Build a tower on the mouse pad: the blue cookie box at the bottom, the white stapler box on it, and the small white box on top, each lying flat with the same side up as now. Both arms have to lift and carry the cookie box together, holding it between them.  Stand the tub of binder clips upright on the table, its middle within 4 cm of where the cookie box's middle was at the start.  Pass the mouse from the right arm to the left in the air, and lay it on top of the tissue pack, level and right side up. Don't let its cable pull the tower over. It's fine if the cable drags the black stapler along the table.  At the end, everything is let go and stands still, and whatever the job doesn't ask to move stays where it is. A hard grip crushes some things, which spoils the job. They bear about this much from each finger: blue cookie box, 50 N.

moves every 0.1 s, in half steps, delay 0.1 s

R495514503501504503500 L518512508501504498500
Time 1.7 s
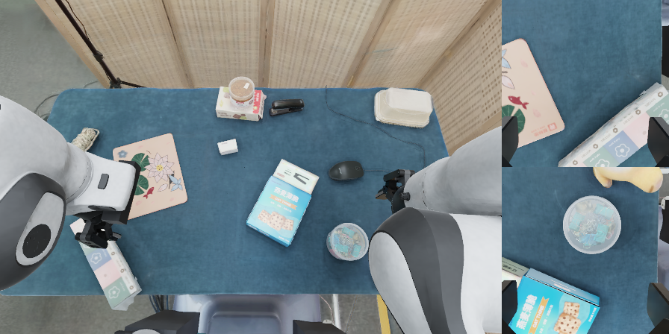C569 R562632271501600501493501400085e554547152 L436635276499600497493496400085e429547161

R488526505501506504500 L534524517499506496500
R478552510501514509500 L568548532498512493500
R467576511500518513500 L594572540497518491500
R458596514501522515500 L615592549493522489500
R453604515499524516500 L620602553492524487500
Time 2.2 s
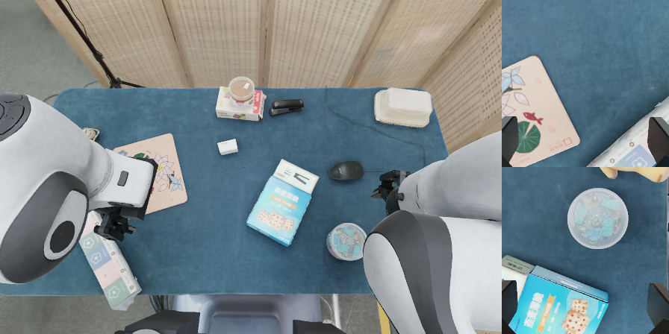C569 R560637273498600504488504401085e554547154 L444639281501600499487500401085e428545166

R453606515499526516500 L621604555492524487500
R453604515499526516500 L620600559492524487500
R453604515499526516500 L620594563492524487500
R453604515499526516500 L622592566492524487500
R453604515499526516500 L624592566492524487500
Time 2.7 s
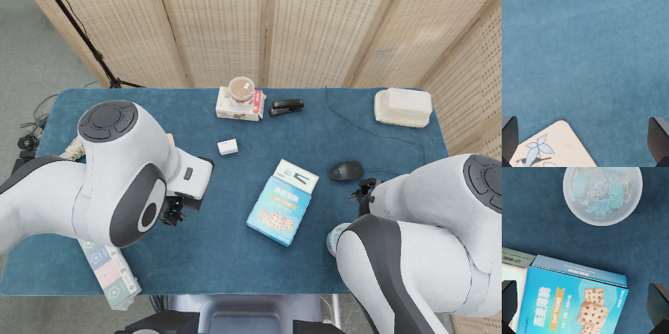C569 R553654276488599507474504404085e556543163 L466655289507600498473500404085e431540188

R455604515500526515500 L624594566492524487500
R458602514500526515500 L622592564492524487500
R460600513498524514500 L619592563494524486500
R467588511496522511500 L602580555493520487500
R474576509497518510500 L585570548495518490500
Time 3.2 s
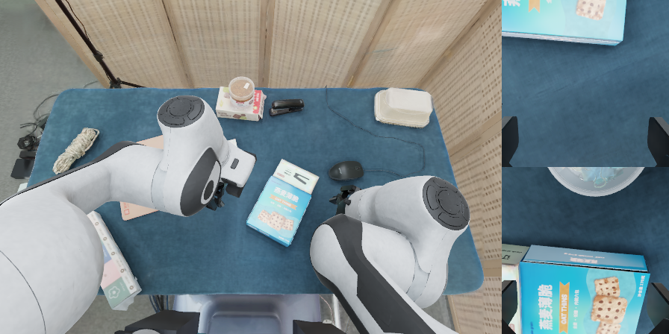C569 R544670279480597512459503409085e557540177 L487670300513599494459500409085e439542212

R486554504498510508500 L557548533496512492500
R495534503499504504500 L535528522496506492500
R500518500 L517514512497504495500
R501510503 L509506505
R499508502 L508504502
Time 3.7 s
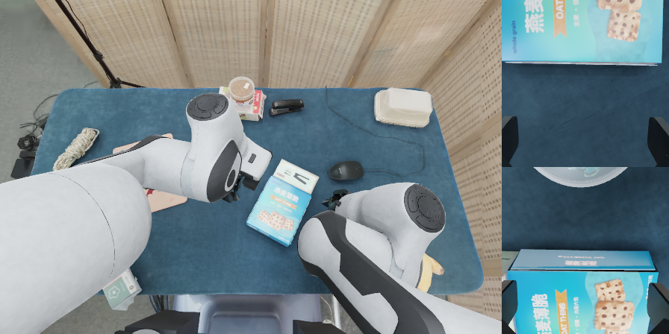C569 R542677280478597512454501411085e557539187 L495677305515598492455500411085e444546224

R499508502 L506504500
R500508500 L506506500
R502508501 L504506499
R502506501 L504506501
R500504500 L502504501
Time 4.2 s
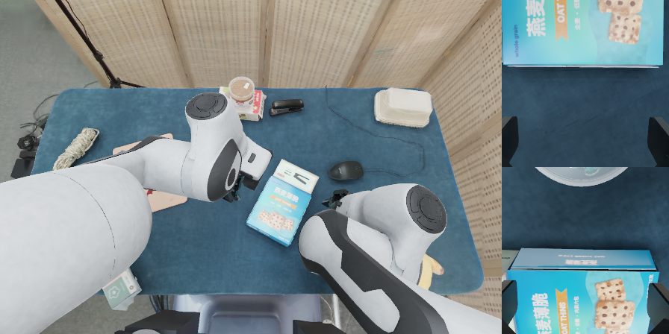C569 R542677280477597512454501411085e557539187 L496677305517598492454500411085e444546224

hold
hold
hold
hold
hold
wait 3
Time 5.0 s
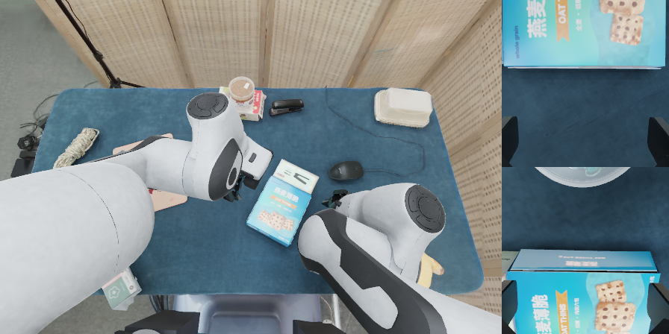C569 R542678280478597512454501411085e557539189 L496678305517598491453500412085e444546225

R499524502 L505522497
R499546504 L510544495
R499574504 L517572493
R501594504 L521594494
R502592507 L518592495502498501500
R503594511495498496500 L516594497
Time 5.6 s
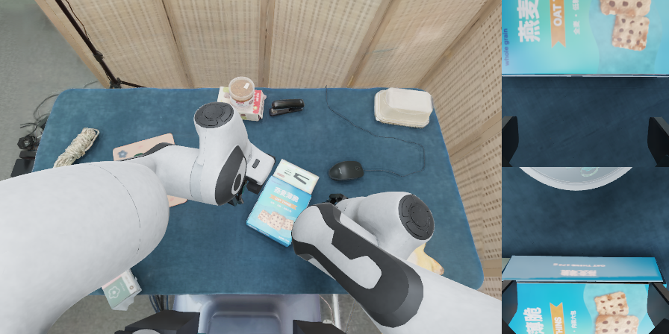C569 R541686280476596514453501412085e555540198 L498686304516598490453499411085e447549230

R501596515 L515592499
R496584520 L519580500
R489576522 L524570497
R475550526 L533544496
R464528526 L542524492
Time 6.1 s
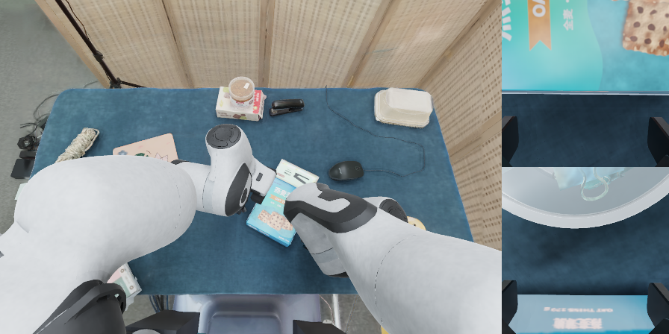C569 R541702281476597511454499411085e548546218 L500702302515598490454498411085e451555239

R465510525 L540506494
R471498520 L535498494
R477488514 L527490496503496497500
R473482512 L525486493503496497500
R470460507 L522464490
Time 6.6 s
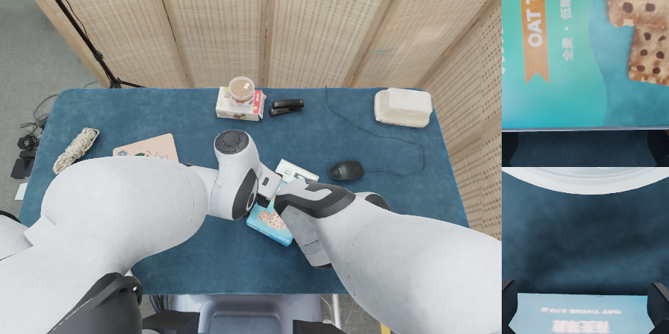C569 R538705283478597511455499411085e545548223 L503704300516598490453498412085e453557241

R470440503 L519442485
R468422496 L517426478
R465408491 L513414471
R467422485505498506500 L508434469
R468444481504498508500 L503458470
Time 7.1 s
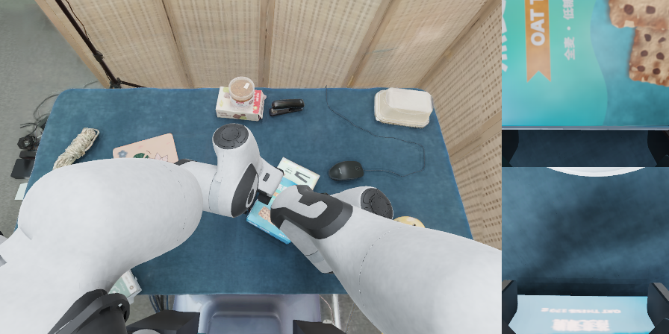C569 R538700284481598511453500412085e546546218 L504698302517598491453500412085e452554238

R473466481502498507500 L501482471
R476480484500498506500 L502494473
R476484488500498506500 L505494477
R478482491500498506500 L506492481
R479482493500498506500 L508490482
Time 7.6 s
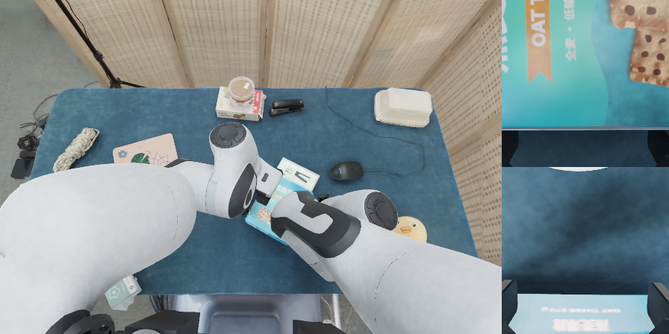C569 R537697283480597512454501411085e548544213 L503695300517598491453500412085e451552235

R479482493500498506500 L508490482
R479482493500498506500 L508490482
R481482494 L509490484
R482482496 L509488486
R481482500 L511488491
R482484503 L511490493
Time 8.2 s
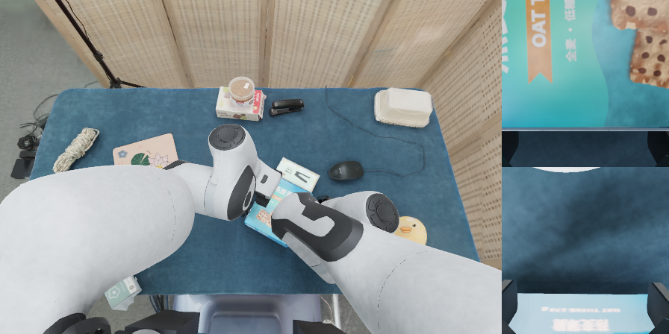C569 R536696281479597511454500411085e548544212 L503695299517598490454499411085e450552234

R484488503 L513492493
R484490503 L513494493
R484490503 L513494493
R484490503 L513494493
R484490503 L512494495
R484490505 L514494496
R484490505 L514494496
R484490505 L514494496
R484490505 L514494496
R484490505 L514494496
R479466508 L519470491
R474442511 L525446489
R455410517 L504414493502496501500
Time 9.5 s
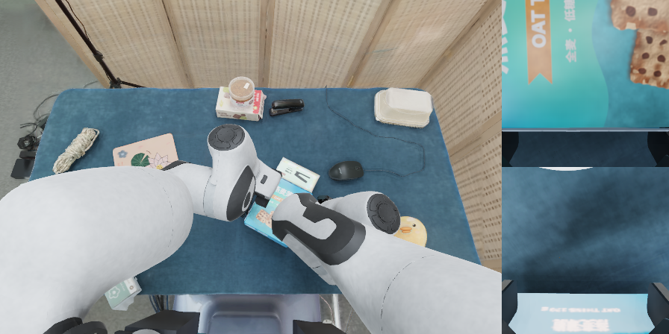C569 R536695282479597511454500411085e549543210 L503694299517598491454500411085e449551233

R435384521501498504500 L485388495500496500500
R409402528502494507500 L458406499500492500500
R392428535503490505500 L442434503500488500500
R383462538501486503500 L434468504502486501500
R377488543498486499500 L429492507500486500500
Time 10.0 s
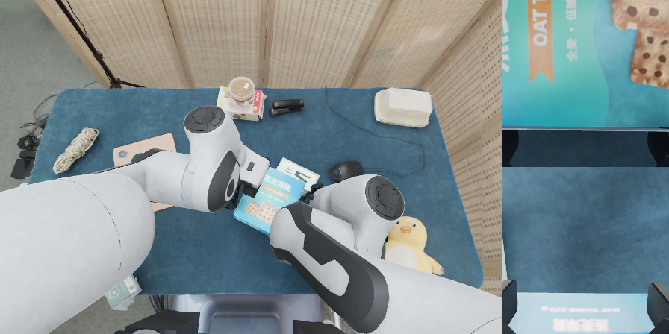C569 R528681285476596512458501409085e553540199 L494680301518598492459500409085e444545224

R374502546496486499500 L429502511500488500500
R375510551494486498500 L429500517501488498500
R376516553495486496500 L433496521501488498500
R377520556495486496500 L432492523503488497500
R378522554497486497500 L434490523503486497500
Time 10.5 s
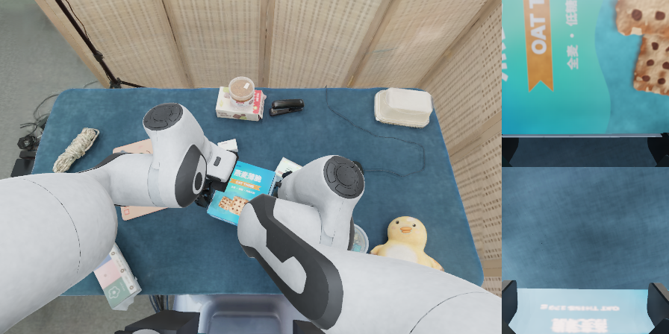C569 R511678291475596510467501405085e549541203 L475682304517598493468498405085e439544222

R376522553497486497500 L434488523503486497500
R377522551497488497500 L434488523503486497500
R375522551497488497500 L434488523503488497500
R373522550496488499500 L434488523503488497500
R373522550496488499500 L434488523503488497500
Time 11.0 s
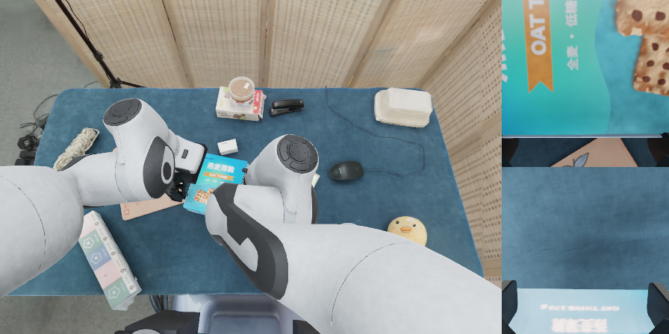C569 R494679299475596508477501403085e543544213 L457683308517598495477499403085e436544223

R374524548496488499500 L433490525501486496500
R374524548496488499500 L433490525501488496500
R373526550496488499500 L433492527501488496500
R373526550497488497500 L434492529501488496500
R374526552499490497500 L435494534501488496500
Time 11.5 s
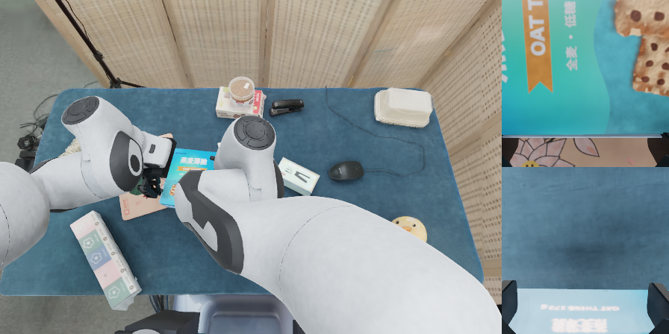C569 R477679306474596504487501401085e536549221 L439683311517599497486500401085e432544224

R374526552498490499500 L434496538499490496500
R374526552498490499500 L433500540499490496500
R374528554498490499500 L433504540497490495500
R372528554498490499500 L432506541497490495500
R372528552498490499500 L430508541497490495500
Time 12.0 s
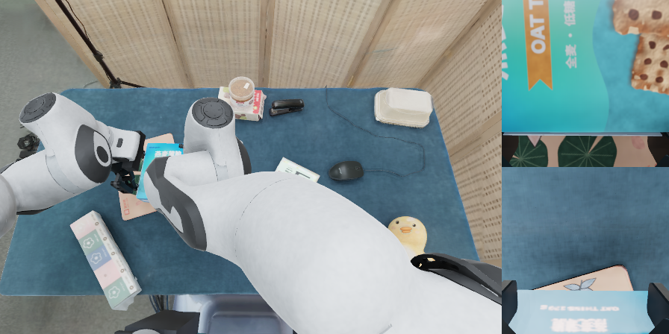C569 R460679313474597501496500400085e529556229 L422682314517599501496501400085e428545225

R372532552500488500500 L430512543497488495500
R372536552500488500500 L430516543497486495500
R375540551500486500500 L432518543497486497500
R387562544498492499500 L441540542497490497500
R400578538 L454556540497496495500
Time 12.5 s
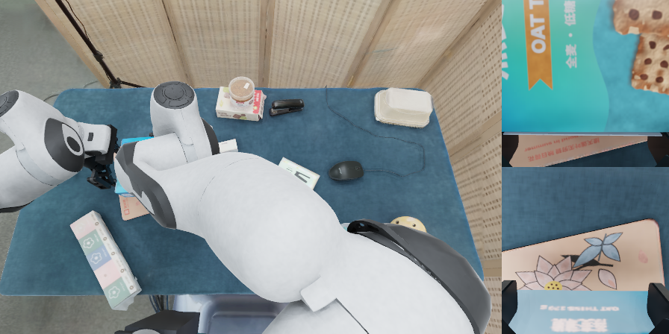C569 R443681320475597499506500400085e521566236 L405683318517598502506501400085e424547230

R422576528 L474554536
R443580520 L492560531
R457574516 L506558527
R467568513 L515556526
R469554511 L516544524
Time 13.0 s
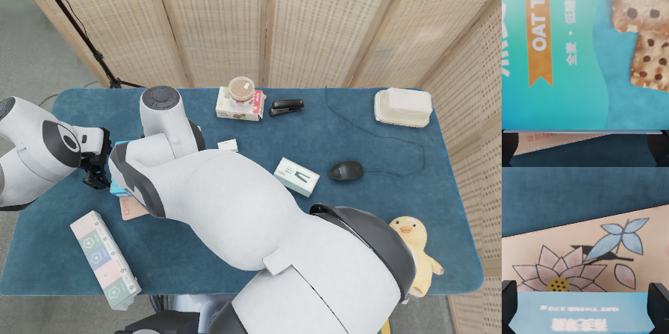C569 R436692323476597496509498400085e515576242 L398692320518598501509500400085e422552238

R471548512503504503500 L514536523
R471542512505504504500 L512532523
R471540512505504504500 L512528523
R471534512503504503500 L510522520
R472534510503504503500 L509522519
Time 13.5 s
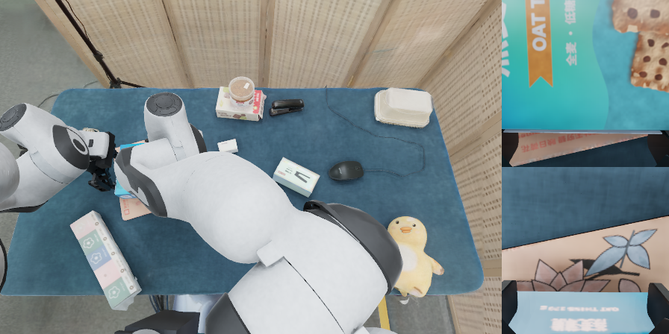C569 R436697323476597496508498400085e514579243 L398698320518598501508500400085e421555242

R474536511503504505500 L506524521
R475538511505504506500 L504526520
R477538512503502505500 L502528520
R479534512503502505500 L504522520
R479528512 L504518520
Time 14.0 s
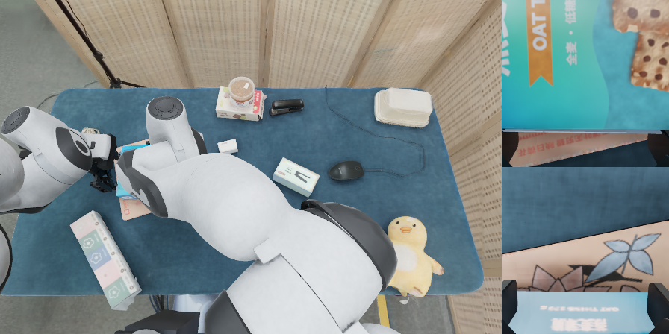C569 R436700323476597496508498400085e513580244 L398701320519598501508500400085e421556244

R479524512503502505500 L504512520
R479522512503502505500 L504510520
R479520512503502505500 L504508520
R479520512503502505500 L504508520
R480520510 L505508518
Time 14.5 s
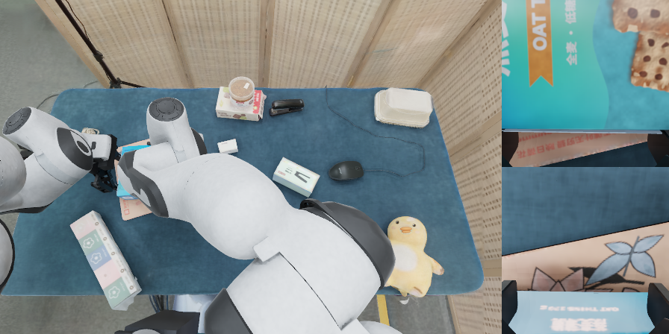C569 R436701323476597497508499400085e513581244 L398701320519598501508500400085e420557245

R482518509 L508508515
R483516507 L508506513
R483514507 L508506513
R483514507 L508506513
R483514507 L508506513
R484514505 L508506513
R484514505 L509506511
R484514505 L509506511
R484514505 L509506511
R484514505 L509506511
R484514505 L509506511
R484514505 L509506511
R501514504 L494506506
R518516504 L477508501501498498500
R526496504503498503500 L471486499
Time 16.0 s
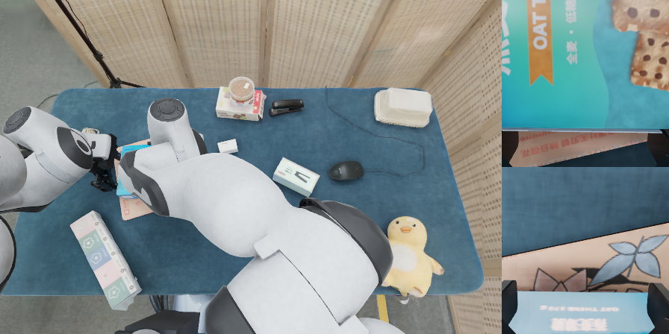C569 R435701324475597497507499400085e513581245 L397702321519598502508500400085e420557245

R537476503 L467462498
R541432503 L473420498
R546394502 L479380493
R578382498 L512368487499506504500
R612388491499498497500 L544372480498510508500
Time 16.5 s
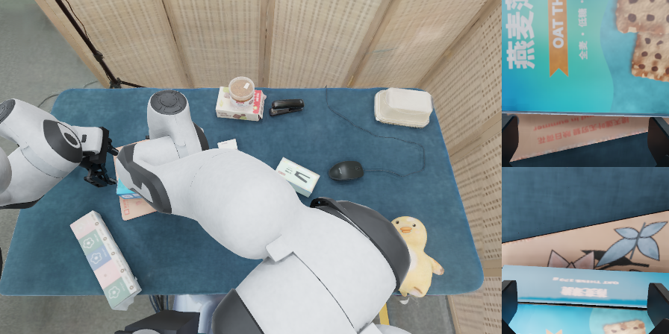C569 R435692325472596499508501400085e517576244 L397693323522598503509502400085e421554241

R655432488496498499500 L584414472496514511500
R683476487495498503500 L610458464496518513500
R696508484494498505500 L624492460496520513500
R696522484494498505500 L623506462495520515500
R690524485496500505500 L615510467499518516500
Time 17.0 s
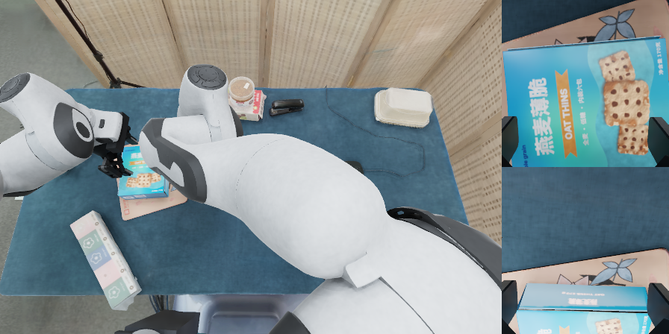C569 R458678327470595497511500401085e529563238 L419678323521598502499502400085e427547230

R681518484498500506500 L609506474501518517500
R677514483500500506500 L608500478501518515500
R677512485500500506500 L607498479501518515500
R677512483500500506500 L609496482503518516500
R676512482499500508500 L607498486503518516500
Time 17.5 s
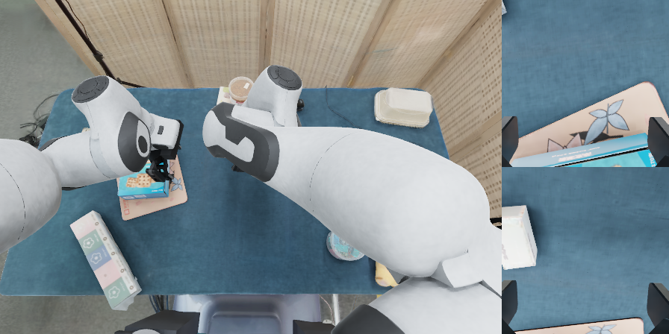C569 R489680327466594496513500401085e542557237 L448680321517599499487501401085e434546228

R674512480498500508500 L609500488503518516500
R675512478496498507500 L607500492503518516500
R672510479496498507500 L607500500505518516500
R672510479496500507500 L611502508506520514500
R672510481496500507500 L613508515506520514500
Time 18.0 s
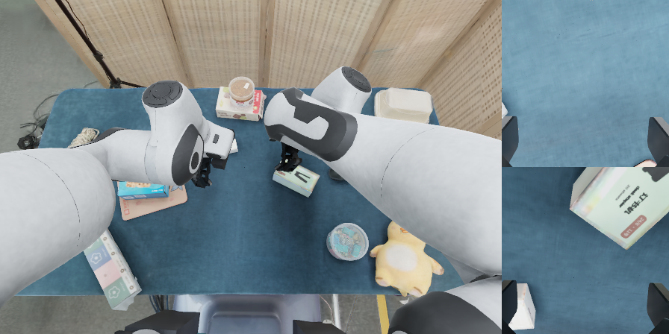C569 R518681328461592495515501401085e553555235 L476678316512599498475501403085e440546227

R672512479496500507500 L615514520504518514500
R670512480497500510500 L615518522503518516500
R669510484497500510500 L616520524501518515500
R667510490497500510500 L618520525501518515500
R668512494497500510500 L619518527501518515500
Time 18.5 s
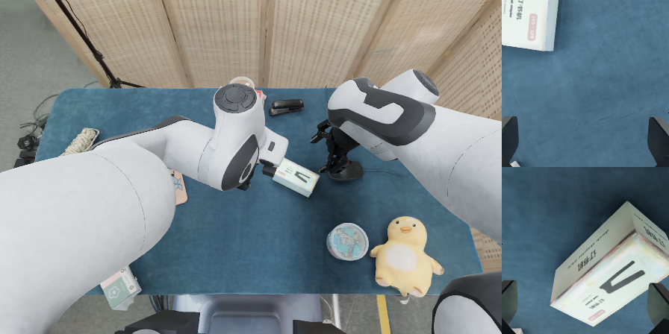C569 R548681326457590494516501401085e562555235 L504677314509600499463502407085e448549230

R664518498495500509500 L616518531503518516500
R666526498495498509500 L616518532503518516500
R647530498493498508500 L596518535503516516500
R633532498494498506500 L579520536506512514500
R592530495493498502500 L538520539506508514500
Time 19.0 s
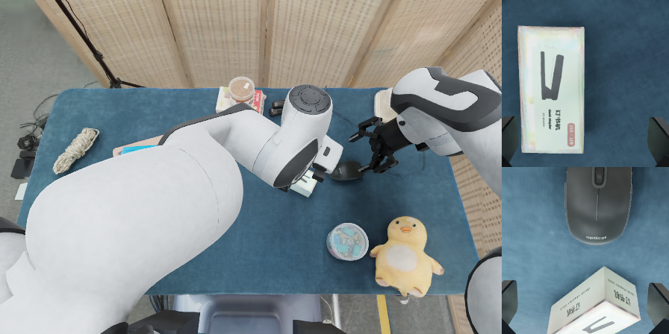C569 R575680327451587494516503401085e571558237 L531677312506600498452501412085e458556236

R559528493494498500500 L504518539507504513500
R535524490492496498500 L481516540505500512500
R526522485493496496500 L471512539505500512500
R526520483493498496500 L468510536505500512500
R524520483495498496500 L468510536507500511500
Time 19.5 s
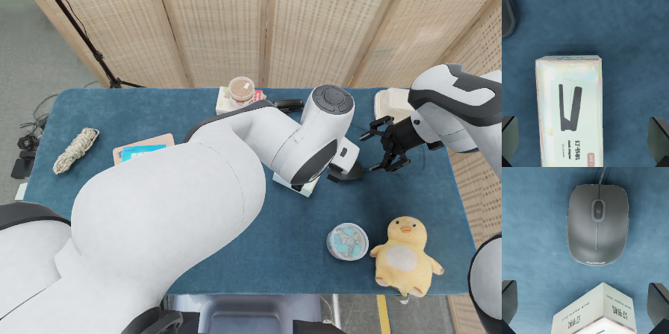C569 R581681328450586494517503401085e575561239 L537679313504600497449500414085e462559239

R523520486495500496500 L473510531506500508500
R520514490 L483508520505500506500
R514508494 L493506510
R507502498
hold
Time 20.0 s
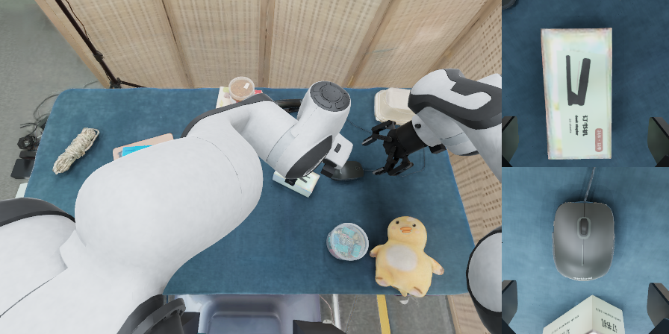C569 R584684326451587491517500402085e576562240 L533680317500600500450500414085e462560240

R497496501 L503496497
R497496501 L503496497
L504498495
L502498494
L501498496
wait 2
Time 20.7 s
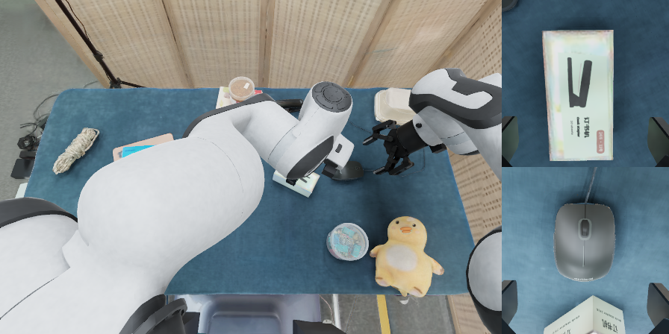C569 R584684326451587491517500402085e576562240 L534680317500600500450500414085e463561241

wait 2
L500524500500498500500
L503548503500496500500
L505578506
L508600509500496500500
L509592511
L508584513
L510572516
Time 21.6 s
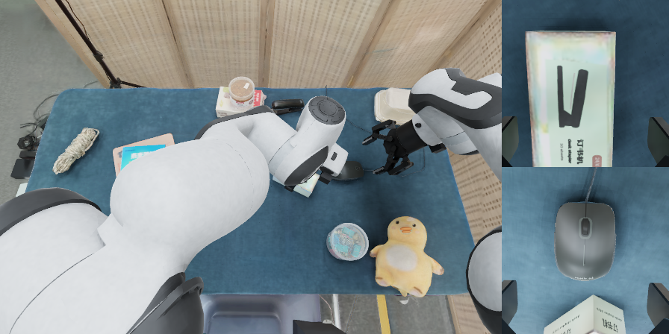C569 R584684326451587491517500402085e576562240 L533692316499600498452498413085e465565244

L509556518
L508546515
L508530515
L506518514
L506510514
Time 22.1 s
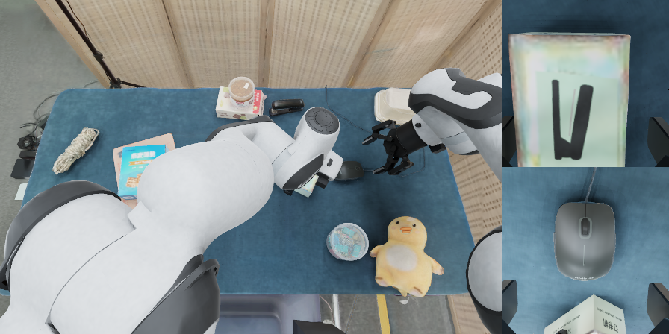C569 R584684326451587491517500401085e576562240 L534701316499600498452498412085e467570248

L506508514
L506508514505498497460
L505508512505498497460
L503508509503500499460
L503508505503500499460
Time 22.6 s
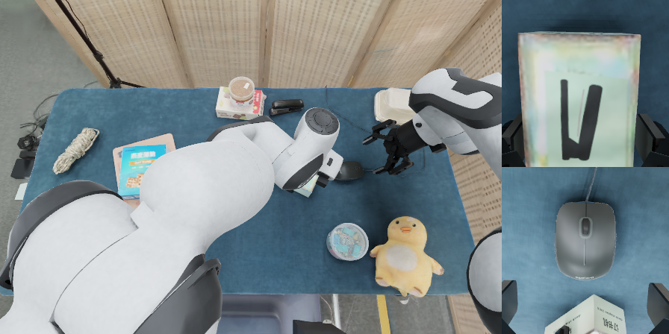C569 R584684326451587492517500401085e576562240 L534701318500600500452500412061e468570248

L501508503500500500460
L498510499500500500460
L498508499500500500460
L498508499
L498508499
L498508499
L498508499
L498488499
L498468499
L498430499
L496392499
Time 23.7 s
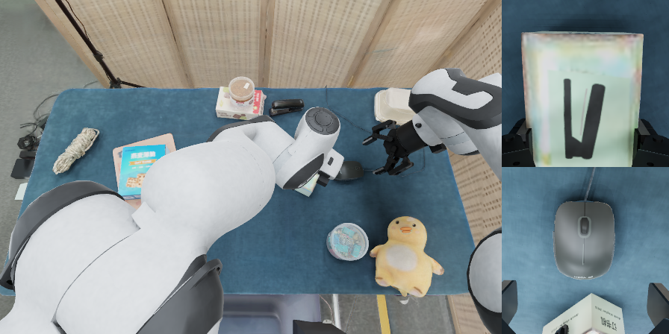C569 R584684326451587491517500401085e576562240 L535700318500600501452501412054e468570247

L495374494
L493370489
L493400483
L492434479
L493462477494500500490
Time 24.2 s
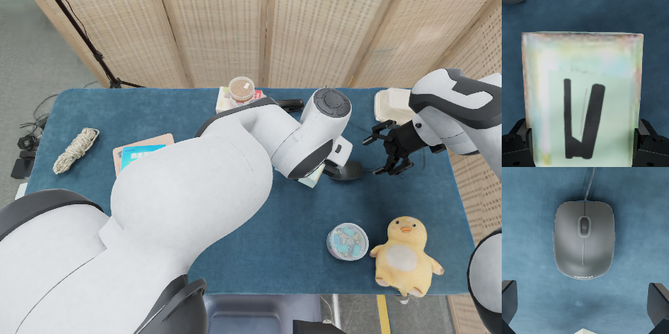C569 R584684326451587491517500401085e576562240 L535686321500600503452502412054e465565244

L493478475492500499490
L493480475494500500490
L495478477494500498490
L496478480
L495478484
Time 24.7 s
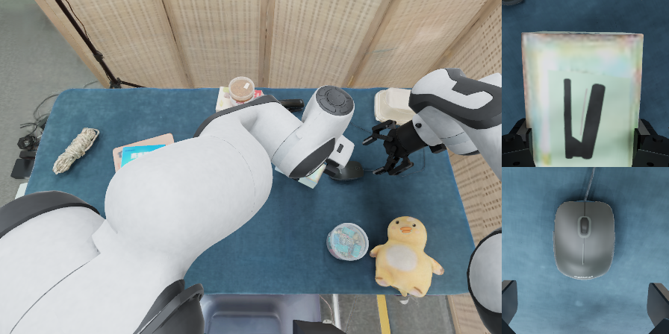C569 R584684326451587491517500401085e576562240 L535684320499600502452501412053e465564243

L493484487
L492490491
L495498494
L499502497
L502504501
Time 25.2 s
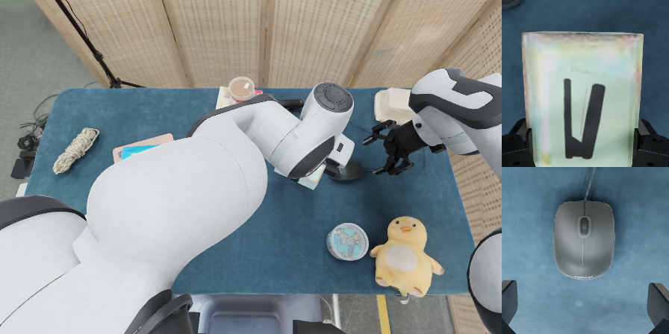C569 R584684326451587491517500401085e576562240 L534681318500600500453500412053e463561241

L503504503
L505504504
L505502506
L505502506
L505502506
L505502506
L505502506
L475502507500496500490
L443502507500492500490
L443502507500492500490
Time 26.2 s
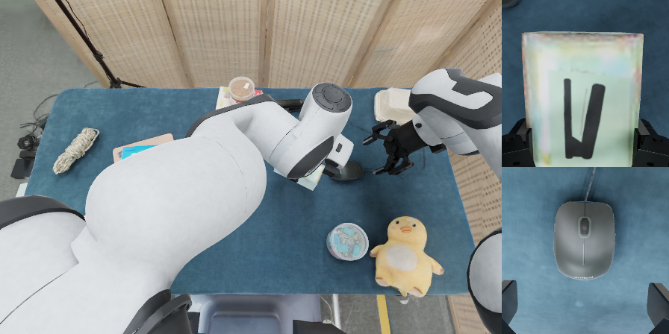C569 R584684326451587492517500401085e576562240 L533682318500600500453500412053e463561241

L422500502500490500490
L411494497502490501490
L401490494502488501490
L394486491502486501490
L390486490502486501490
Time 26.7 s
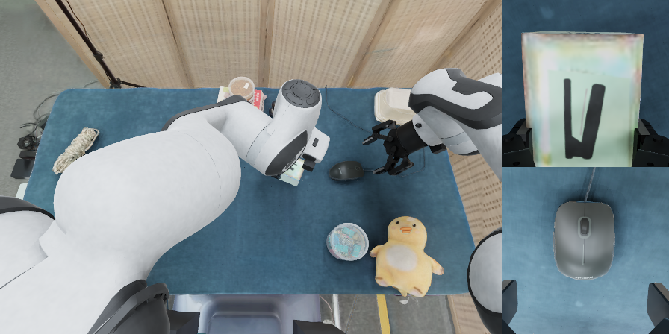C569 R584684326451587492517500401085e576562240 L520683321500600499459500409053e458559241

L390486488502486501490
L392488489502486501490
L395488488502486501490
L397490488502486501490
L396490490500486500490
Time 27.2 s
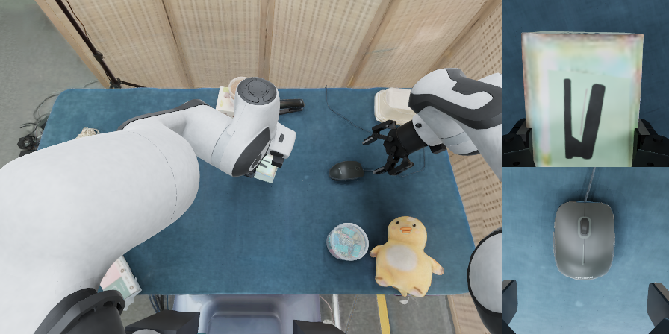C569 R584684326451587492517500401085e576562240 L501683322500600500468500405053e451554237

L396490490500488500490
L398488491502488501490
L398488491502486501490
L399488489502486501490
L401490489502486501490
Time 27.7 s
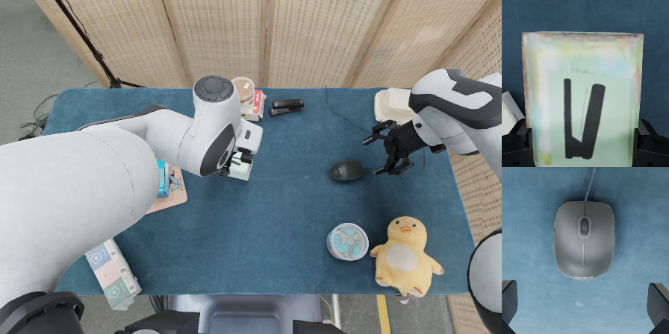C569 R584684326451587492517500401085e576562240 L482682323500600500476500403053e445551235

L400490491502486501490
L400490491500486500490
L402490492500486500490
L402490492500488500490
L402490492502488501490
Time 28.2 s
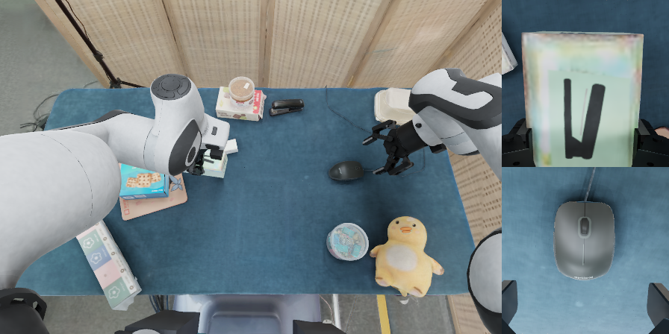C569 R584684326451587492517500401085e576562240 L463682324500600499485499401053e440549233

L404490491502486501490
L404490491502486501490
L406490491503486499490
L406490493501486498490
L406490493501486498490
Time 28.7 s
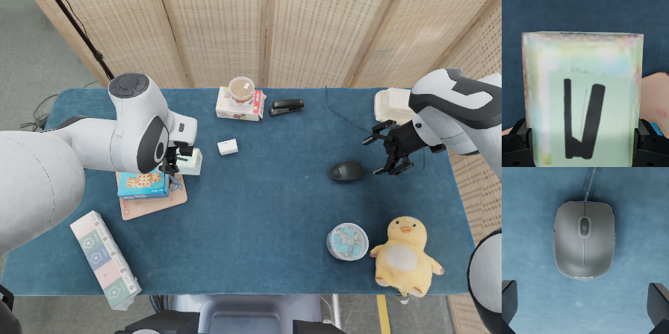C569 R584684326451587492517500401085e576562240 L444682324500600500494500400053e436548232

L404490493500486500490
L406490493500488500490
L412492493500488500490
L423494492500488500490
L435494494500490500490
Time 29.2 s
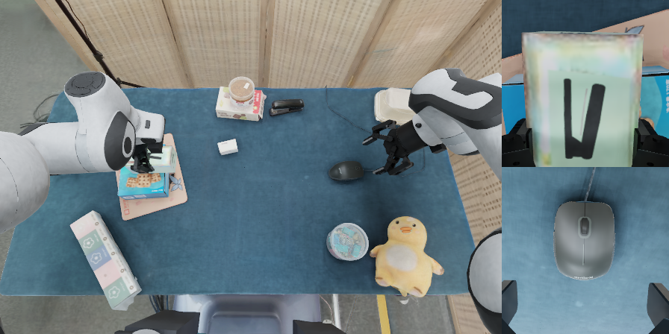C569 R584684326451587492517500401085e576562240 L426682325500600500503500400053e431548232

L449496496500492500490
L470496497
L482506498
L492514499
L494520500
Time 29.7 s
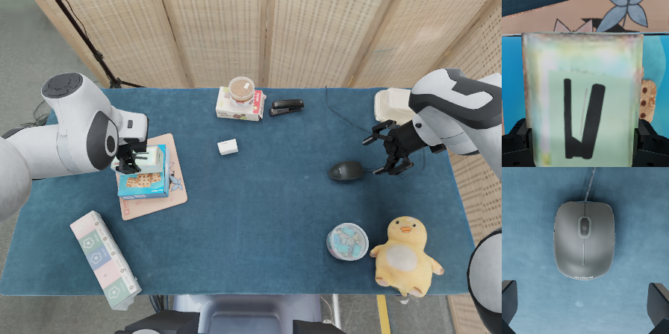C569 R584684326451587492517500401085e576562240 L418682324500600500507500400053e429548232

L492526499
L492526499
L492526499
L494526500
L496526501
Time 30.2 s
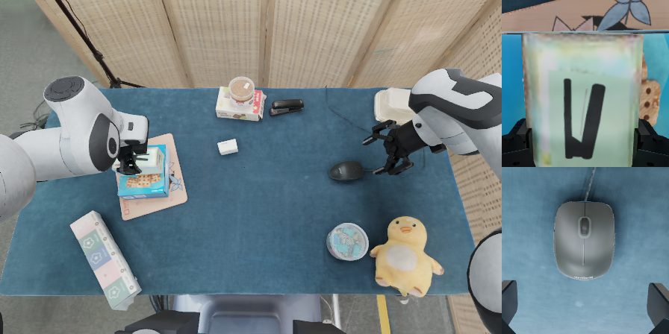C569 R584684326451587492517500401085e576562240 L417684324500600500507500400053e429549233

L496522501
L496516499
L496512499
L497508501
L497506501
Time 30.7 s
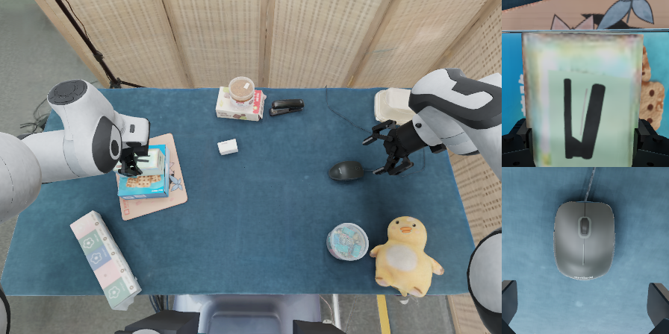C569 R584684326451587492517500401085e576562240 L417687324500600500507500400053e429549235

L497506501
L498506499
L498506499
L498504499
hold
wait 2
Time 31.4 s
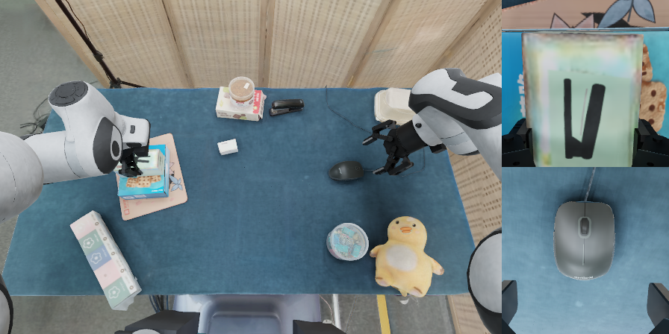C569 R584684326451587492517500401085e576562240 L416688324500600500507500400053e429550235

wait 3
L500500500500500500531
L500500500500500500531
L500500500500500500531
L502500501500500500524
L502500501500500500511
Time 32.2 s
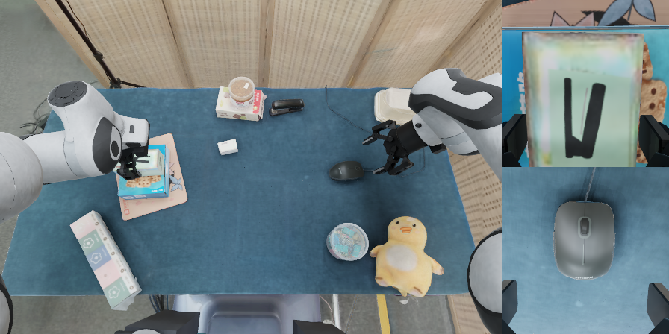C569 R584684326451587492517500401085e576562240 L416688324500600500507500400079e429550235

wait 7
L500482500
L500464500
L508430502
L515398505
L554406515500494500500
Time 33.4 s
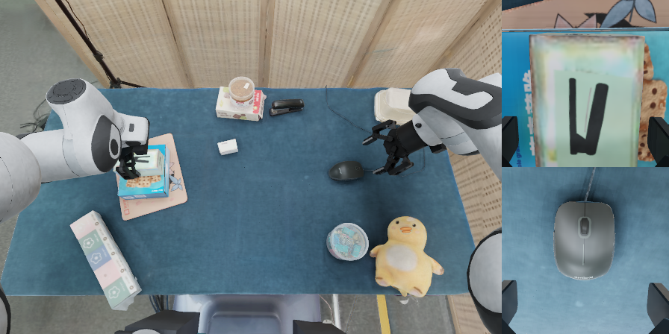C569 R584684326451587492517500401085e576562240 L417685325500600500507500400085e430549234

L591428525499490502500
L618460531497486503500
L633486536495486503500
L632498540494486505500
L625504548496486505500
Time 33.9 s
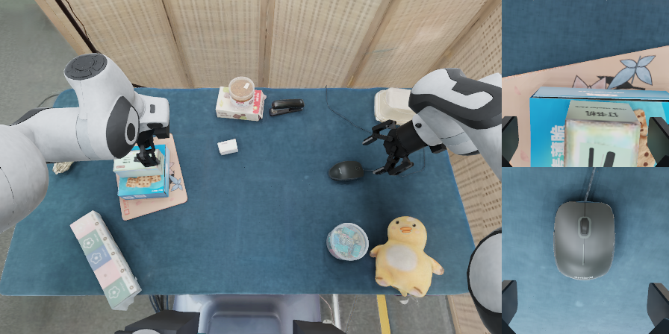C569 R584684326451587492517500401085e576562240 L436674330502600502512502401085e434547230

L620514553496486505500
L617518556496486507500
L615532555496486507500
L613542555496486507500
L605552554496486507500
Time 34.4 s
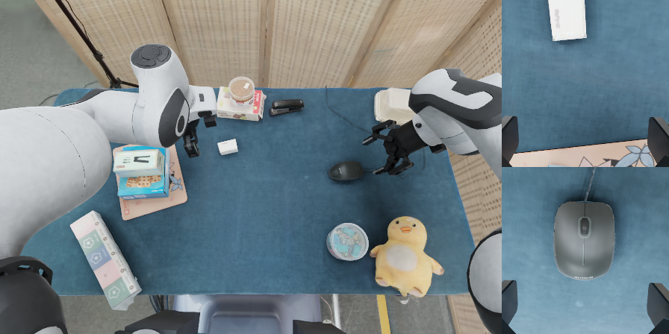C569 R584684326451587492517500401085e576562240 L462677338503600502519501402085e441552237

L599556552496488507500
L577548548496490507500
L560538542498490508500
L532520531498492508500
L510506522498494508500
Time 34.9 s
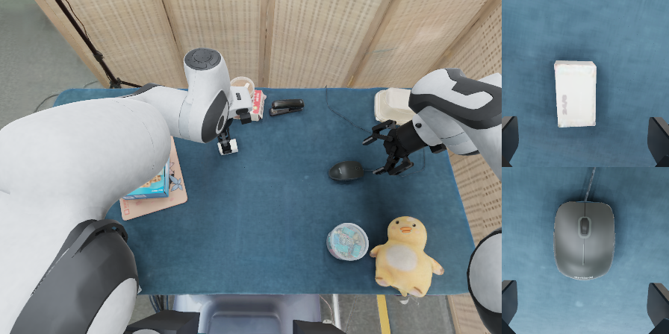C569 R584684326451587492517500401085e576562240 L480686344503600501524500403085e449560247

L495496515498496506500
L488490511498496506500
L489490509498496506500
L487492507498496506500
L489492507500498506500
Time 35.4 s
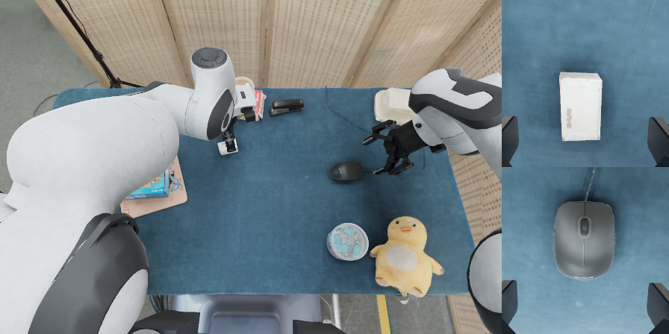C569 R584684326451587492517500401085e576562240 L481687346502600500526500403085e450562249

L494496505
hold
hold
hold
hold
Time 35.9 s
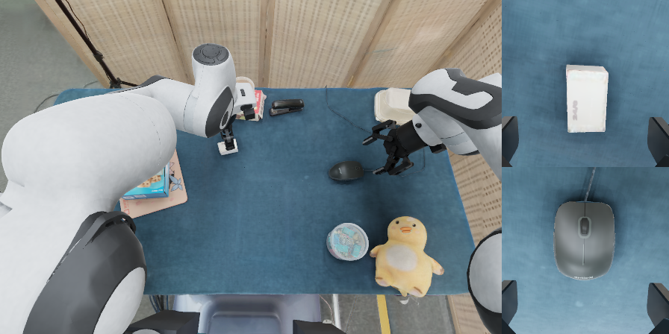C569 R584684326451587492517500401085e576562240 L480686347500600500526500404085e449562249

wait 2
L498524499500498500494
L499546497500498500494
L496572499500498500488
L497592501503496499493
L499578502503498499494
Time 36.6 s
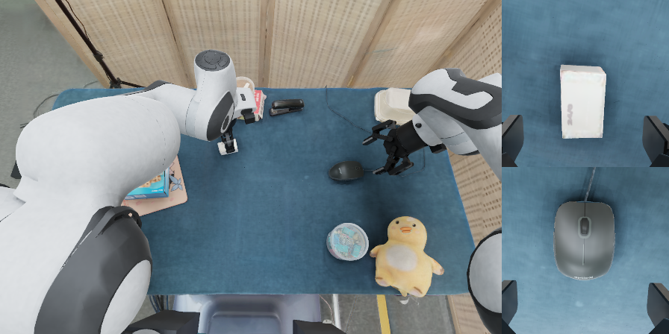C569 R584684326451587492517500401085e576562240 L480692346499600499527499404075e450565251

L501568503
L503556505
L503540509
L505532512
L505520512
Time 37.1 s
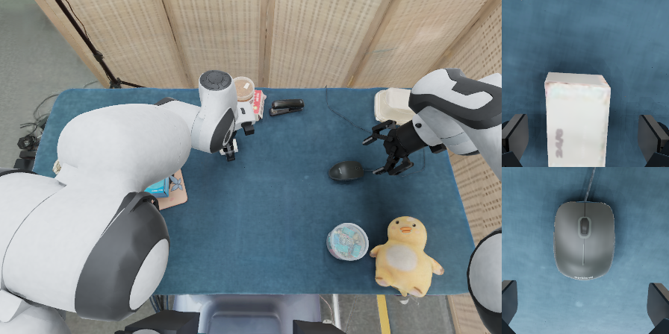C569 R584684326451587492517500401085e576562240 L479705344499600498528499404072e452570256

L505510512
L503502509
L503498509
L503498509503498497460
L502498507503498499460
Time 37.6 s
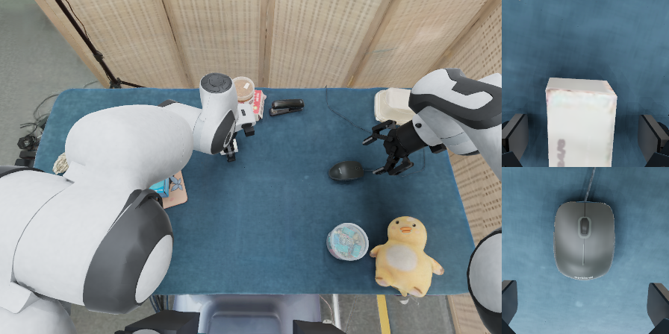C569 R584684326451587492517500401085e576562240 L480707345499600499528499404072e452572257

L503500503501498498460
L502500501501498498460
L503502499501500498460
L502504494498500499466
L504504495500500500466
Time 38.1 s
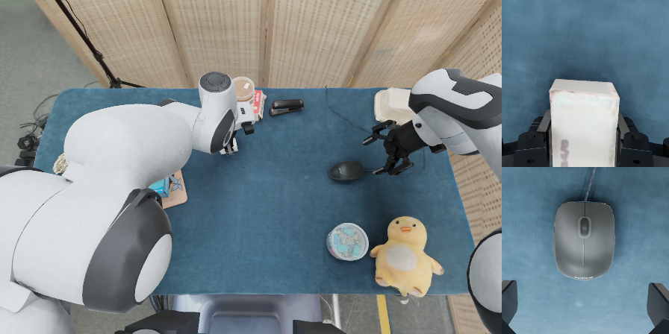C569 R584684326451587492517500401085e576562240 L480707347500600500528500404034e452572257

L504504495500500500466
L502504494
L504504495
L504504495
L502504494
L502480494
L502456494
L502414494
L499372496
L494356494
L488358490
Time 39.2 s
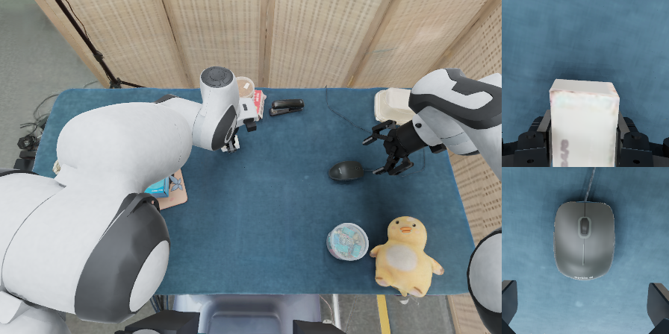C569 R584684326451587492517500401085e576562240 L482700347500600501527501404034e452569255

L487398488
L484438484
L485470483
L484486484
L483486486
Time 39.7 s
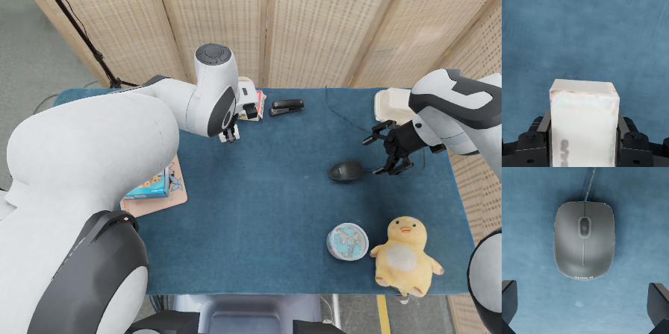C569 R584684326451587492517500401085e576562240 L482686347500600501527501404034e450563250

L487482489
L486480491
L490480493
L494484494
L497492495
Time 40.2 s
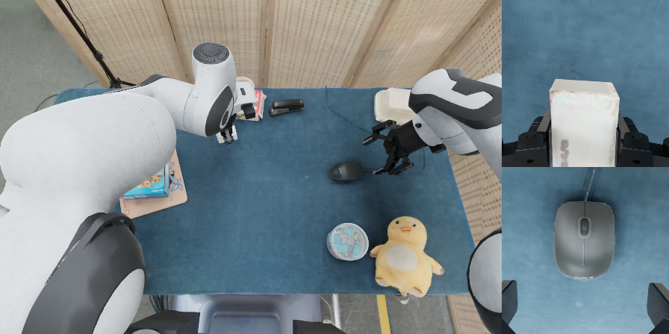C569 R584684326451587492517500401085e576562240 L480685346500600500528500404034e449562249

hold
L501504498
L502506501
L501504504
L501502504
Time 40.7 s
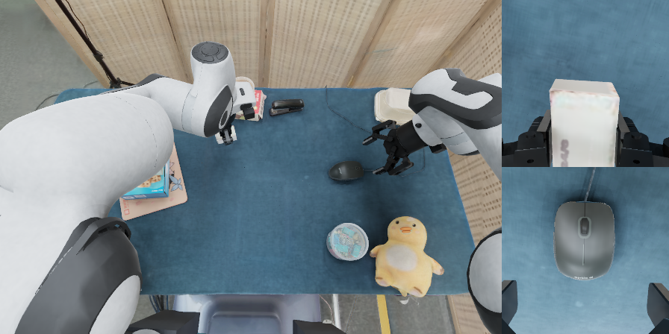C569 R584684326451587492517500401085e576562240 L480684345500600500528500404034e449561247

L500502506
L500502506
L501502504
L503502505
L503502505
L489482501
L478460497
L446436485
L417416471498504499490
L396428457498508499490
L389450448497512497490
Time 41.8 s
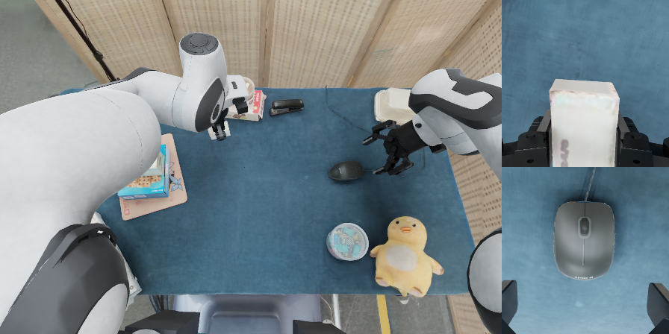C569 R584684326451587492517500401085e576562240 L473677346499600501529501404034e447558245

L392474443497514497490
L401492441497516497490
L408498446499516497490
L411498449501514498490
L412496453501514498490
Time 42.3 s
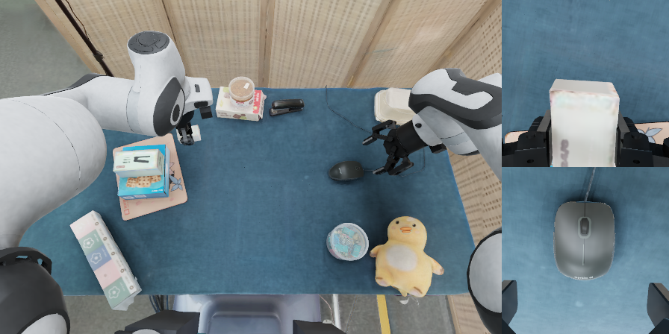C569 R584684326451587492517500401085e576562240 L453673339499600499523500403034e439551237

L410492453501514496490
L410490455501516496490
L407490456503516497490
L410492455503516497490
L411492455503514497490
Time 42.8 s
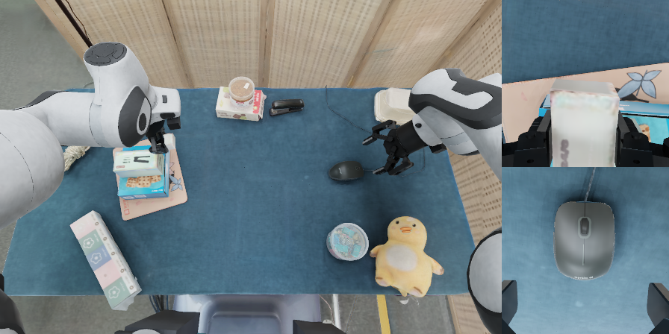C569 R584684326451587492517500401085e576562240 L436673333499600499517499401034e434548232

L415494456501514496490
L425496459501514496490
L438496465503514497490
L450496472503512497490
L469506478503510497490
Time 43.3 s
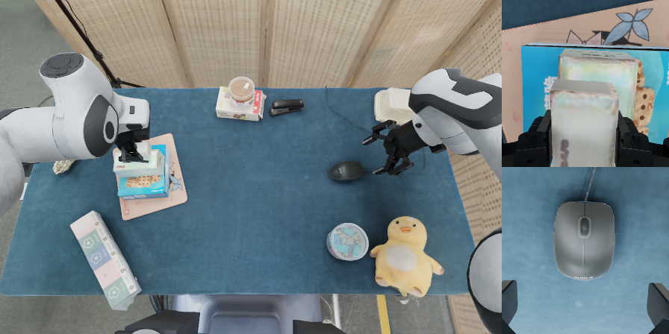C569 R584684326451587492517500401085e576562240 L420674327499600499511499401034e430546229

L485512483503508499490
L493518487503506499490
L495520490503506499490
L496516492501506498490
L495518496501506498490
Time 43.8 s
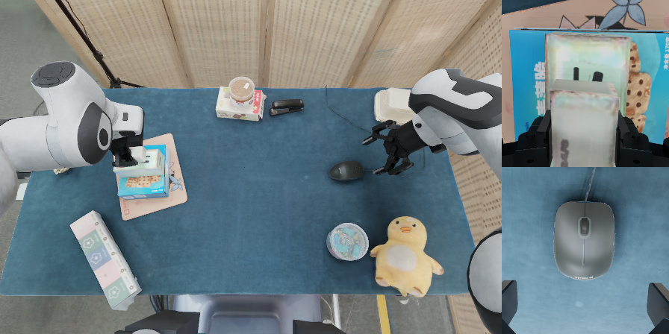C569 R584684326451587492517500401085e576562240 L417676325499600500510500401034e429546228

L494522498
L496526501
L496524501
L496520501
L496514501
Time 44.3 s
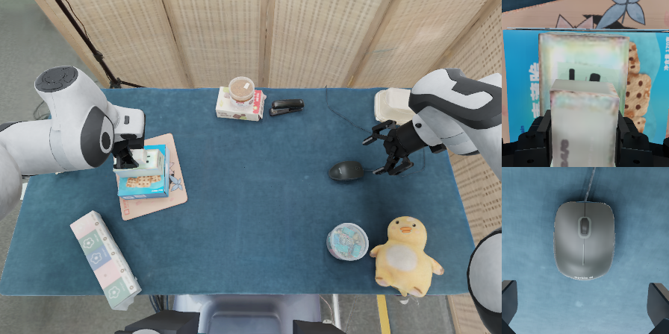C569 R584684326451587492517500401085e576562240 L417678324499600499510500400034e430547229

L496510501
L496506501
L500504500
hold
L504502501
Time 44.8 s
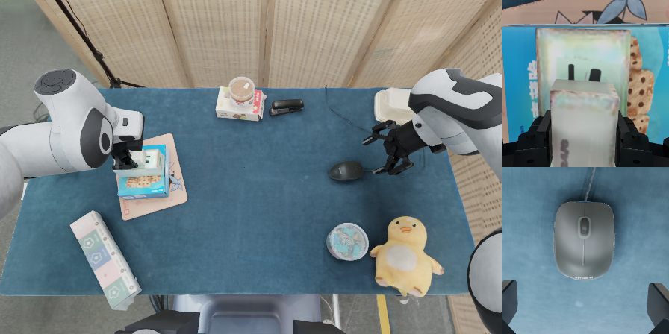C569 R584684326451587492517500401085e576562240 L416679324500600500508500400034e429547230

hold
hold
hold
hold
R496524499 L500500500500500500534
R490548497499502502500 L500500500500500500534
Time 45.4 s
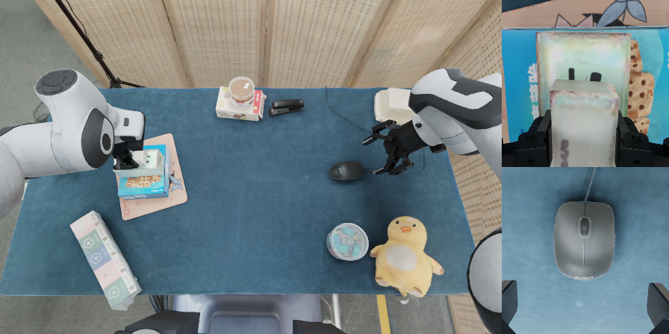C569 R584684326451587492517500401085e576562240 L416680324500600500508500400034e429547230

R483576495 L500500500500500500534
R475594494499504502500 L500500500500500500526
R473582493 L500500500500500500514
R470574495 L500474500500500500506
R468566494 L500450500
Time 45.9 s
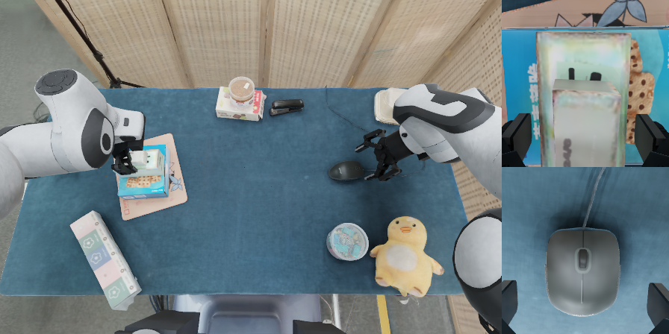C569 R582698326452587491517499401085e577567245 L416680324500600500508500400068e429547230

R472548495503504503492 L519428491501500496509
R477536495503504503492 L540410481501500492505
R483520495503504503492 L540420479499500491500
R487506494 L559442466500500487500
R489498494 L573468456499498483500
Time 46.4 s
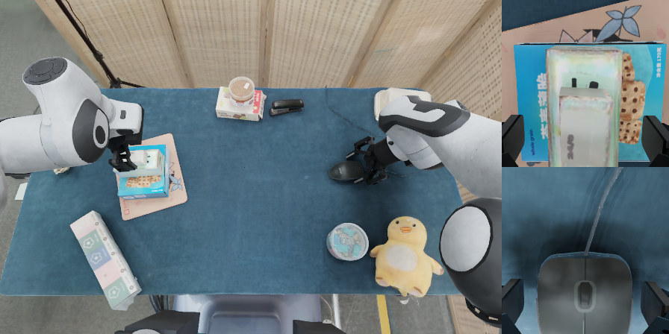C569 R579707325452587491517499401077e577571249 L420671325503600501508501400077e429545224

R489496494 L586488446498500480500
R489494494 L595496440498500479500
R489494494 L597496440500500479500
R492494493 L595492444502500480500
R494494494 L566488458502500486500
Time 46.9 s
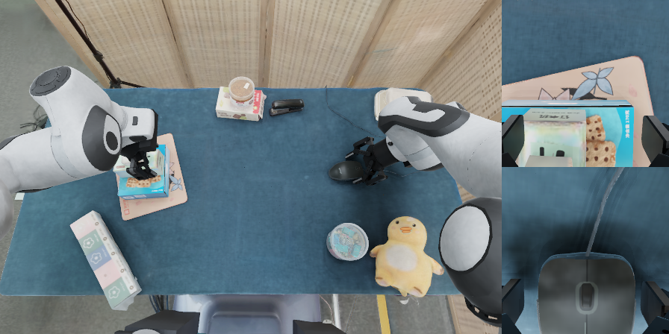C569 R579707326451587492516500401077e577571249 L436670318517599501509499400077e431543219

R495492494500500500460 L564488457502500486500
R497490495500500500460 L570488457503500484500
R499492497500500500460 L582490453504500482500
R499496496500500500460 L565488460504502489500
R499502496500500500460 L568488457504502487505
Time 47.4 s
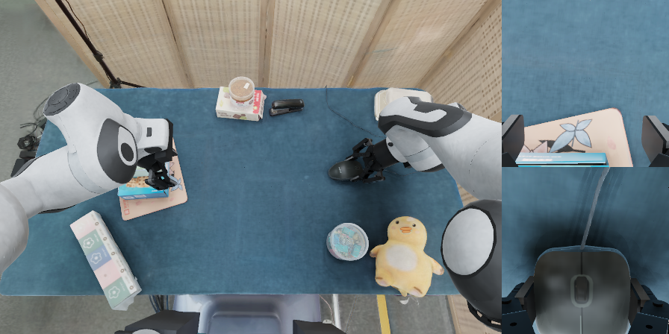C569 R578706325451587493515500401054e577570248 L450671312527596502509499400077e432542215

R500502500500500500460 L575488457503500484505
R501502503500500500460 L585490451504500482505
R501500504 L563490459502500486500
R499490504 L566490458502500486500
R497480503 L572488458503500484500
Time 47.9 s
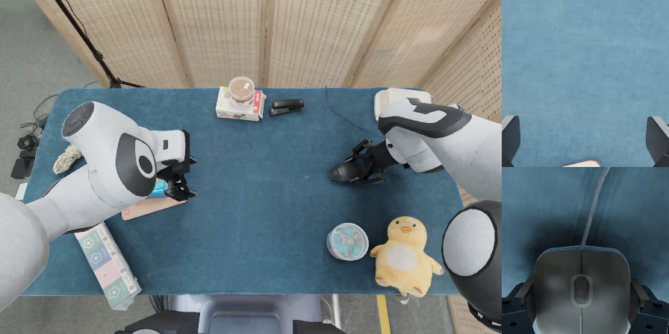C569 R578706324451587492515500401054e577570248 L463672307537593503510499400083e434541213

R495472503 L579488456504502482500
R494472500 L565488460504502487500
R490462497 L556488463504502489500
R486456491 L548488467503500490500
R484452491 L545486470503500490500
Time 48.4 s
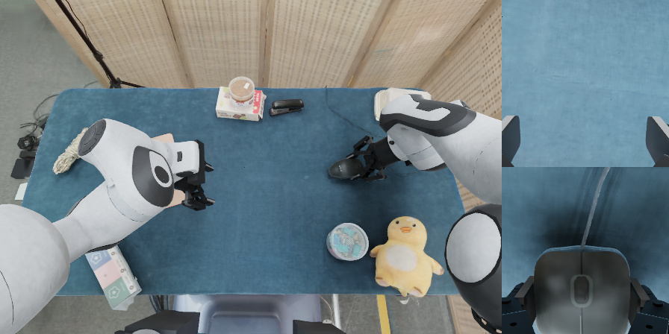C569 R578702326451587494516502401054e576568246 L475673301546589504510499400083e435541211

R485454489 L541486471502502492500
R487460489494502500490 L535486475502502492500
R489468488494502500490 L523484480
R491474489492504499490 L514484483
R493478489492504499490 L509484486
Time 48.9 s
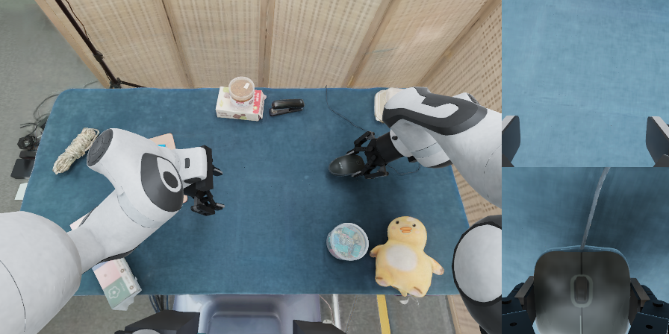C569 R576696326451587495517503401054e574564243 L480673299549587504510499401083e436541211

R493478489492504499490 L508484488
R495476490492502499490 L508484488
R495480490492502499490 L508484488
R497484491492502499490 L508484488
R497490491492504498490 L505488491
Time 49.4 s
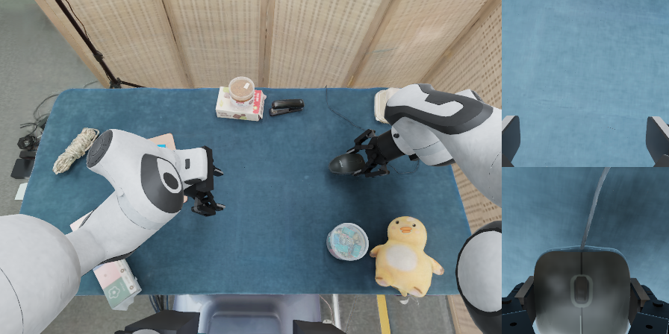C569 R575692325450587495517503401054e574563242 L481672298550587504510500400083e436541210

R499494491492504498490 L500494494
R499496491492504498490
R499496491492502498490
R501496492494502498490
R502498492
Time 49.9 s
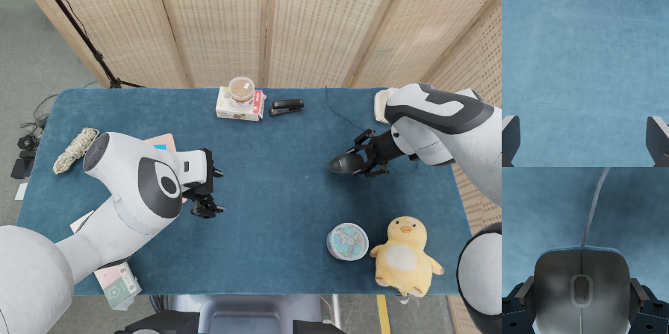C569 R574692325450586494515502401054e574562241 L481671297550586505509501400083e435540207

R504498495 L503502503
R504500495 L504502501
R503500497 L503502503
L503502503
hold
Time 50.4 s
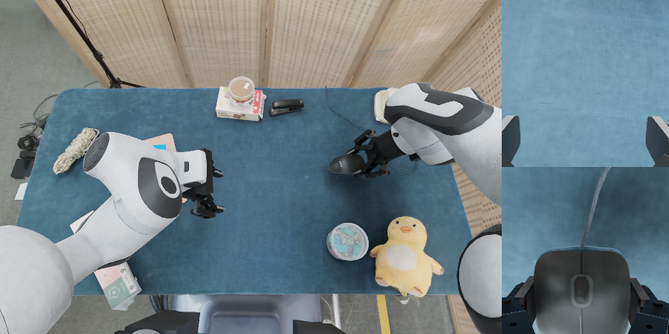C569 R574691324451587493515500401054e573562241 L481671297550586505509501400083e435540207

hold
R479500493
R455498484 L501502503
R415494471 L501502504
R381492464500504500490 L501502504
R355488460503506499490 L501502504
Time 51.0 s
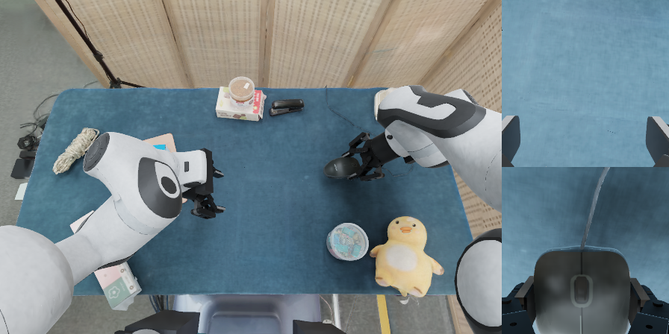C569 R568691321451587490516498401054e571560239 L481671297550586505509500400083e435540207

R344486457504508501490 L501502504
R345486453506508502490 L501502504
R350486450506510502490
R356486452506510500490
R358486453506510500490
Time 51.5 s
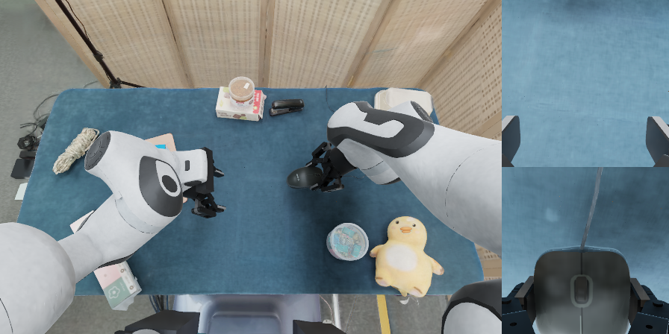C569 R539690312451587490515498401054e561553233 L482671297550586505510500400083e435540208

R355486454506510502490
R355486456504508501490
R358488457504508501490
R362488460504510501490
R382490467504510501490
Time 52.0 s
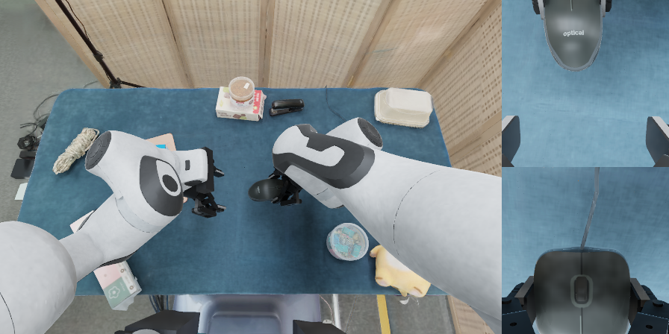C569 R511688302451587492513498401054e553549226 L482671298550586505510500400083e435540208

R403492474504508501490
R443494488504508501490
R473494500504508501490
R491496508504508501490
R499496510503508503490
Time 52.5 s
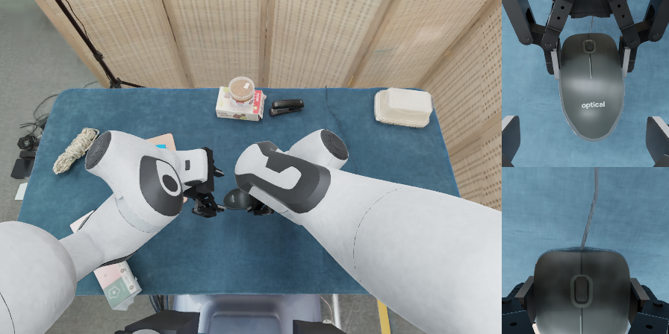C569 R496687297452587492512498401054e548548224 L482671298550586505510500400083e435540208

R497496510503506503490
R497496510503506503490
R498498508503504503490
R496498505
hold
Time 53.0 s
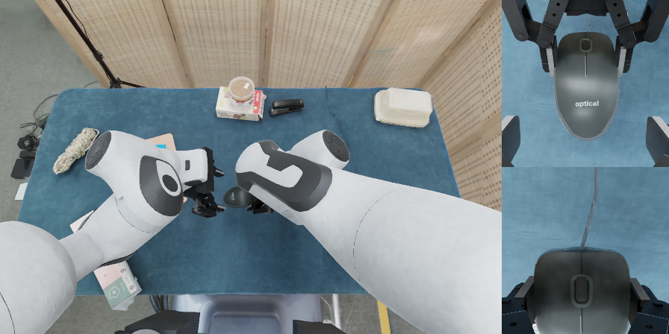C569 R496686298451587495509499400054e548548224 L482671298550586505510500400083e435540208

hold
hold
hold
hold
hold
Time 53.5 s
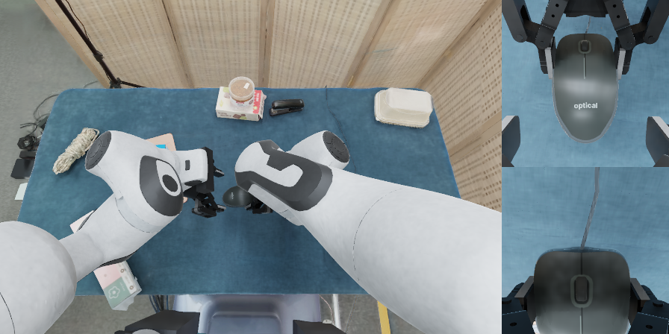C569 R496686298450587495509500400054e548548224 L482671298550586505510500400083e435540208

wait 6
L509516499
L519534500
L529552501
L537564503
L537568508
L534560513
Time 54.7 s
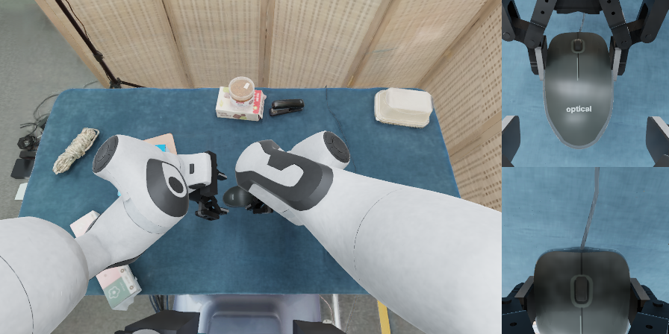C569 R496686298450587495509500400054e548548224 L484675296550586503509499400083e437541211

L531552516
L526544519
L524538516
L522534515
L519530512
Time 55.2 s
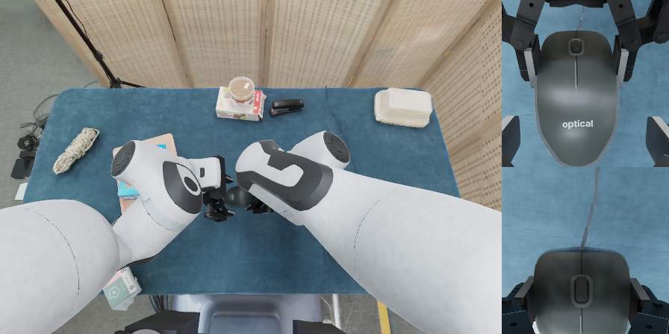C569 R496686298450587495509500400054e548548224 L487681297550586502509498400083e440543218

L519530512
L517530512
L518532510
L515528511
L513524511
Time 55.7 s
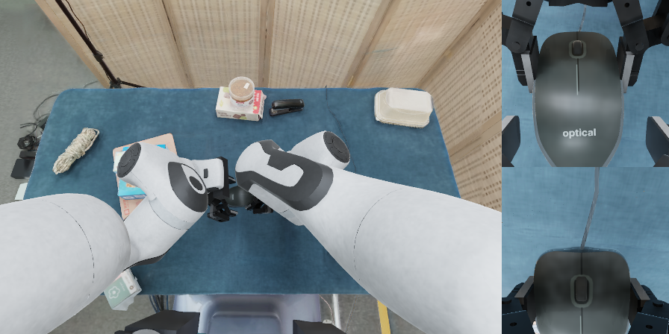C569 R496686298450587495509500400054e548548224 L489684297550586502509498400083e441544220

L512520510
L512518510
L512516510
L510516507
L507512504502498501460
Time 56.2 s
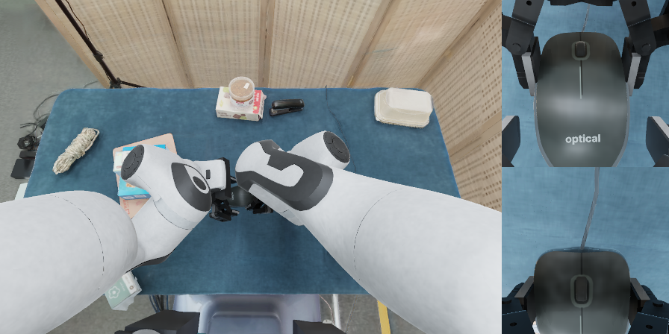C569 R496686298450587495509500400054e548548224 L490685298550586504509499400083e442545222

L503506503500498500460
L499502502500500500460
L497496501500500500460
L497496501500500500460
L497496501500500500460
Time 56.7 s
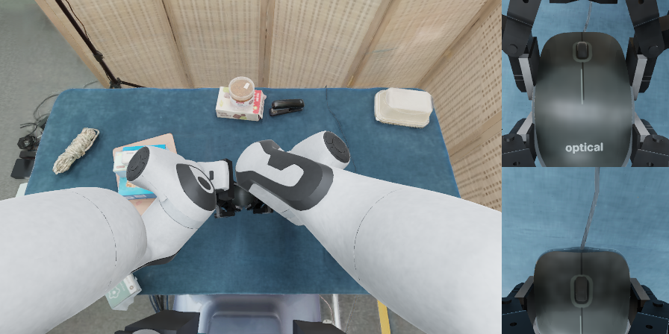C569 R496686298450587495509500400054e548548224 L491687298550587504509500400053e443545224

L497496501500500500460
L497496501
L497496501
L497496501
L497496501
L497496501
L497496501
L497496501
L497496501
L497496501
L497496501
L497496501
L497496501
L497496501
L498496499
hold
R501502496
R501504496
R501504496
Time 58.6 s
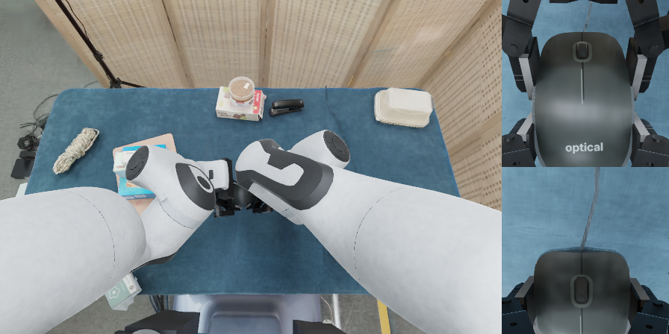C569 R496686299450586496509500400054e548548224 L490687298550587504509500400053e443545224

R501504496501500498531
R503504497501500498531
R503504497501500498531
R503502499501500498524
R503500505503500499512 L504502493
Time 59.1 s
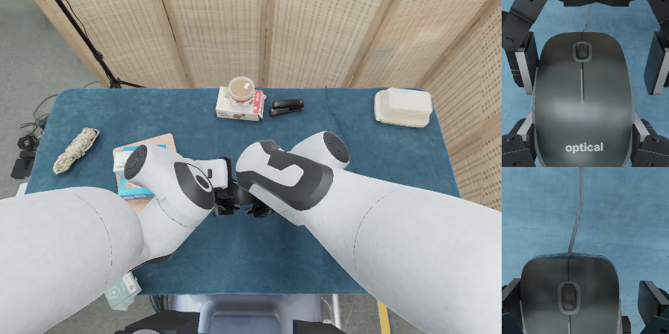C569 R496686297450586494510499400079e548548224 L490686299550587505510500400053e443545223

R501498509 L505506491
R503498509 L505506491
R503498509 L504506493
R503498509 L502506492
R502498507 L502506494
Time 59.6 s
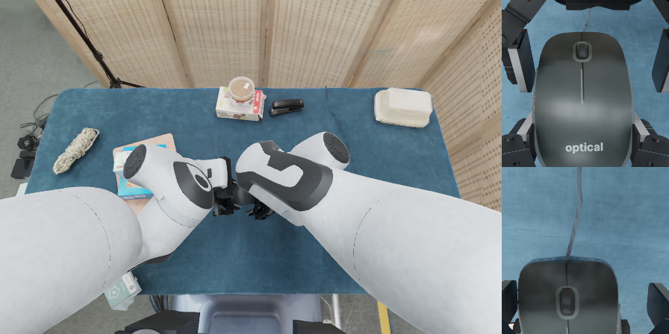C569 R496687297450586495509499400085e548548224 L490686299550586505509500400053e443545223

R501498504 L502506494
R499498504 L501506496
R513480504 L501504496
R528462505
R549442503 L475504492502506501490
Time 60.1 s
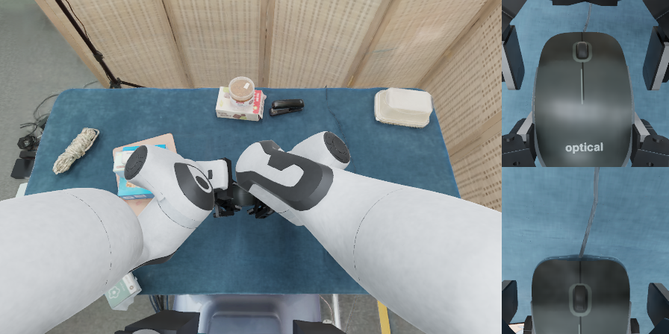C569 R497686298450587496509500400085e548548223 L490686298550586504509499400053e443545223

R568428498 L450504484502512501490
R568430492 L438502483502514501490
R566450485496492501500 L419496478503518499490
R558472474494486500500 L410490473503522497490
R555490471494478500500 L403486469504524495490
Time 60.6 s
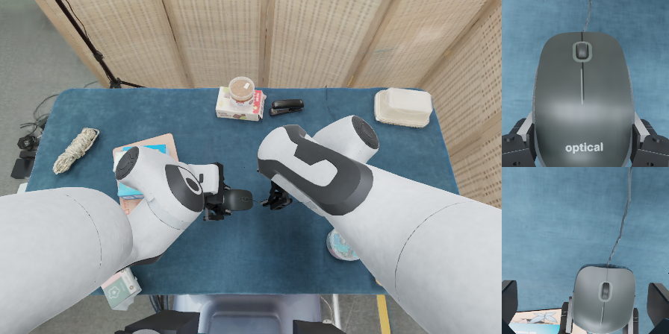C569 R506676302449586496511502401085e551545216 L482689295548588500503498400053e441545223

R539500475494482500500 L428482475504518495490
R547506477494478500500 L429482473504520495490
R555508480496474501500 L427482471504522495490
R565510481495468503500 L416484467504526495490
R550508487495476503500 L434484477506518495490
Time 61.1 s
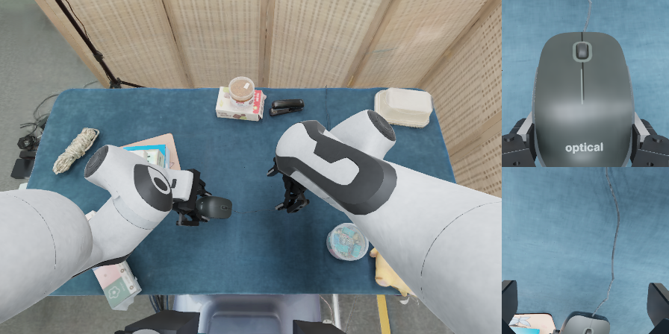C569 R514676298451586489524501403085e553544216 L468689290548587493490497401053e436544221

R554512490492476504500 L430484476506518495490
R556516490492472504500 L427484473506522495490
R562520490492468504500 L416486467504526495490
R570522491492466504500 L406486466504526495490
R572524491490464505500 L401486467506526494490
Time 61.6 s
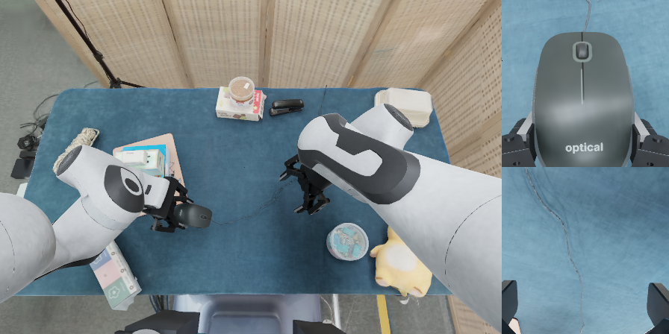C569 R525677296453586480540501408085e556545218 L454689285547587486478497403053e432543219

R572524491490464505500 L403486467506526494490
R552518495492474504500 L434484477506518494490
R552518495492474504500 L436484476506518495490
R556516490492472504500 L433484474506522495490
R565516487492468504500 L419486470506524495490
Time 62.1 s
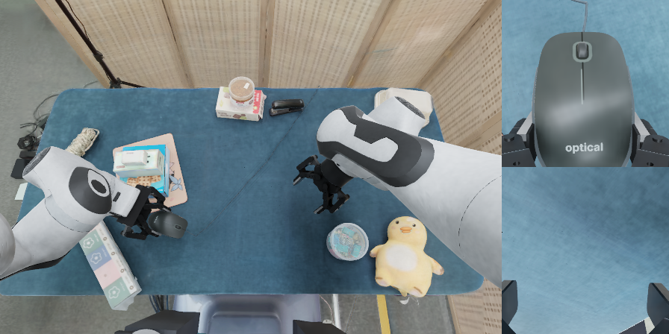C569 R536680295456584470556500417085e559548224 L438689280545587481466497406053e428543219

R551512491492476504500 L438486478504518493490
R555514492492476504500 L431486480504518493490
R557516491492472504500 L427486479504522493490
R567518488491468503500 L414486479506524494490
R553514492491476503500 L432486489506518494490
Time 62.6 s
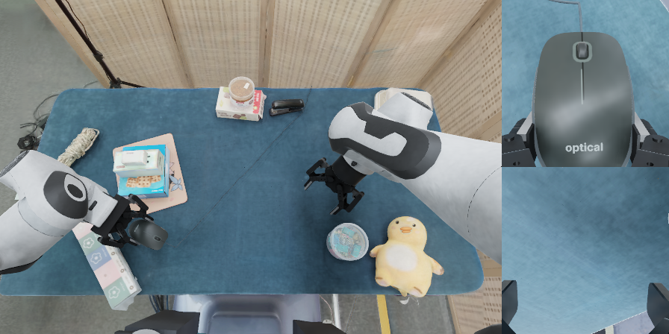C569 R545682293460583461570500428085e562550228 L425689273542587475455497411053e425543218

R555514492492476504500 L428488488504520495490
R559516492492472504500 L423490484504522495490
R569516488492468504500 L412492480504526495490
R554512490493476502500 L430492488504520495490
R556514490492476504500 L425496487502520494490
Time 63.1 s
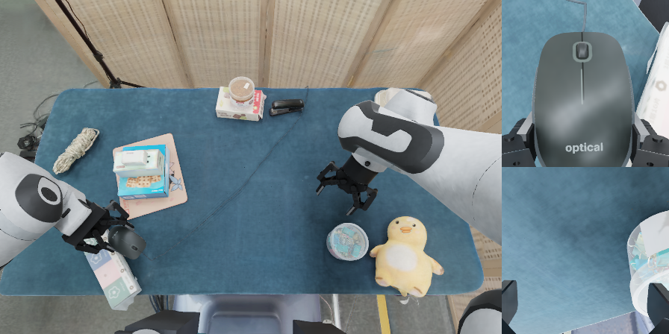C569 R555685292466582454581500441085e564553232 L412688269539587471444498417053e422543217

R560514490491472503500 L419498485502522494490
R571514489491468503500 L405502481500526494490
R555512492491476501500 L425502487500520494490
R555512492492478504500 L421504485499520496490
R553512492492476504500 L421504485499522496490
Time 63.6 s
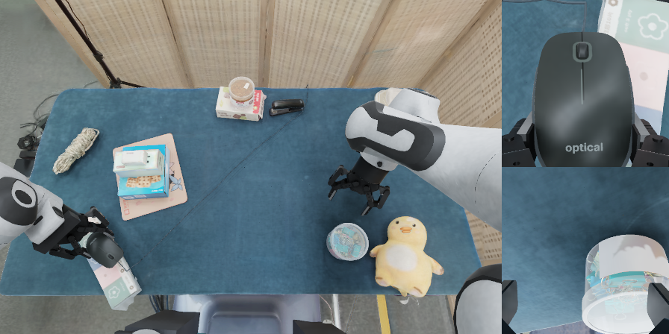C569 R565687290473581448589500455085e566555235 L400688264537587468436499423053e420543218

R556510490493476502500 L421504485499524496490
R547508492493482502500 L434504490499520496490
R532506493493488502500 L457514503499514496490
R521502494494494500500 L477522512499510496490
R514500494494496500500 L487522515499508496490
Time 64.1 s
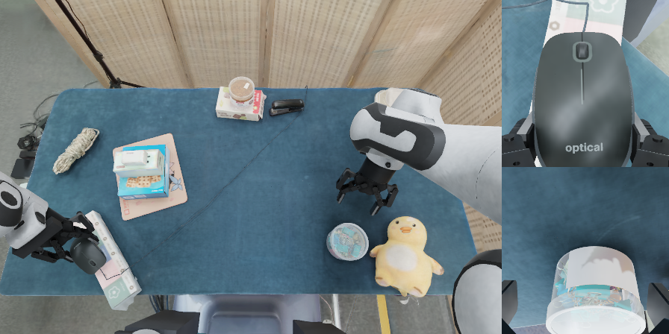C569 R571688290478580445594501465085e568557237 L390689261533587464429498430053e418544220

R514500496494496500500 L494524519501506496490
R512500495494496500500 L497524524502506494490
R512500495494498500500 L500524527504504495490
R509502497 L502522528504504495490
R507502498 L504524528506502495490
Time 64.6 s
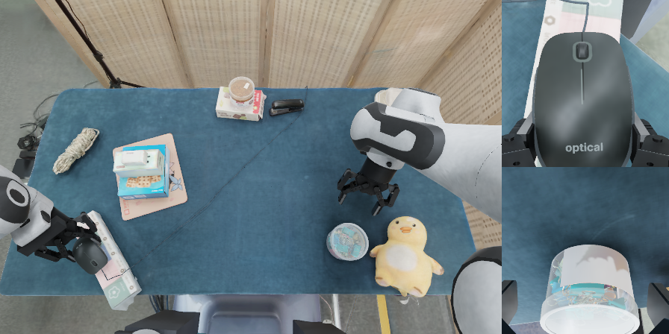C569 R572688289479579443594500466085e568558237 L390691262532586461427496432053e417546224

L504526528506500494490
L502526526506500494490
R496498501 L500520525506500494490
R496498501 L499516523506500494490
L498512525506500494490
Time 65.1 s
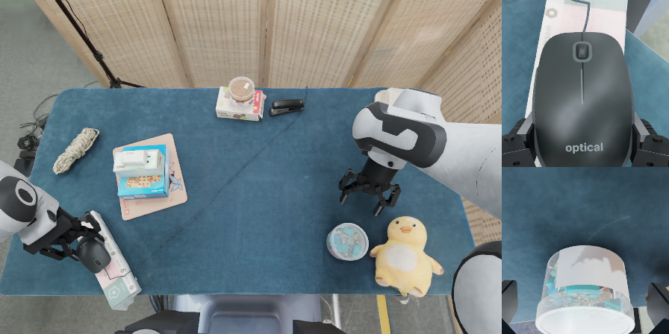C569 R573689289479579442594501466085e569559238 L391694262531586461427496432053e417547227

L500510525506500494490
L500508525506500494490
L501508523506500494490
L498508518506500495490
L498508512
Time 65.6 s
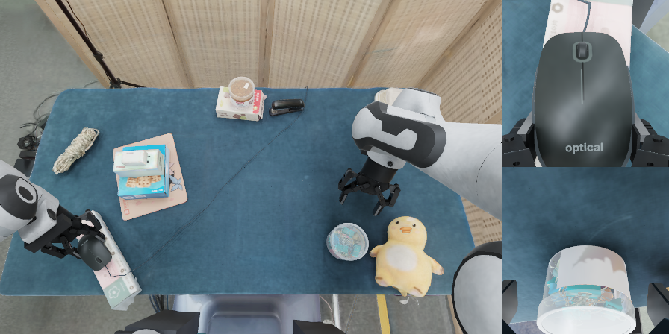C569 R573689289479579442594501466085e569559238 L391695264533587462427498432053e417547228

L498504506
hold
hold
hold
hold
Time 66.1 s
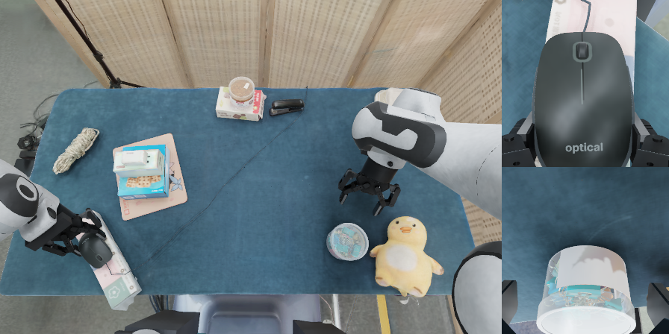C569 R573689289479579442594501466085e569559238 L390696265534587463427500432053e417548230

hold
hold
hold
hold
hold
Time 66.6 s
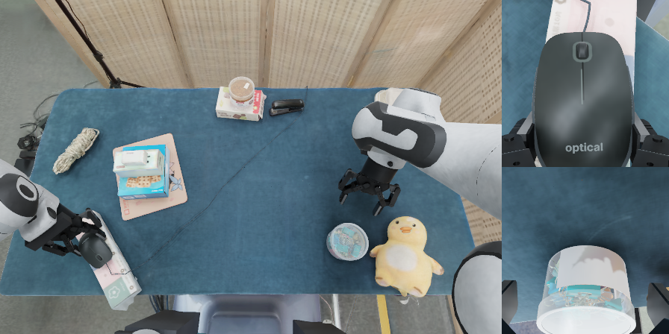C569 R573689289479579442594501466085e569559238 L390696265534587463427500432053e417548230

hold
hold
hold
hold
hold
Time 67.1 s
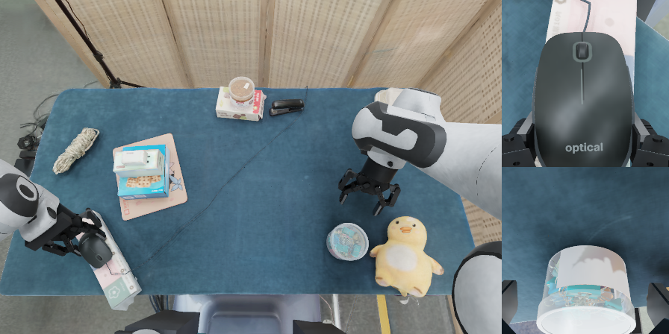C569 R573689289479579442594501466085e569559238 L390696265534587463427500432053e417548230

hold
hold
hold
hold
hold
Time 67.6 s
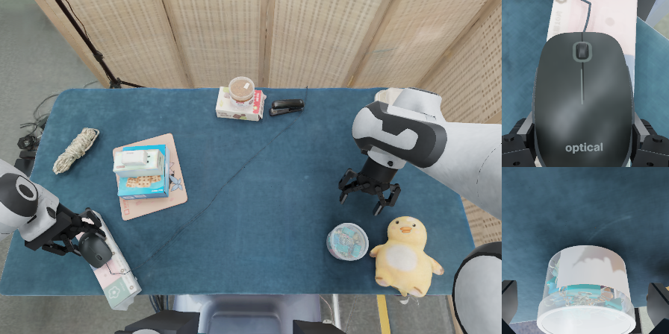C569 R573689289479579442594501466085e569558238 L390695266534587463427500432053e417548229

hold
L503500497
L503500497
L503500497
L503500497
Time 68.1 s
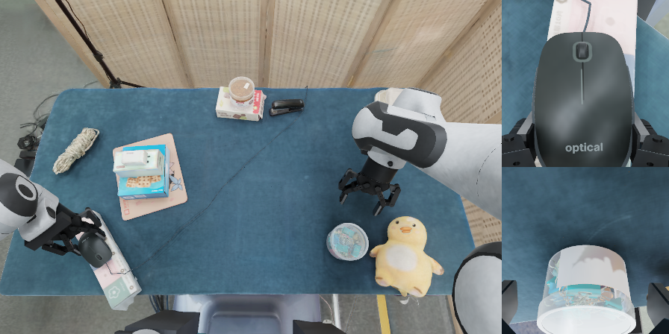C569 R573689289479579442594500466085e569558238 L390695266534587464427500432053e417548229

L503500497
hold
hold
hold
hold
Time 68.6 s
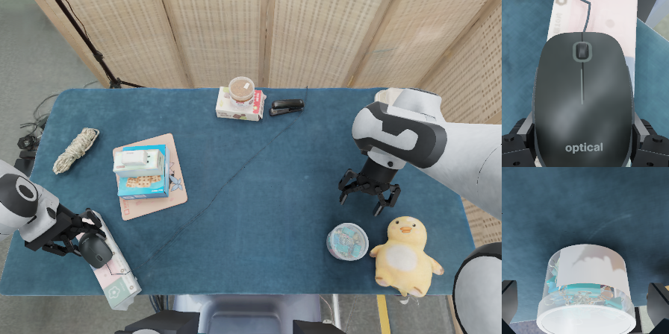C569 R573689289479579442594500466085e569558238 L391695265534587463427500432053e417548229

hold
hold
hold
hold
hold
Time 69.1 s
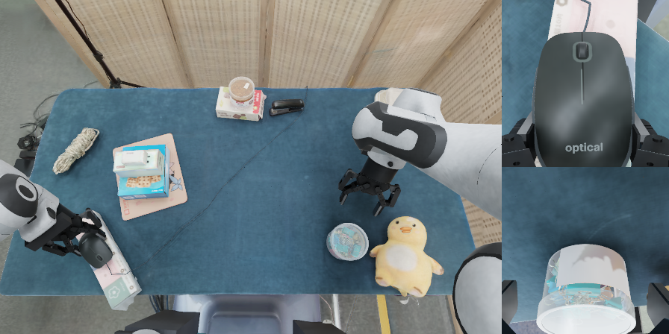C569 R573689289479579442594500466085e569558238 L391695265534587463427500432053e417548229

hold
hold
hold
hold
hold
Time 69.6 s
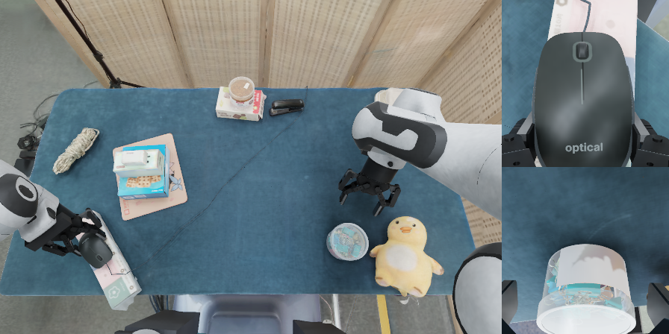C569 R573689289479579442594500466085e569558238 L391695265534587463427500432053e417548229

hold
hold
hold
hold
hold
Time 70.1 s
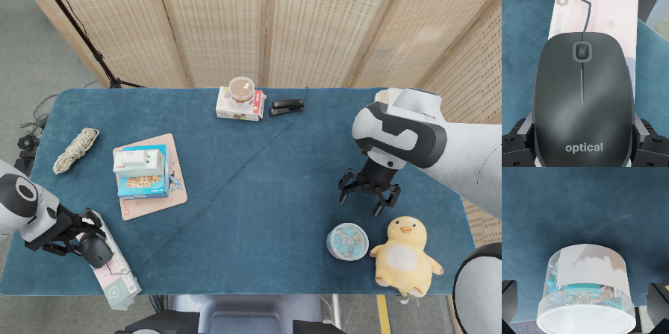C569 R573689289479579442594500466085e569558238 L391695265534587463427500432053e417548229

hold
hold
hold
hold
hold
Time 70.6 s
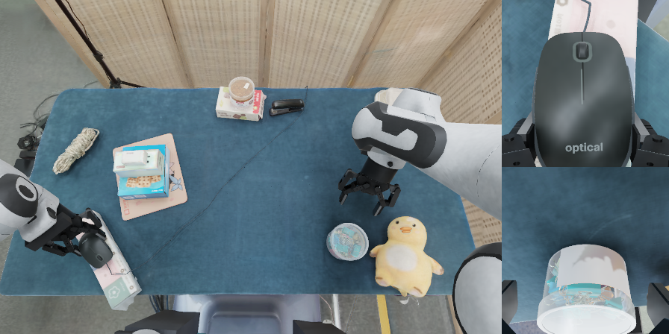C569 R573689289479579442594500466085e569558238 L391695265534587463427500432053e417548229

hold
hold
hold
hold
hold
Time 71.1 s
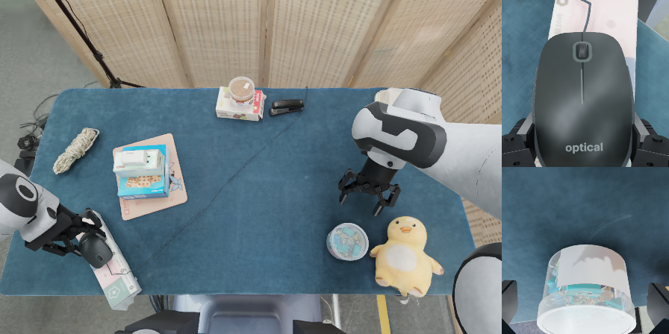C569 R573689289479579442594500466085e569558238 L391695265534587463427500432053e417548229

hold
hold
hold
hold
hold
R497516489 L498502499498500499532
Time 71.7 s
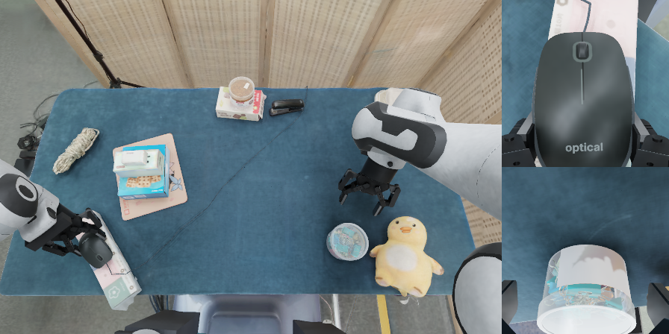C569 R573689289479579442594500466085e569558238 L391695265534587463427500432053e417548229

R494534479 L498502499498500499532
R491556463 L498502499498500499532
R488572452 L498502499500500500524
R489570457 L498502499500500500512
R487564454 L494474506
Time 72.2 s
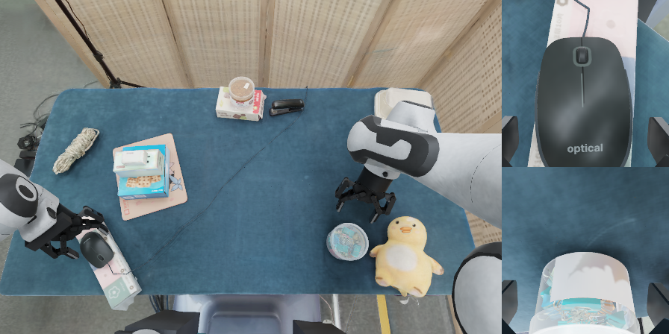C569 R572695284479579443594500466085e569558238 L391695265534587463427500432085e417548229

R485558453 L488448511
R485542460 L482420517
R486528466 L478396522
R489518475 L474396521
R491508482 L473394519
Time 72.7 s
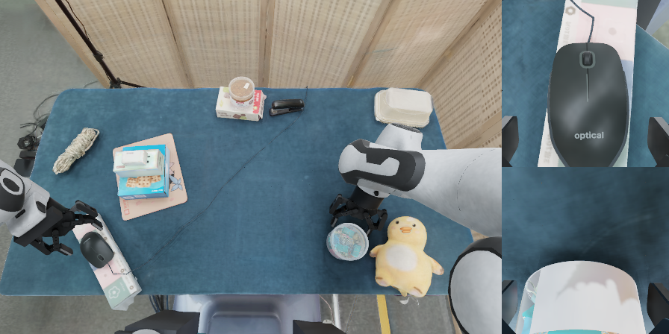C569 R569704275479579442594499466085e569559239 L390687268535587465428501431085e417546224

R490504484 L472396514
R492500487 L473406512495504503500
R492496491 L472412510495504503500
R494496494 L472420510495504503500
R495494496 L473430506496504505500
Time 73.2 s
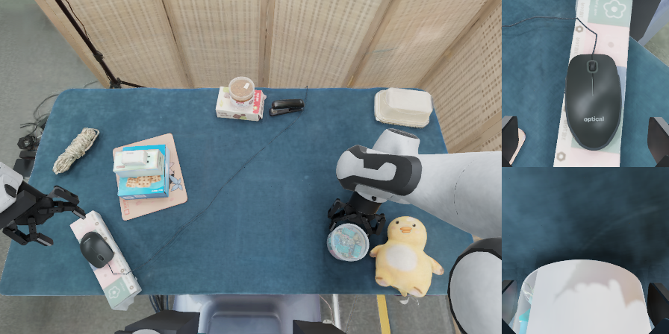C569 R569705273480579442594499466085e569559239 L387670272536586465428502431085e419543216

R495496496 L477452501496504505500
R494496498 L480468496496504505500
R494496498501500503483 L484482491494504505500
R496496499501500503483 L485486489494504505500
R496498501501500503483 L485488489494504505500
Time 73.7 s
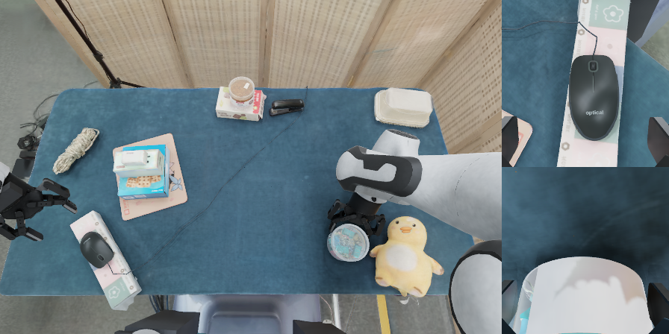C569 R568705273480579442594499466083e569559239 L386664274536587466428503431085e419542213

R496500499499500502486 L485488489494504505500
R497498501499500502486 L487488494
R497498501499500502486 L490490497
L494494498
hold
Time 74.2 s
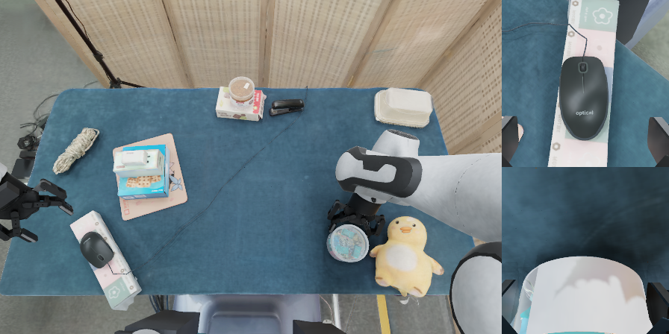C569 R568705272480579442594499466082e569558238 L384663273534587463427499432085e419542213

hold
hold
R501486503
R503478505
R503470505
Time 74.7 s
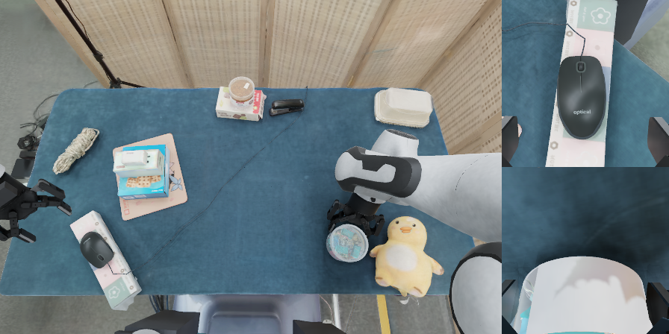C569 R568705272480579442594499467082e568558238 L383663273534586463427499432085e419542213

R503472505
R503472505
R503474505
R503474505
R503474505
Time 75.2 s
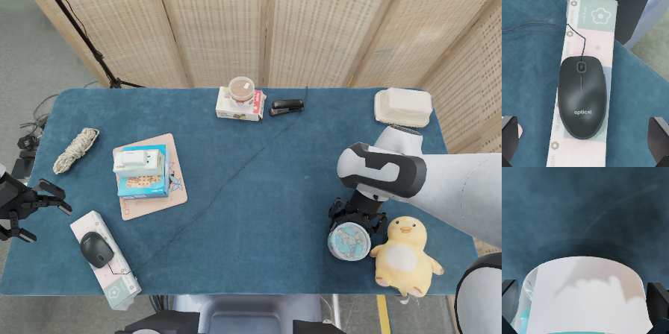C569 R568701273480579442594500467082e568557236 L384663273534586463427499432085e419542213

R503474505
R503478505
R503484503
R501488503
R501492503
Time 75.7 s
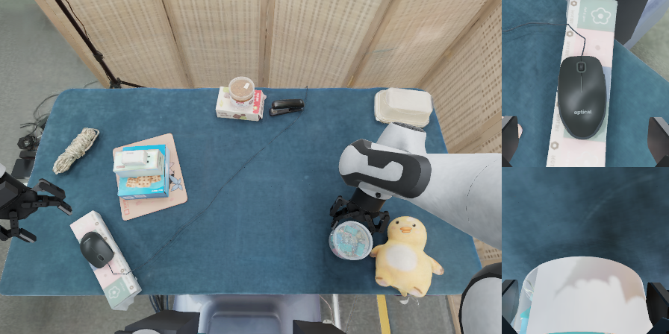C569 R568698274480579442594500467082e567555235 L384663273534586463427499432085e419542213

R501494503
R501494503
R501494503
R501494504
R501496504
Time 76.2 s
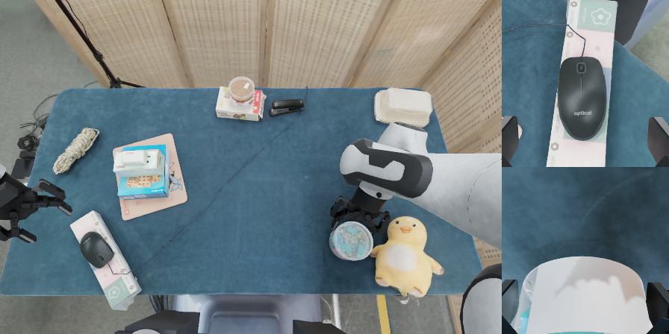C569 R568698273479579442594500466082e567555234 L384663273534586463427499432085e419542213

R501498504
hold
hold
hold
hold
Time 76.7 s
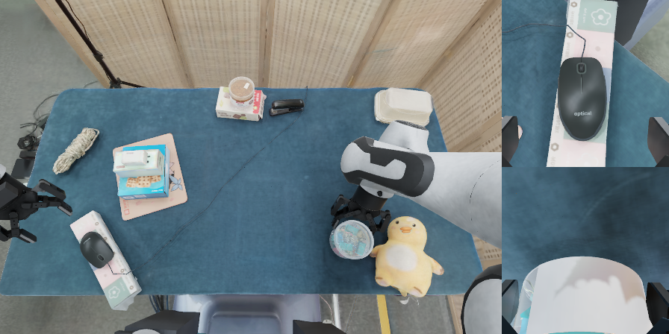C569 R568697274479579442594500466082e568555234 L384663273534586463427499432085e419542213

hold
hold
hold
hold
hold
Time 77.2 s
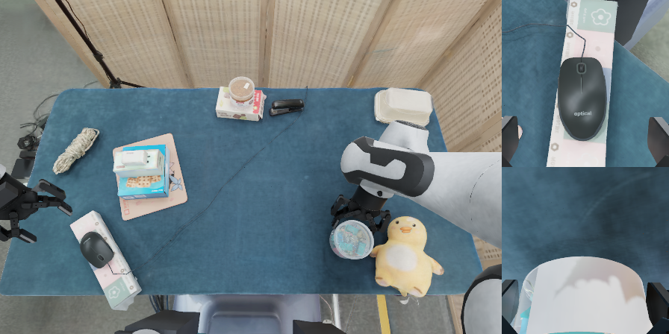C569 R568697274479579442594500466082e568555234 L384663273534586463427499432085e419542213

hold
hold
hold
hold
hold
hold
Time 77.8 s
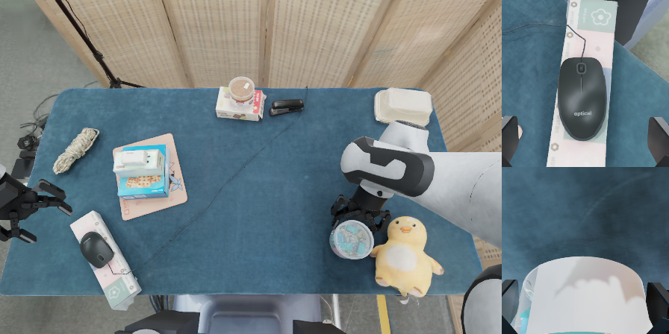C569 R568697274479579442594500466082e568555234 L384663273534586463427499432085e419542213

hold
hold
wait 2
R477502512
R455502523
R432502537
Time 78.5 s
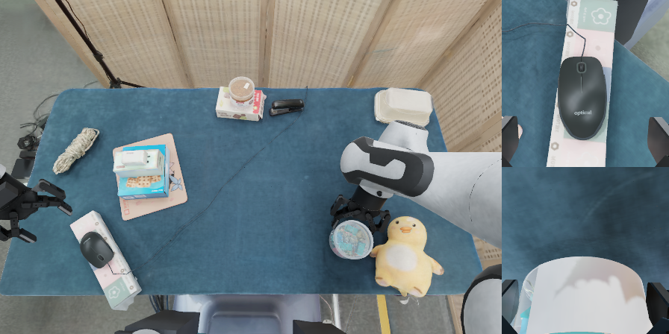C569 R567697274479579442594501466082e567555235 L384663273534587463427499432085e419542213

R418502547
R420502546
R420502548497502495490
R418502547497504495490
R427502546498504493490
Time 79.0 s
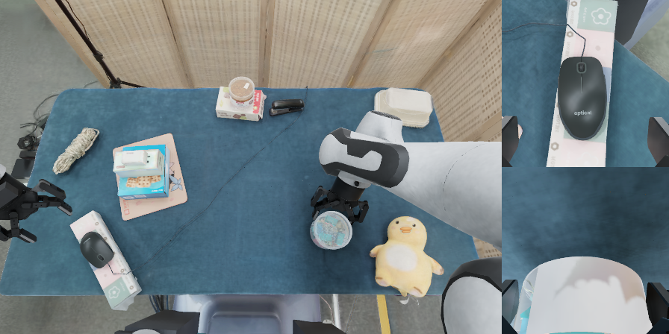C569 R553697281478579442595503468082e564557237 L384663273534587463427499432085e419542213

R424502547498504493490
R420502548498504493490
R425502545497504495490
R420502546497504495490
R420502548497504495490
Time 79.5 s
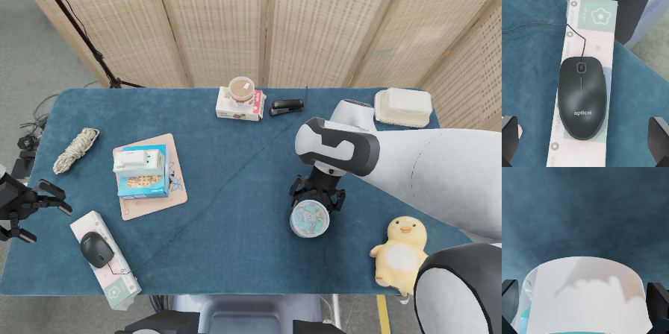C569 R539697289478579443595503468082e561560242 L384663273534587463427499432085e419542213

R425502545497504495490
R430508541498504493490
R440512536498504493490
R449514530497504495490
R464512522497506495490
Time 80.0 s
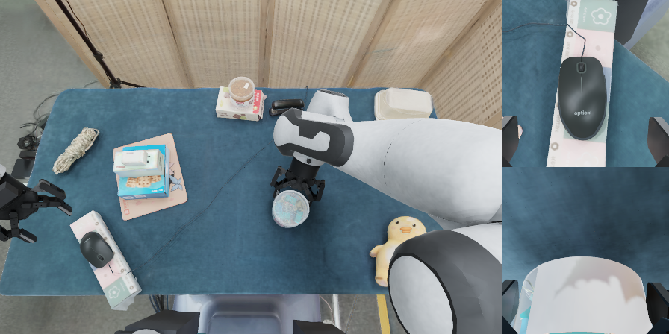C569 R527697295479579443595503468082e558564246 L384663273534587463427499432085e419542213

R478518516497506495490
R486522510498506493490
R491522508498504493490
R491524508498504493490
R491520510500504494490
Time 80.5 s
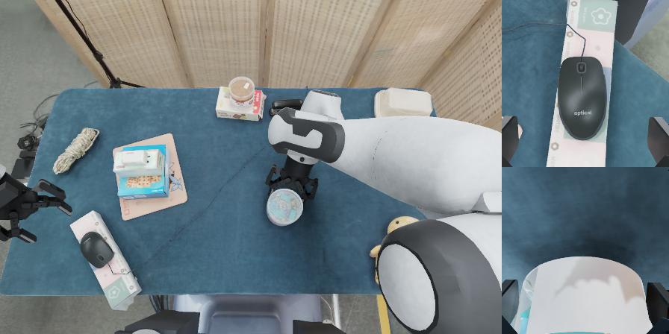C569 R524700297478578442595503468082e557567249 L384663273534587463427499432085e419542213

R493520510500504494490
R493522510501504492490
R493524510502504492490
R494520511502504492490
R495514509502504492490
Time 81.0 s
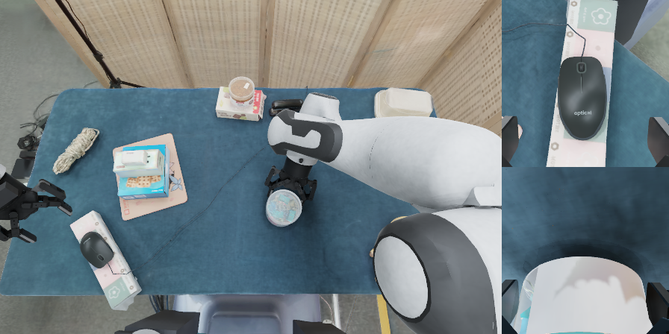C569 R524703297477577441594503467082e557569251 L384663273534587463427499432085e419542213

R495510509502502492490
R494508511502502492490
R494506511502502492490
R494506511502502492490
R498508508502502492490
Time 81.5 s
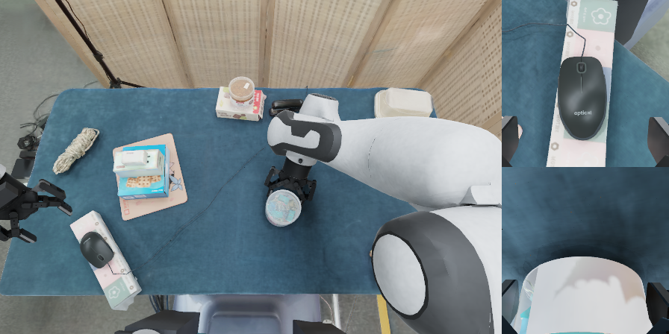C569 R523704297477578441594503467082e557570251 L384663273534587463427499432085e419542213

R501506504502502494490
R504506501
R506502500
R506500500
R504500501
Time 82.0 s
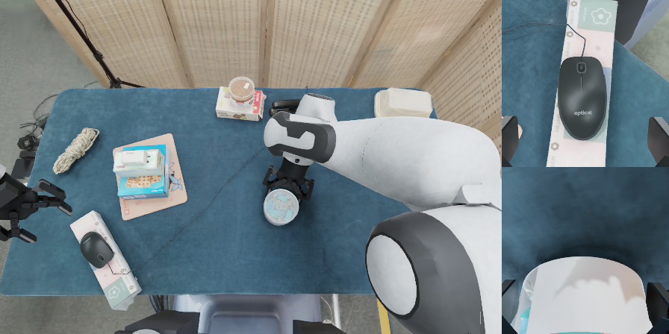C569 R522704298478579442594501466082e556570251 L384663273534587463427499432085e419542213

hold
hold
hold
R501500498500498500514
R501500498
R501500498
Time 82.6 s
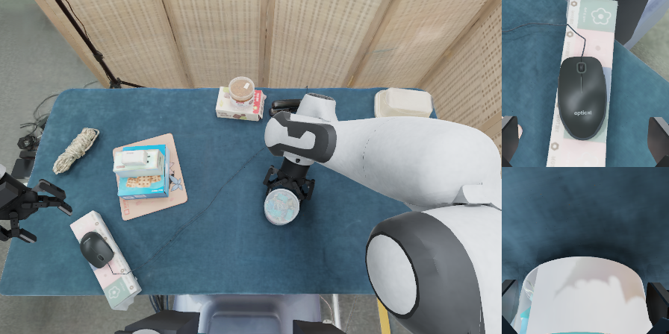C569 R523705298478579442594500466083e556570251 L384663273534587463427499432085e419542213

R501498498
R501500498
hold
hold
hold
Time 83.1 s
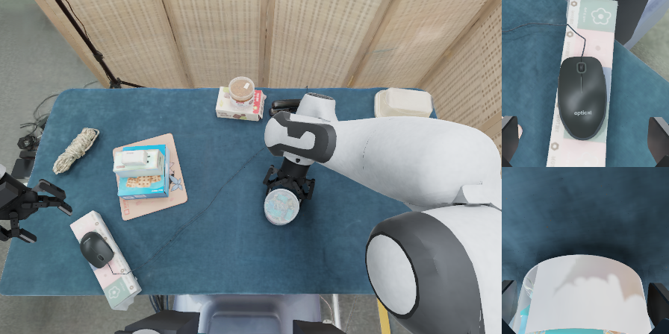C569 R523704298479579442594500466085e556570251 L384663273534587463427499432085e419542213

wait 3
R507492517
R514486536
R520466555
R526454569
R530426572
R530402570
R526402558
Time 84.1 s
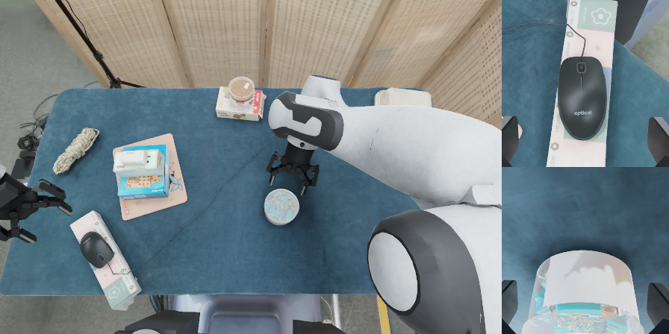C569 R526695307480579442595501468085e557570251 L384663273534587463427499432085e419542213

R522406549
R514438530
R508466513
R505488504
R505496497
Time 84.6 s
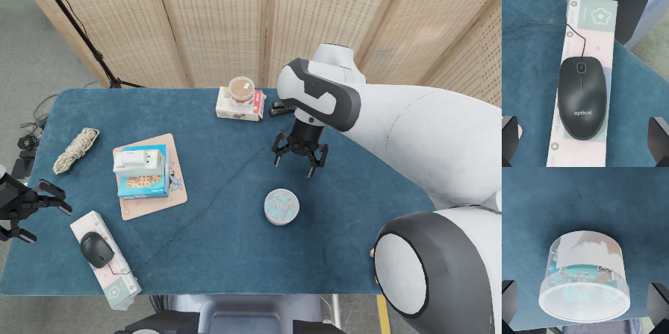C569 R528682315479579442595501467085e558569251 L384663273534587463427499432085e419542213

R505498497
R505498497
R504498499
R504498499
hold
hold
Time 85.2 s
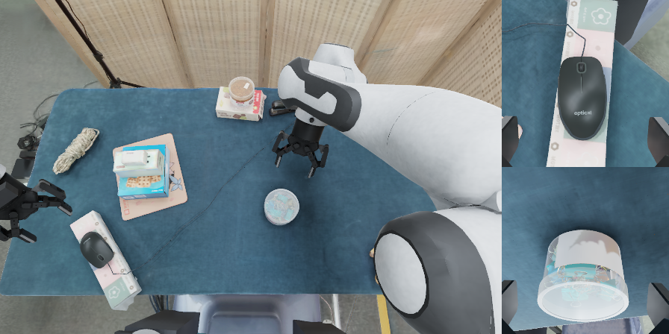C569 R529682314479579442594500467085e558569251 L384663273534587463427499432085e419542213

hold
hold
hold
hold
hold
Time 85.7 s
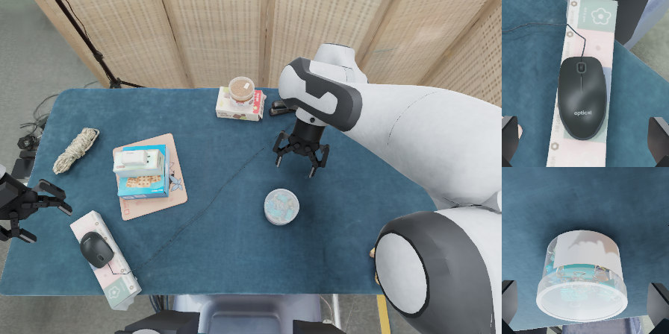C569 R529682314479579442594500466085e558569251 L384663273534587463427499432085e419542213

hold
hold
hold
hold
hold
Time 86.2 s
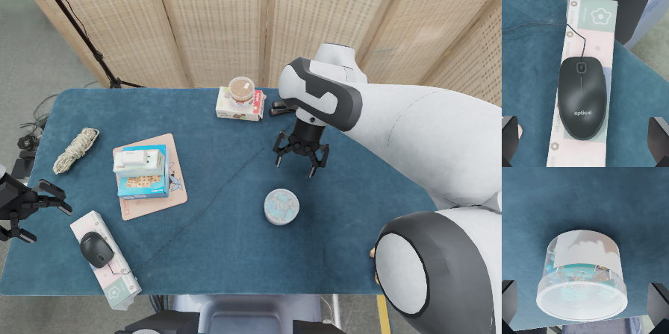C569 R529682314479579442594500466085e558569251 L384663273534587463427499432085e419542213

hold
hold
hold
hold
hold
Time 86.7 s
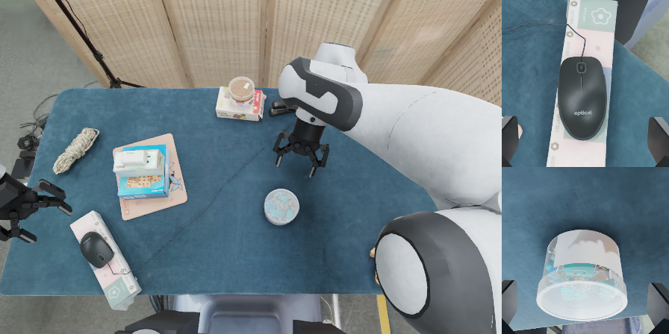C569 R529682315479579442594500466085e558569251 L384663273534587463427499432085e419542213

done
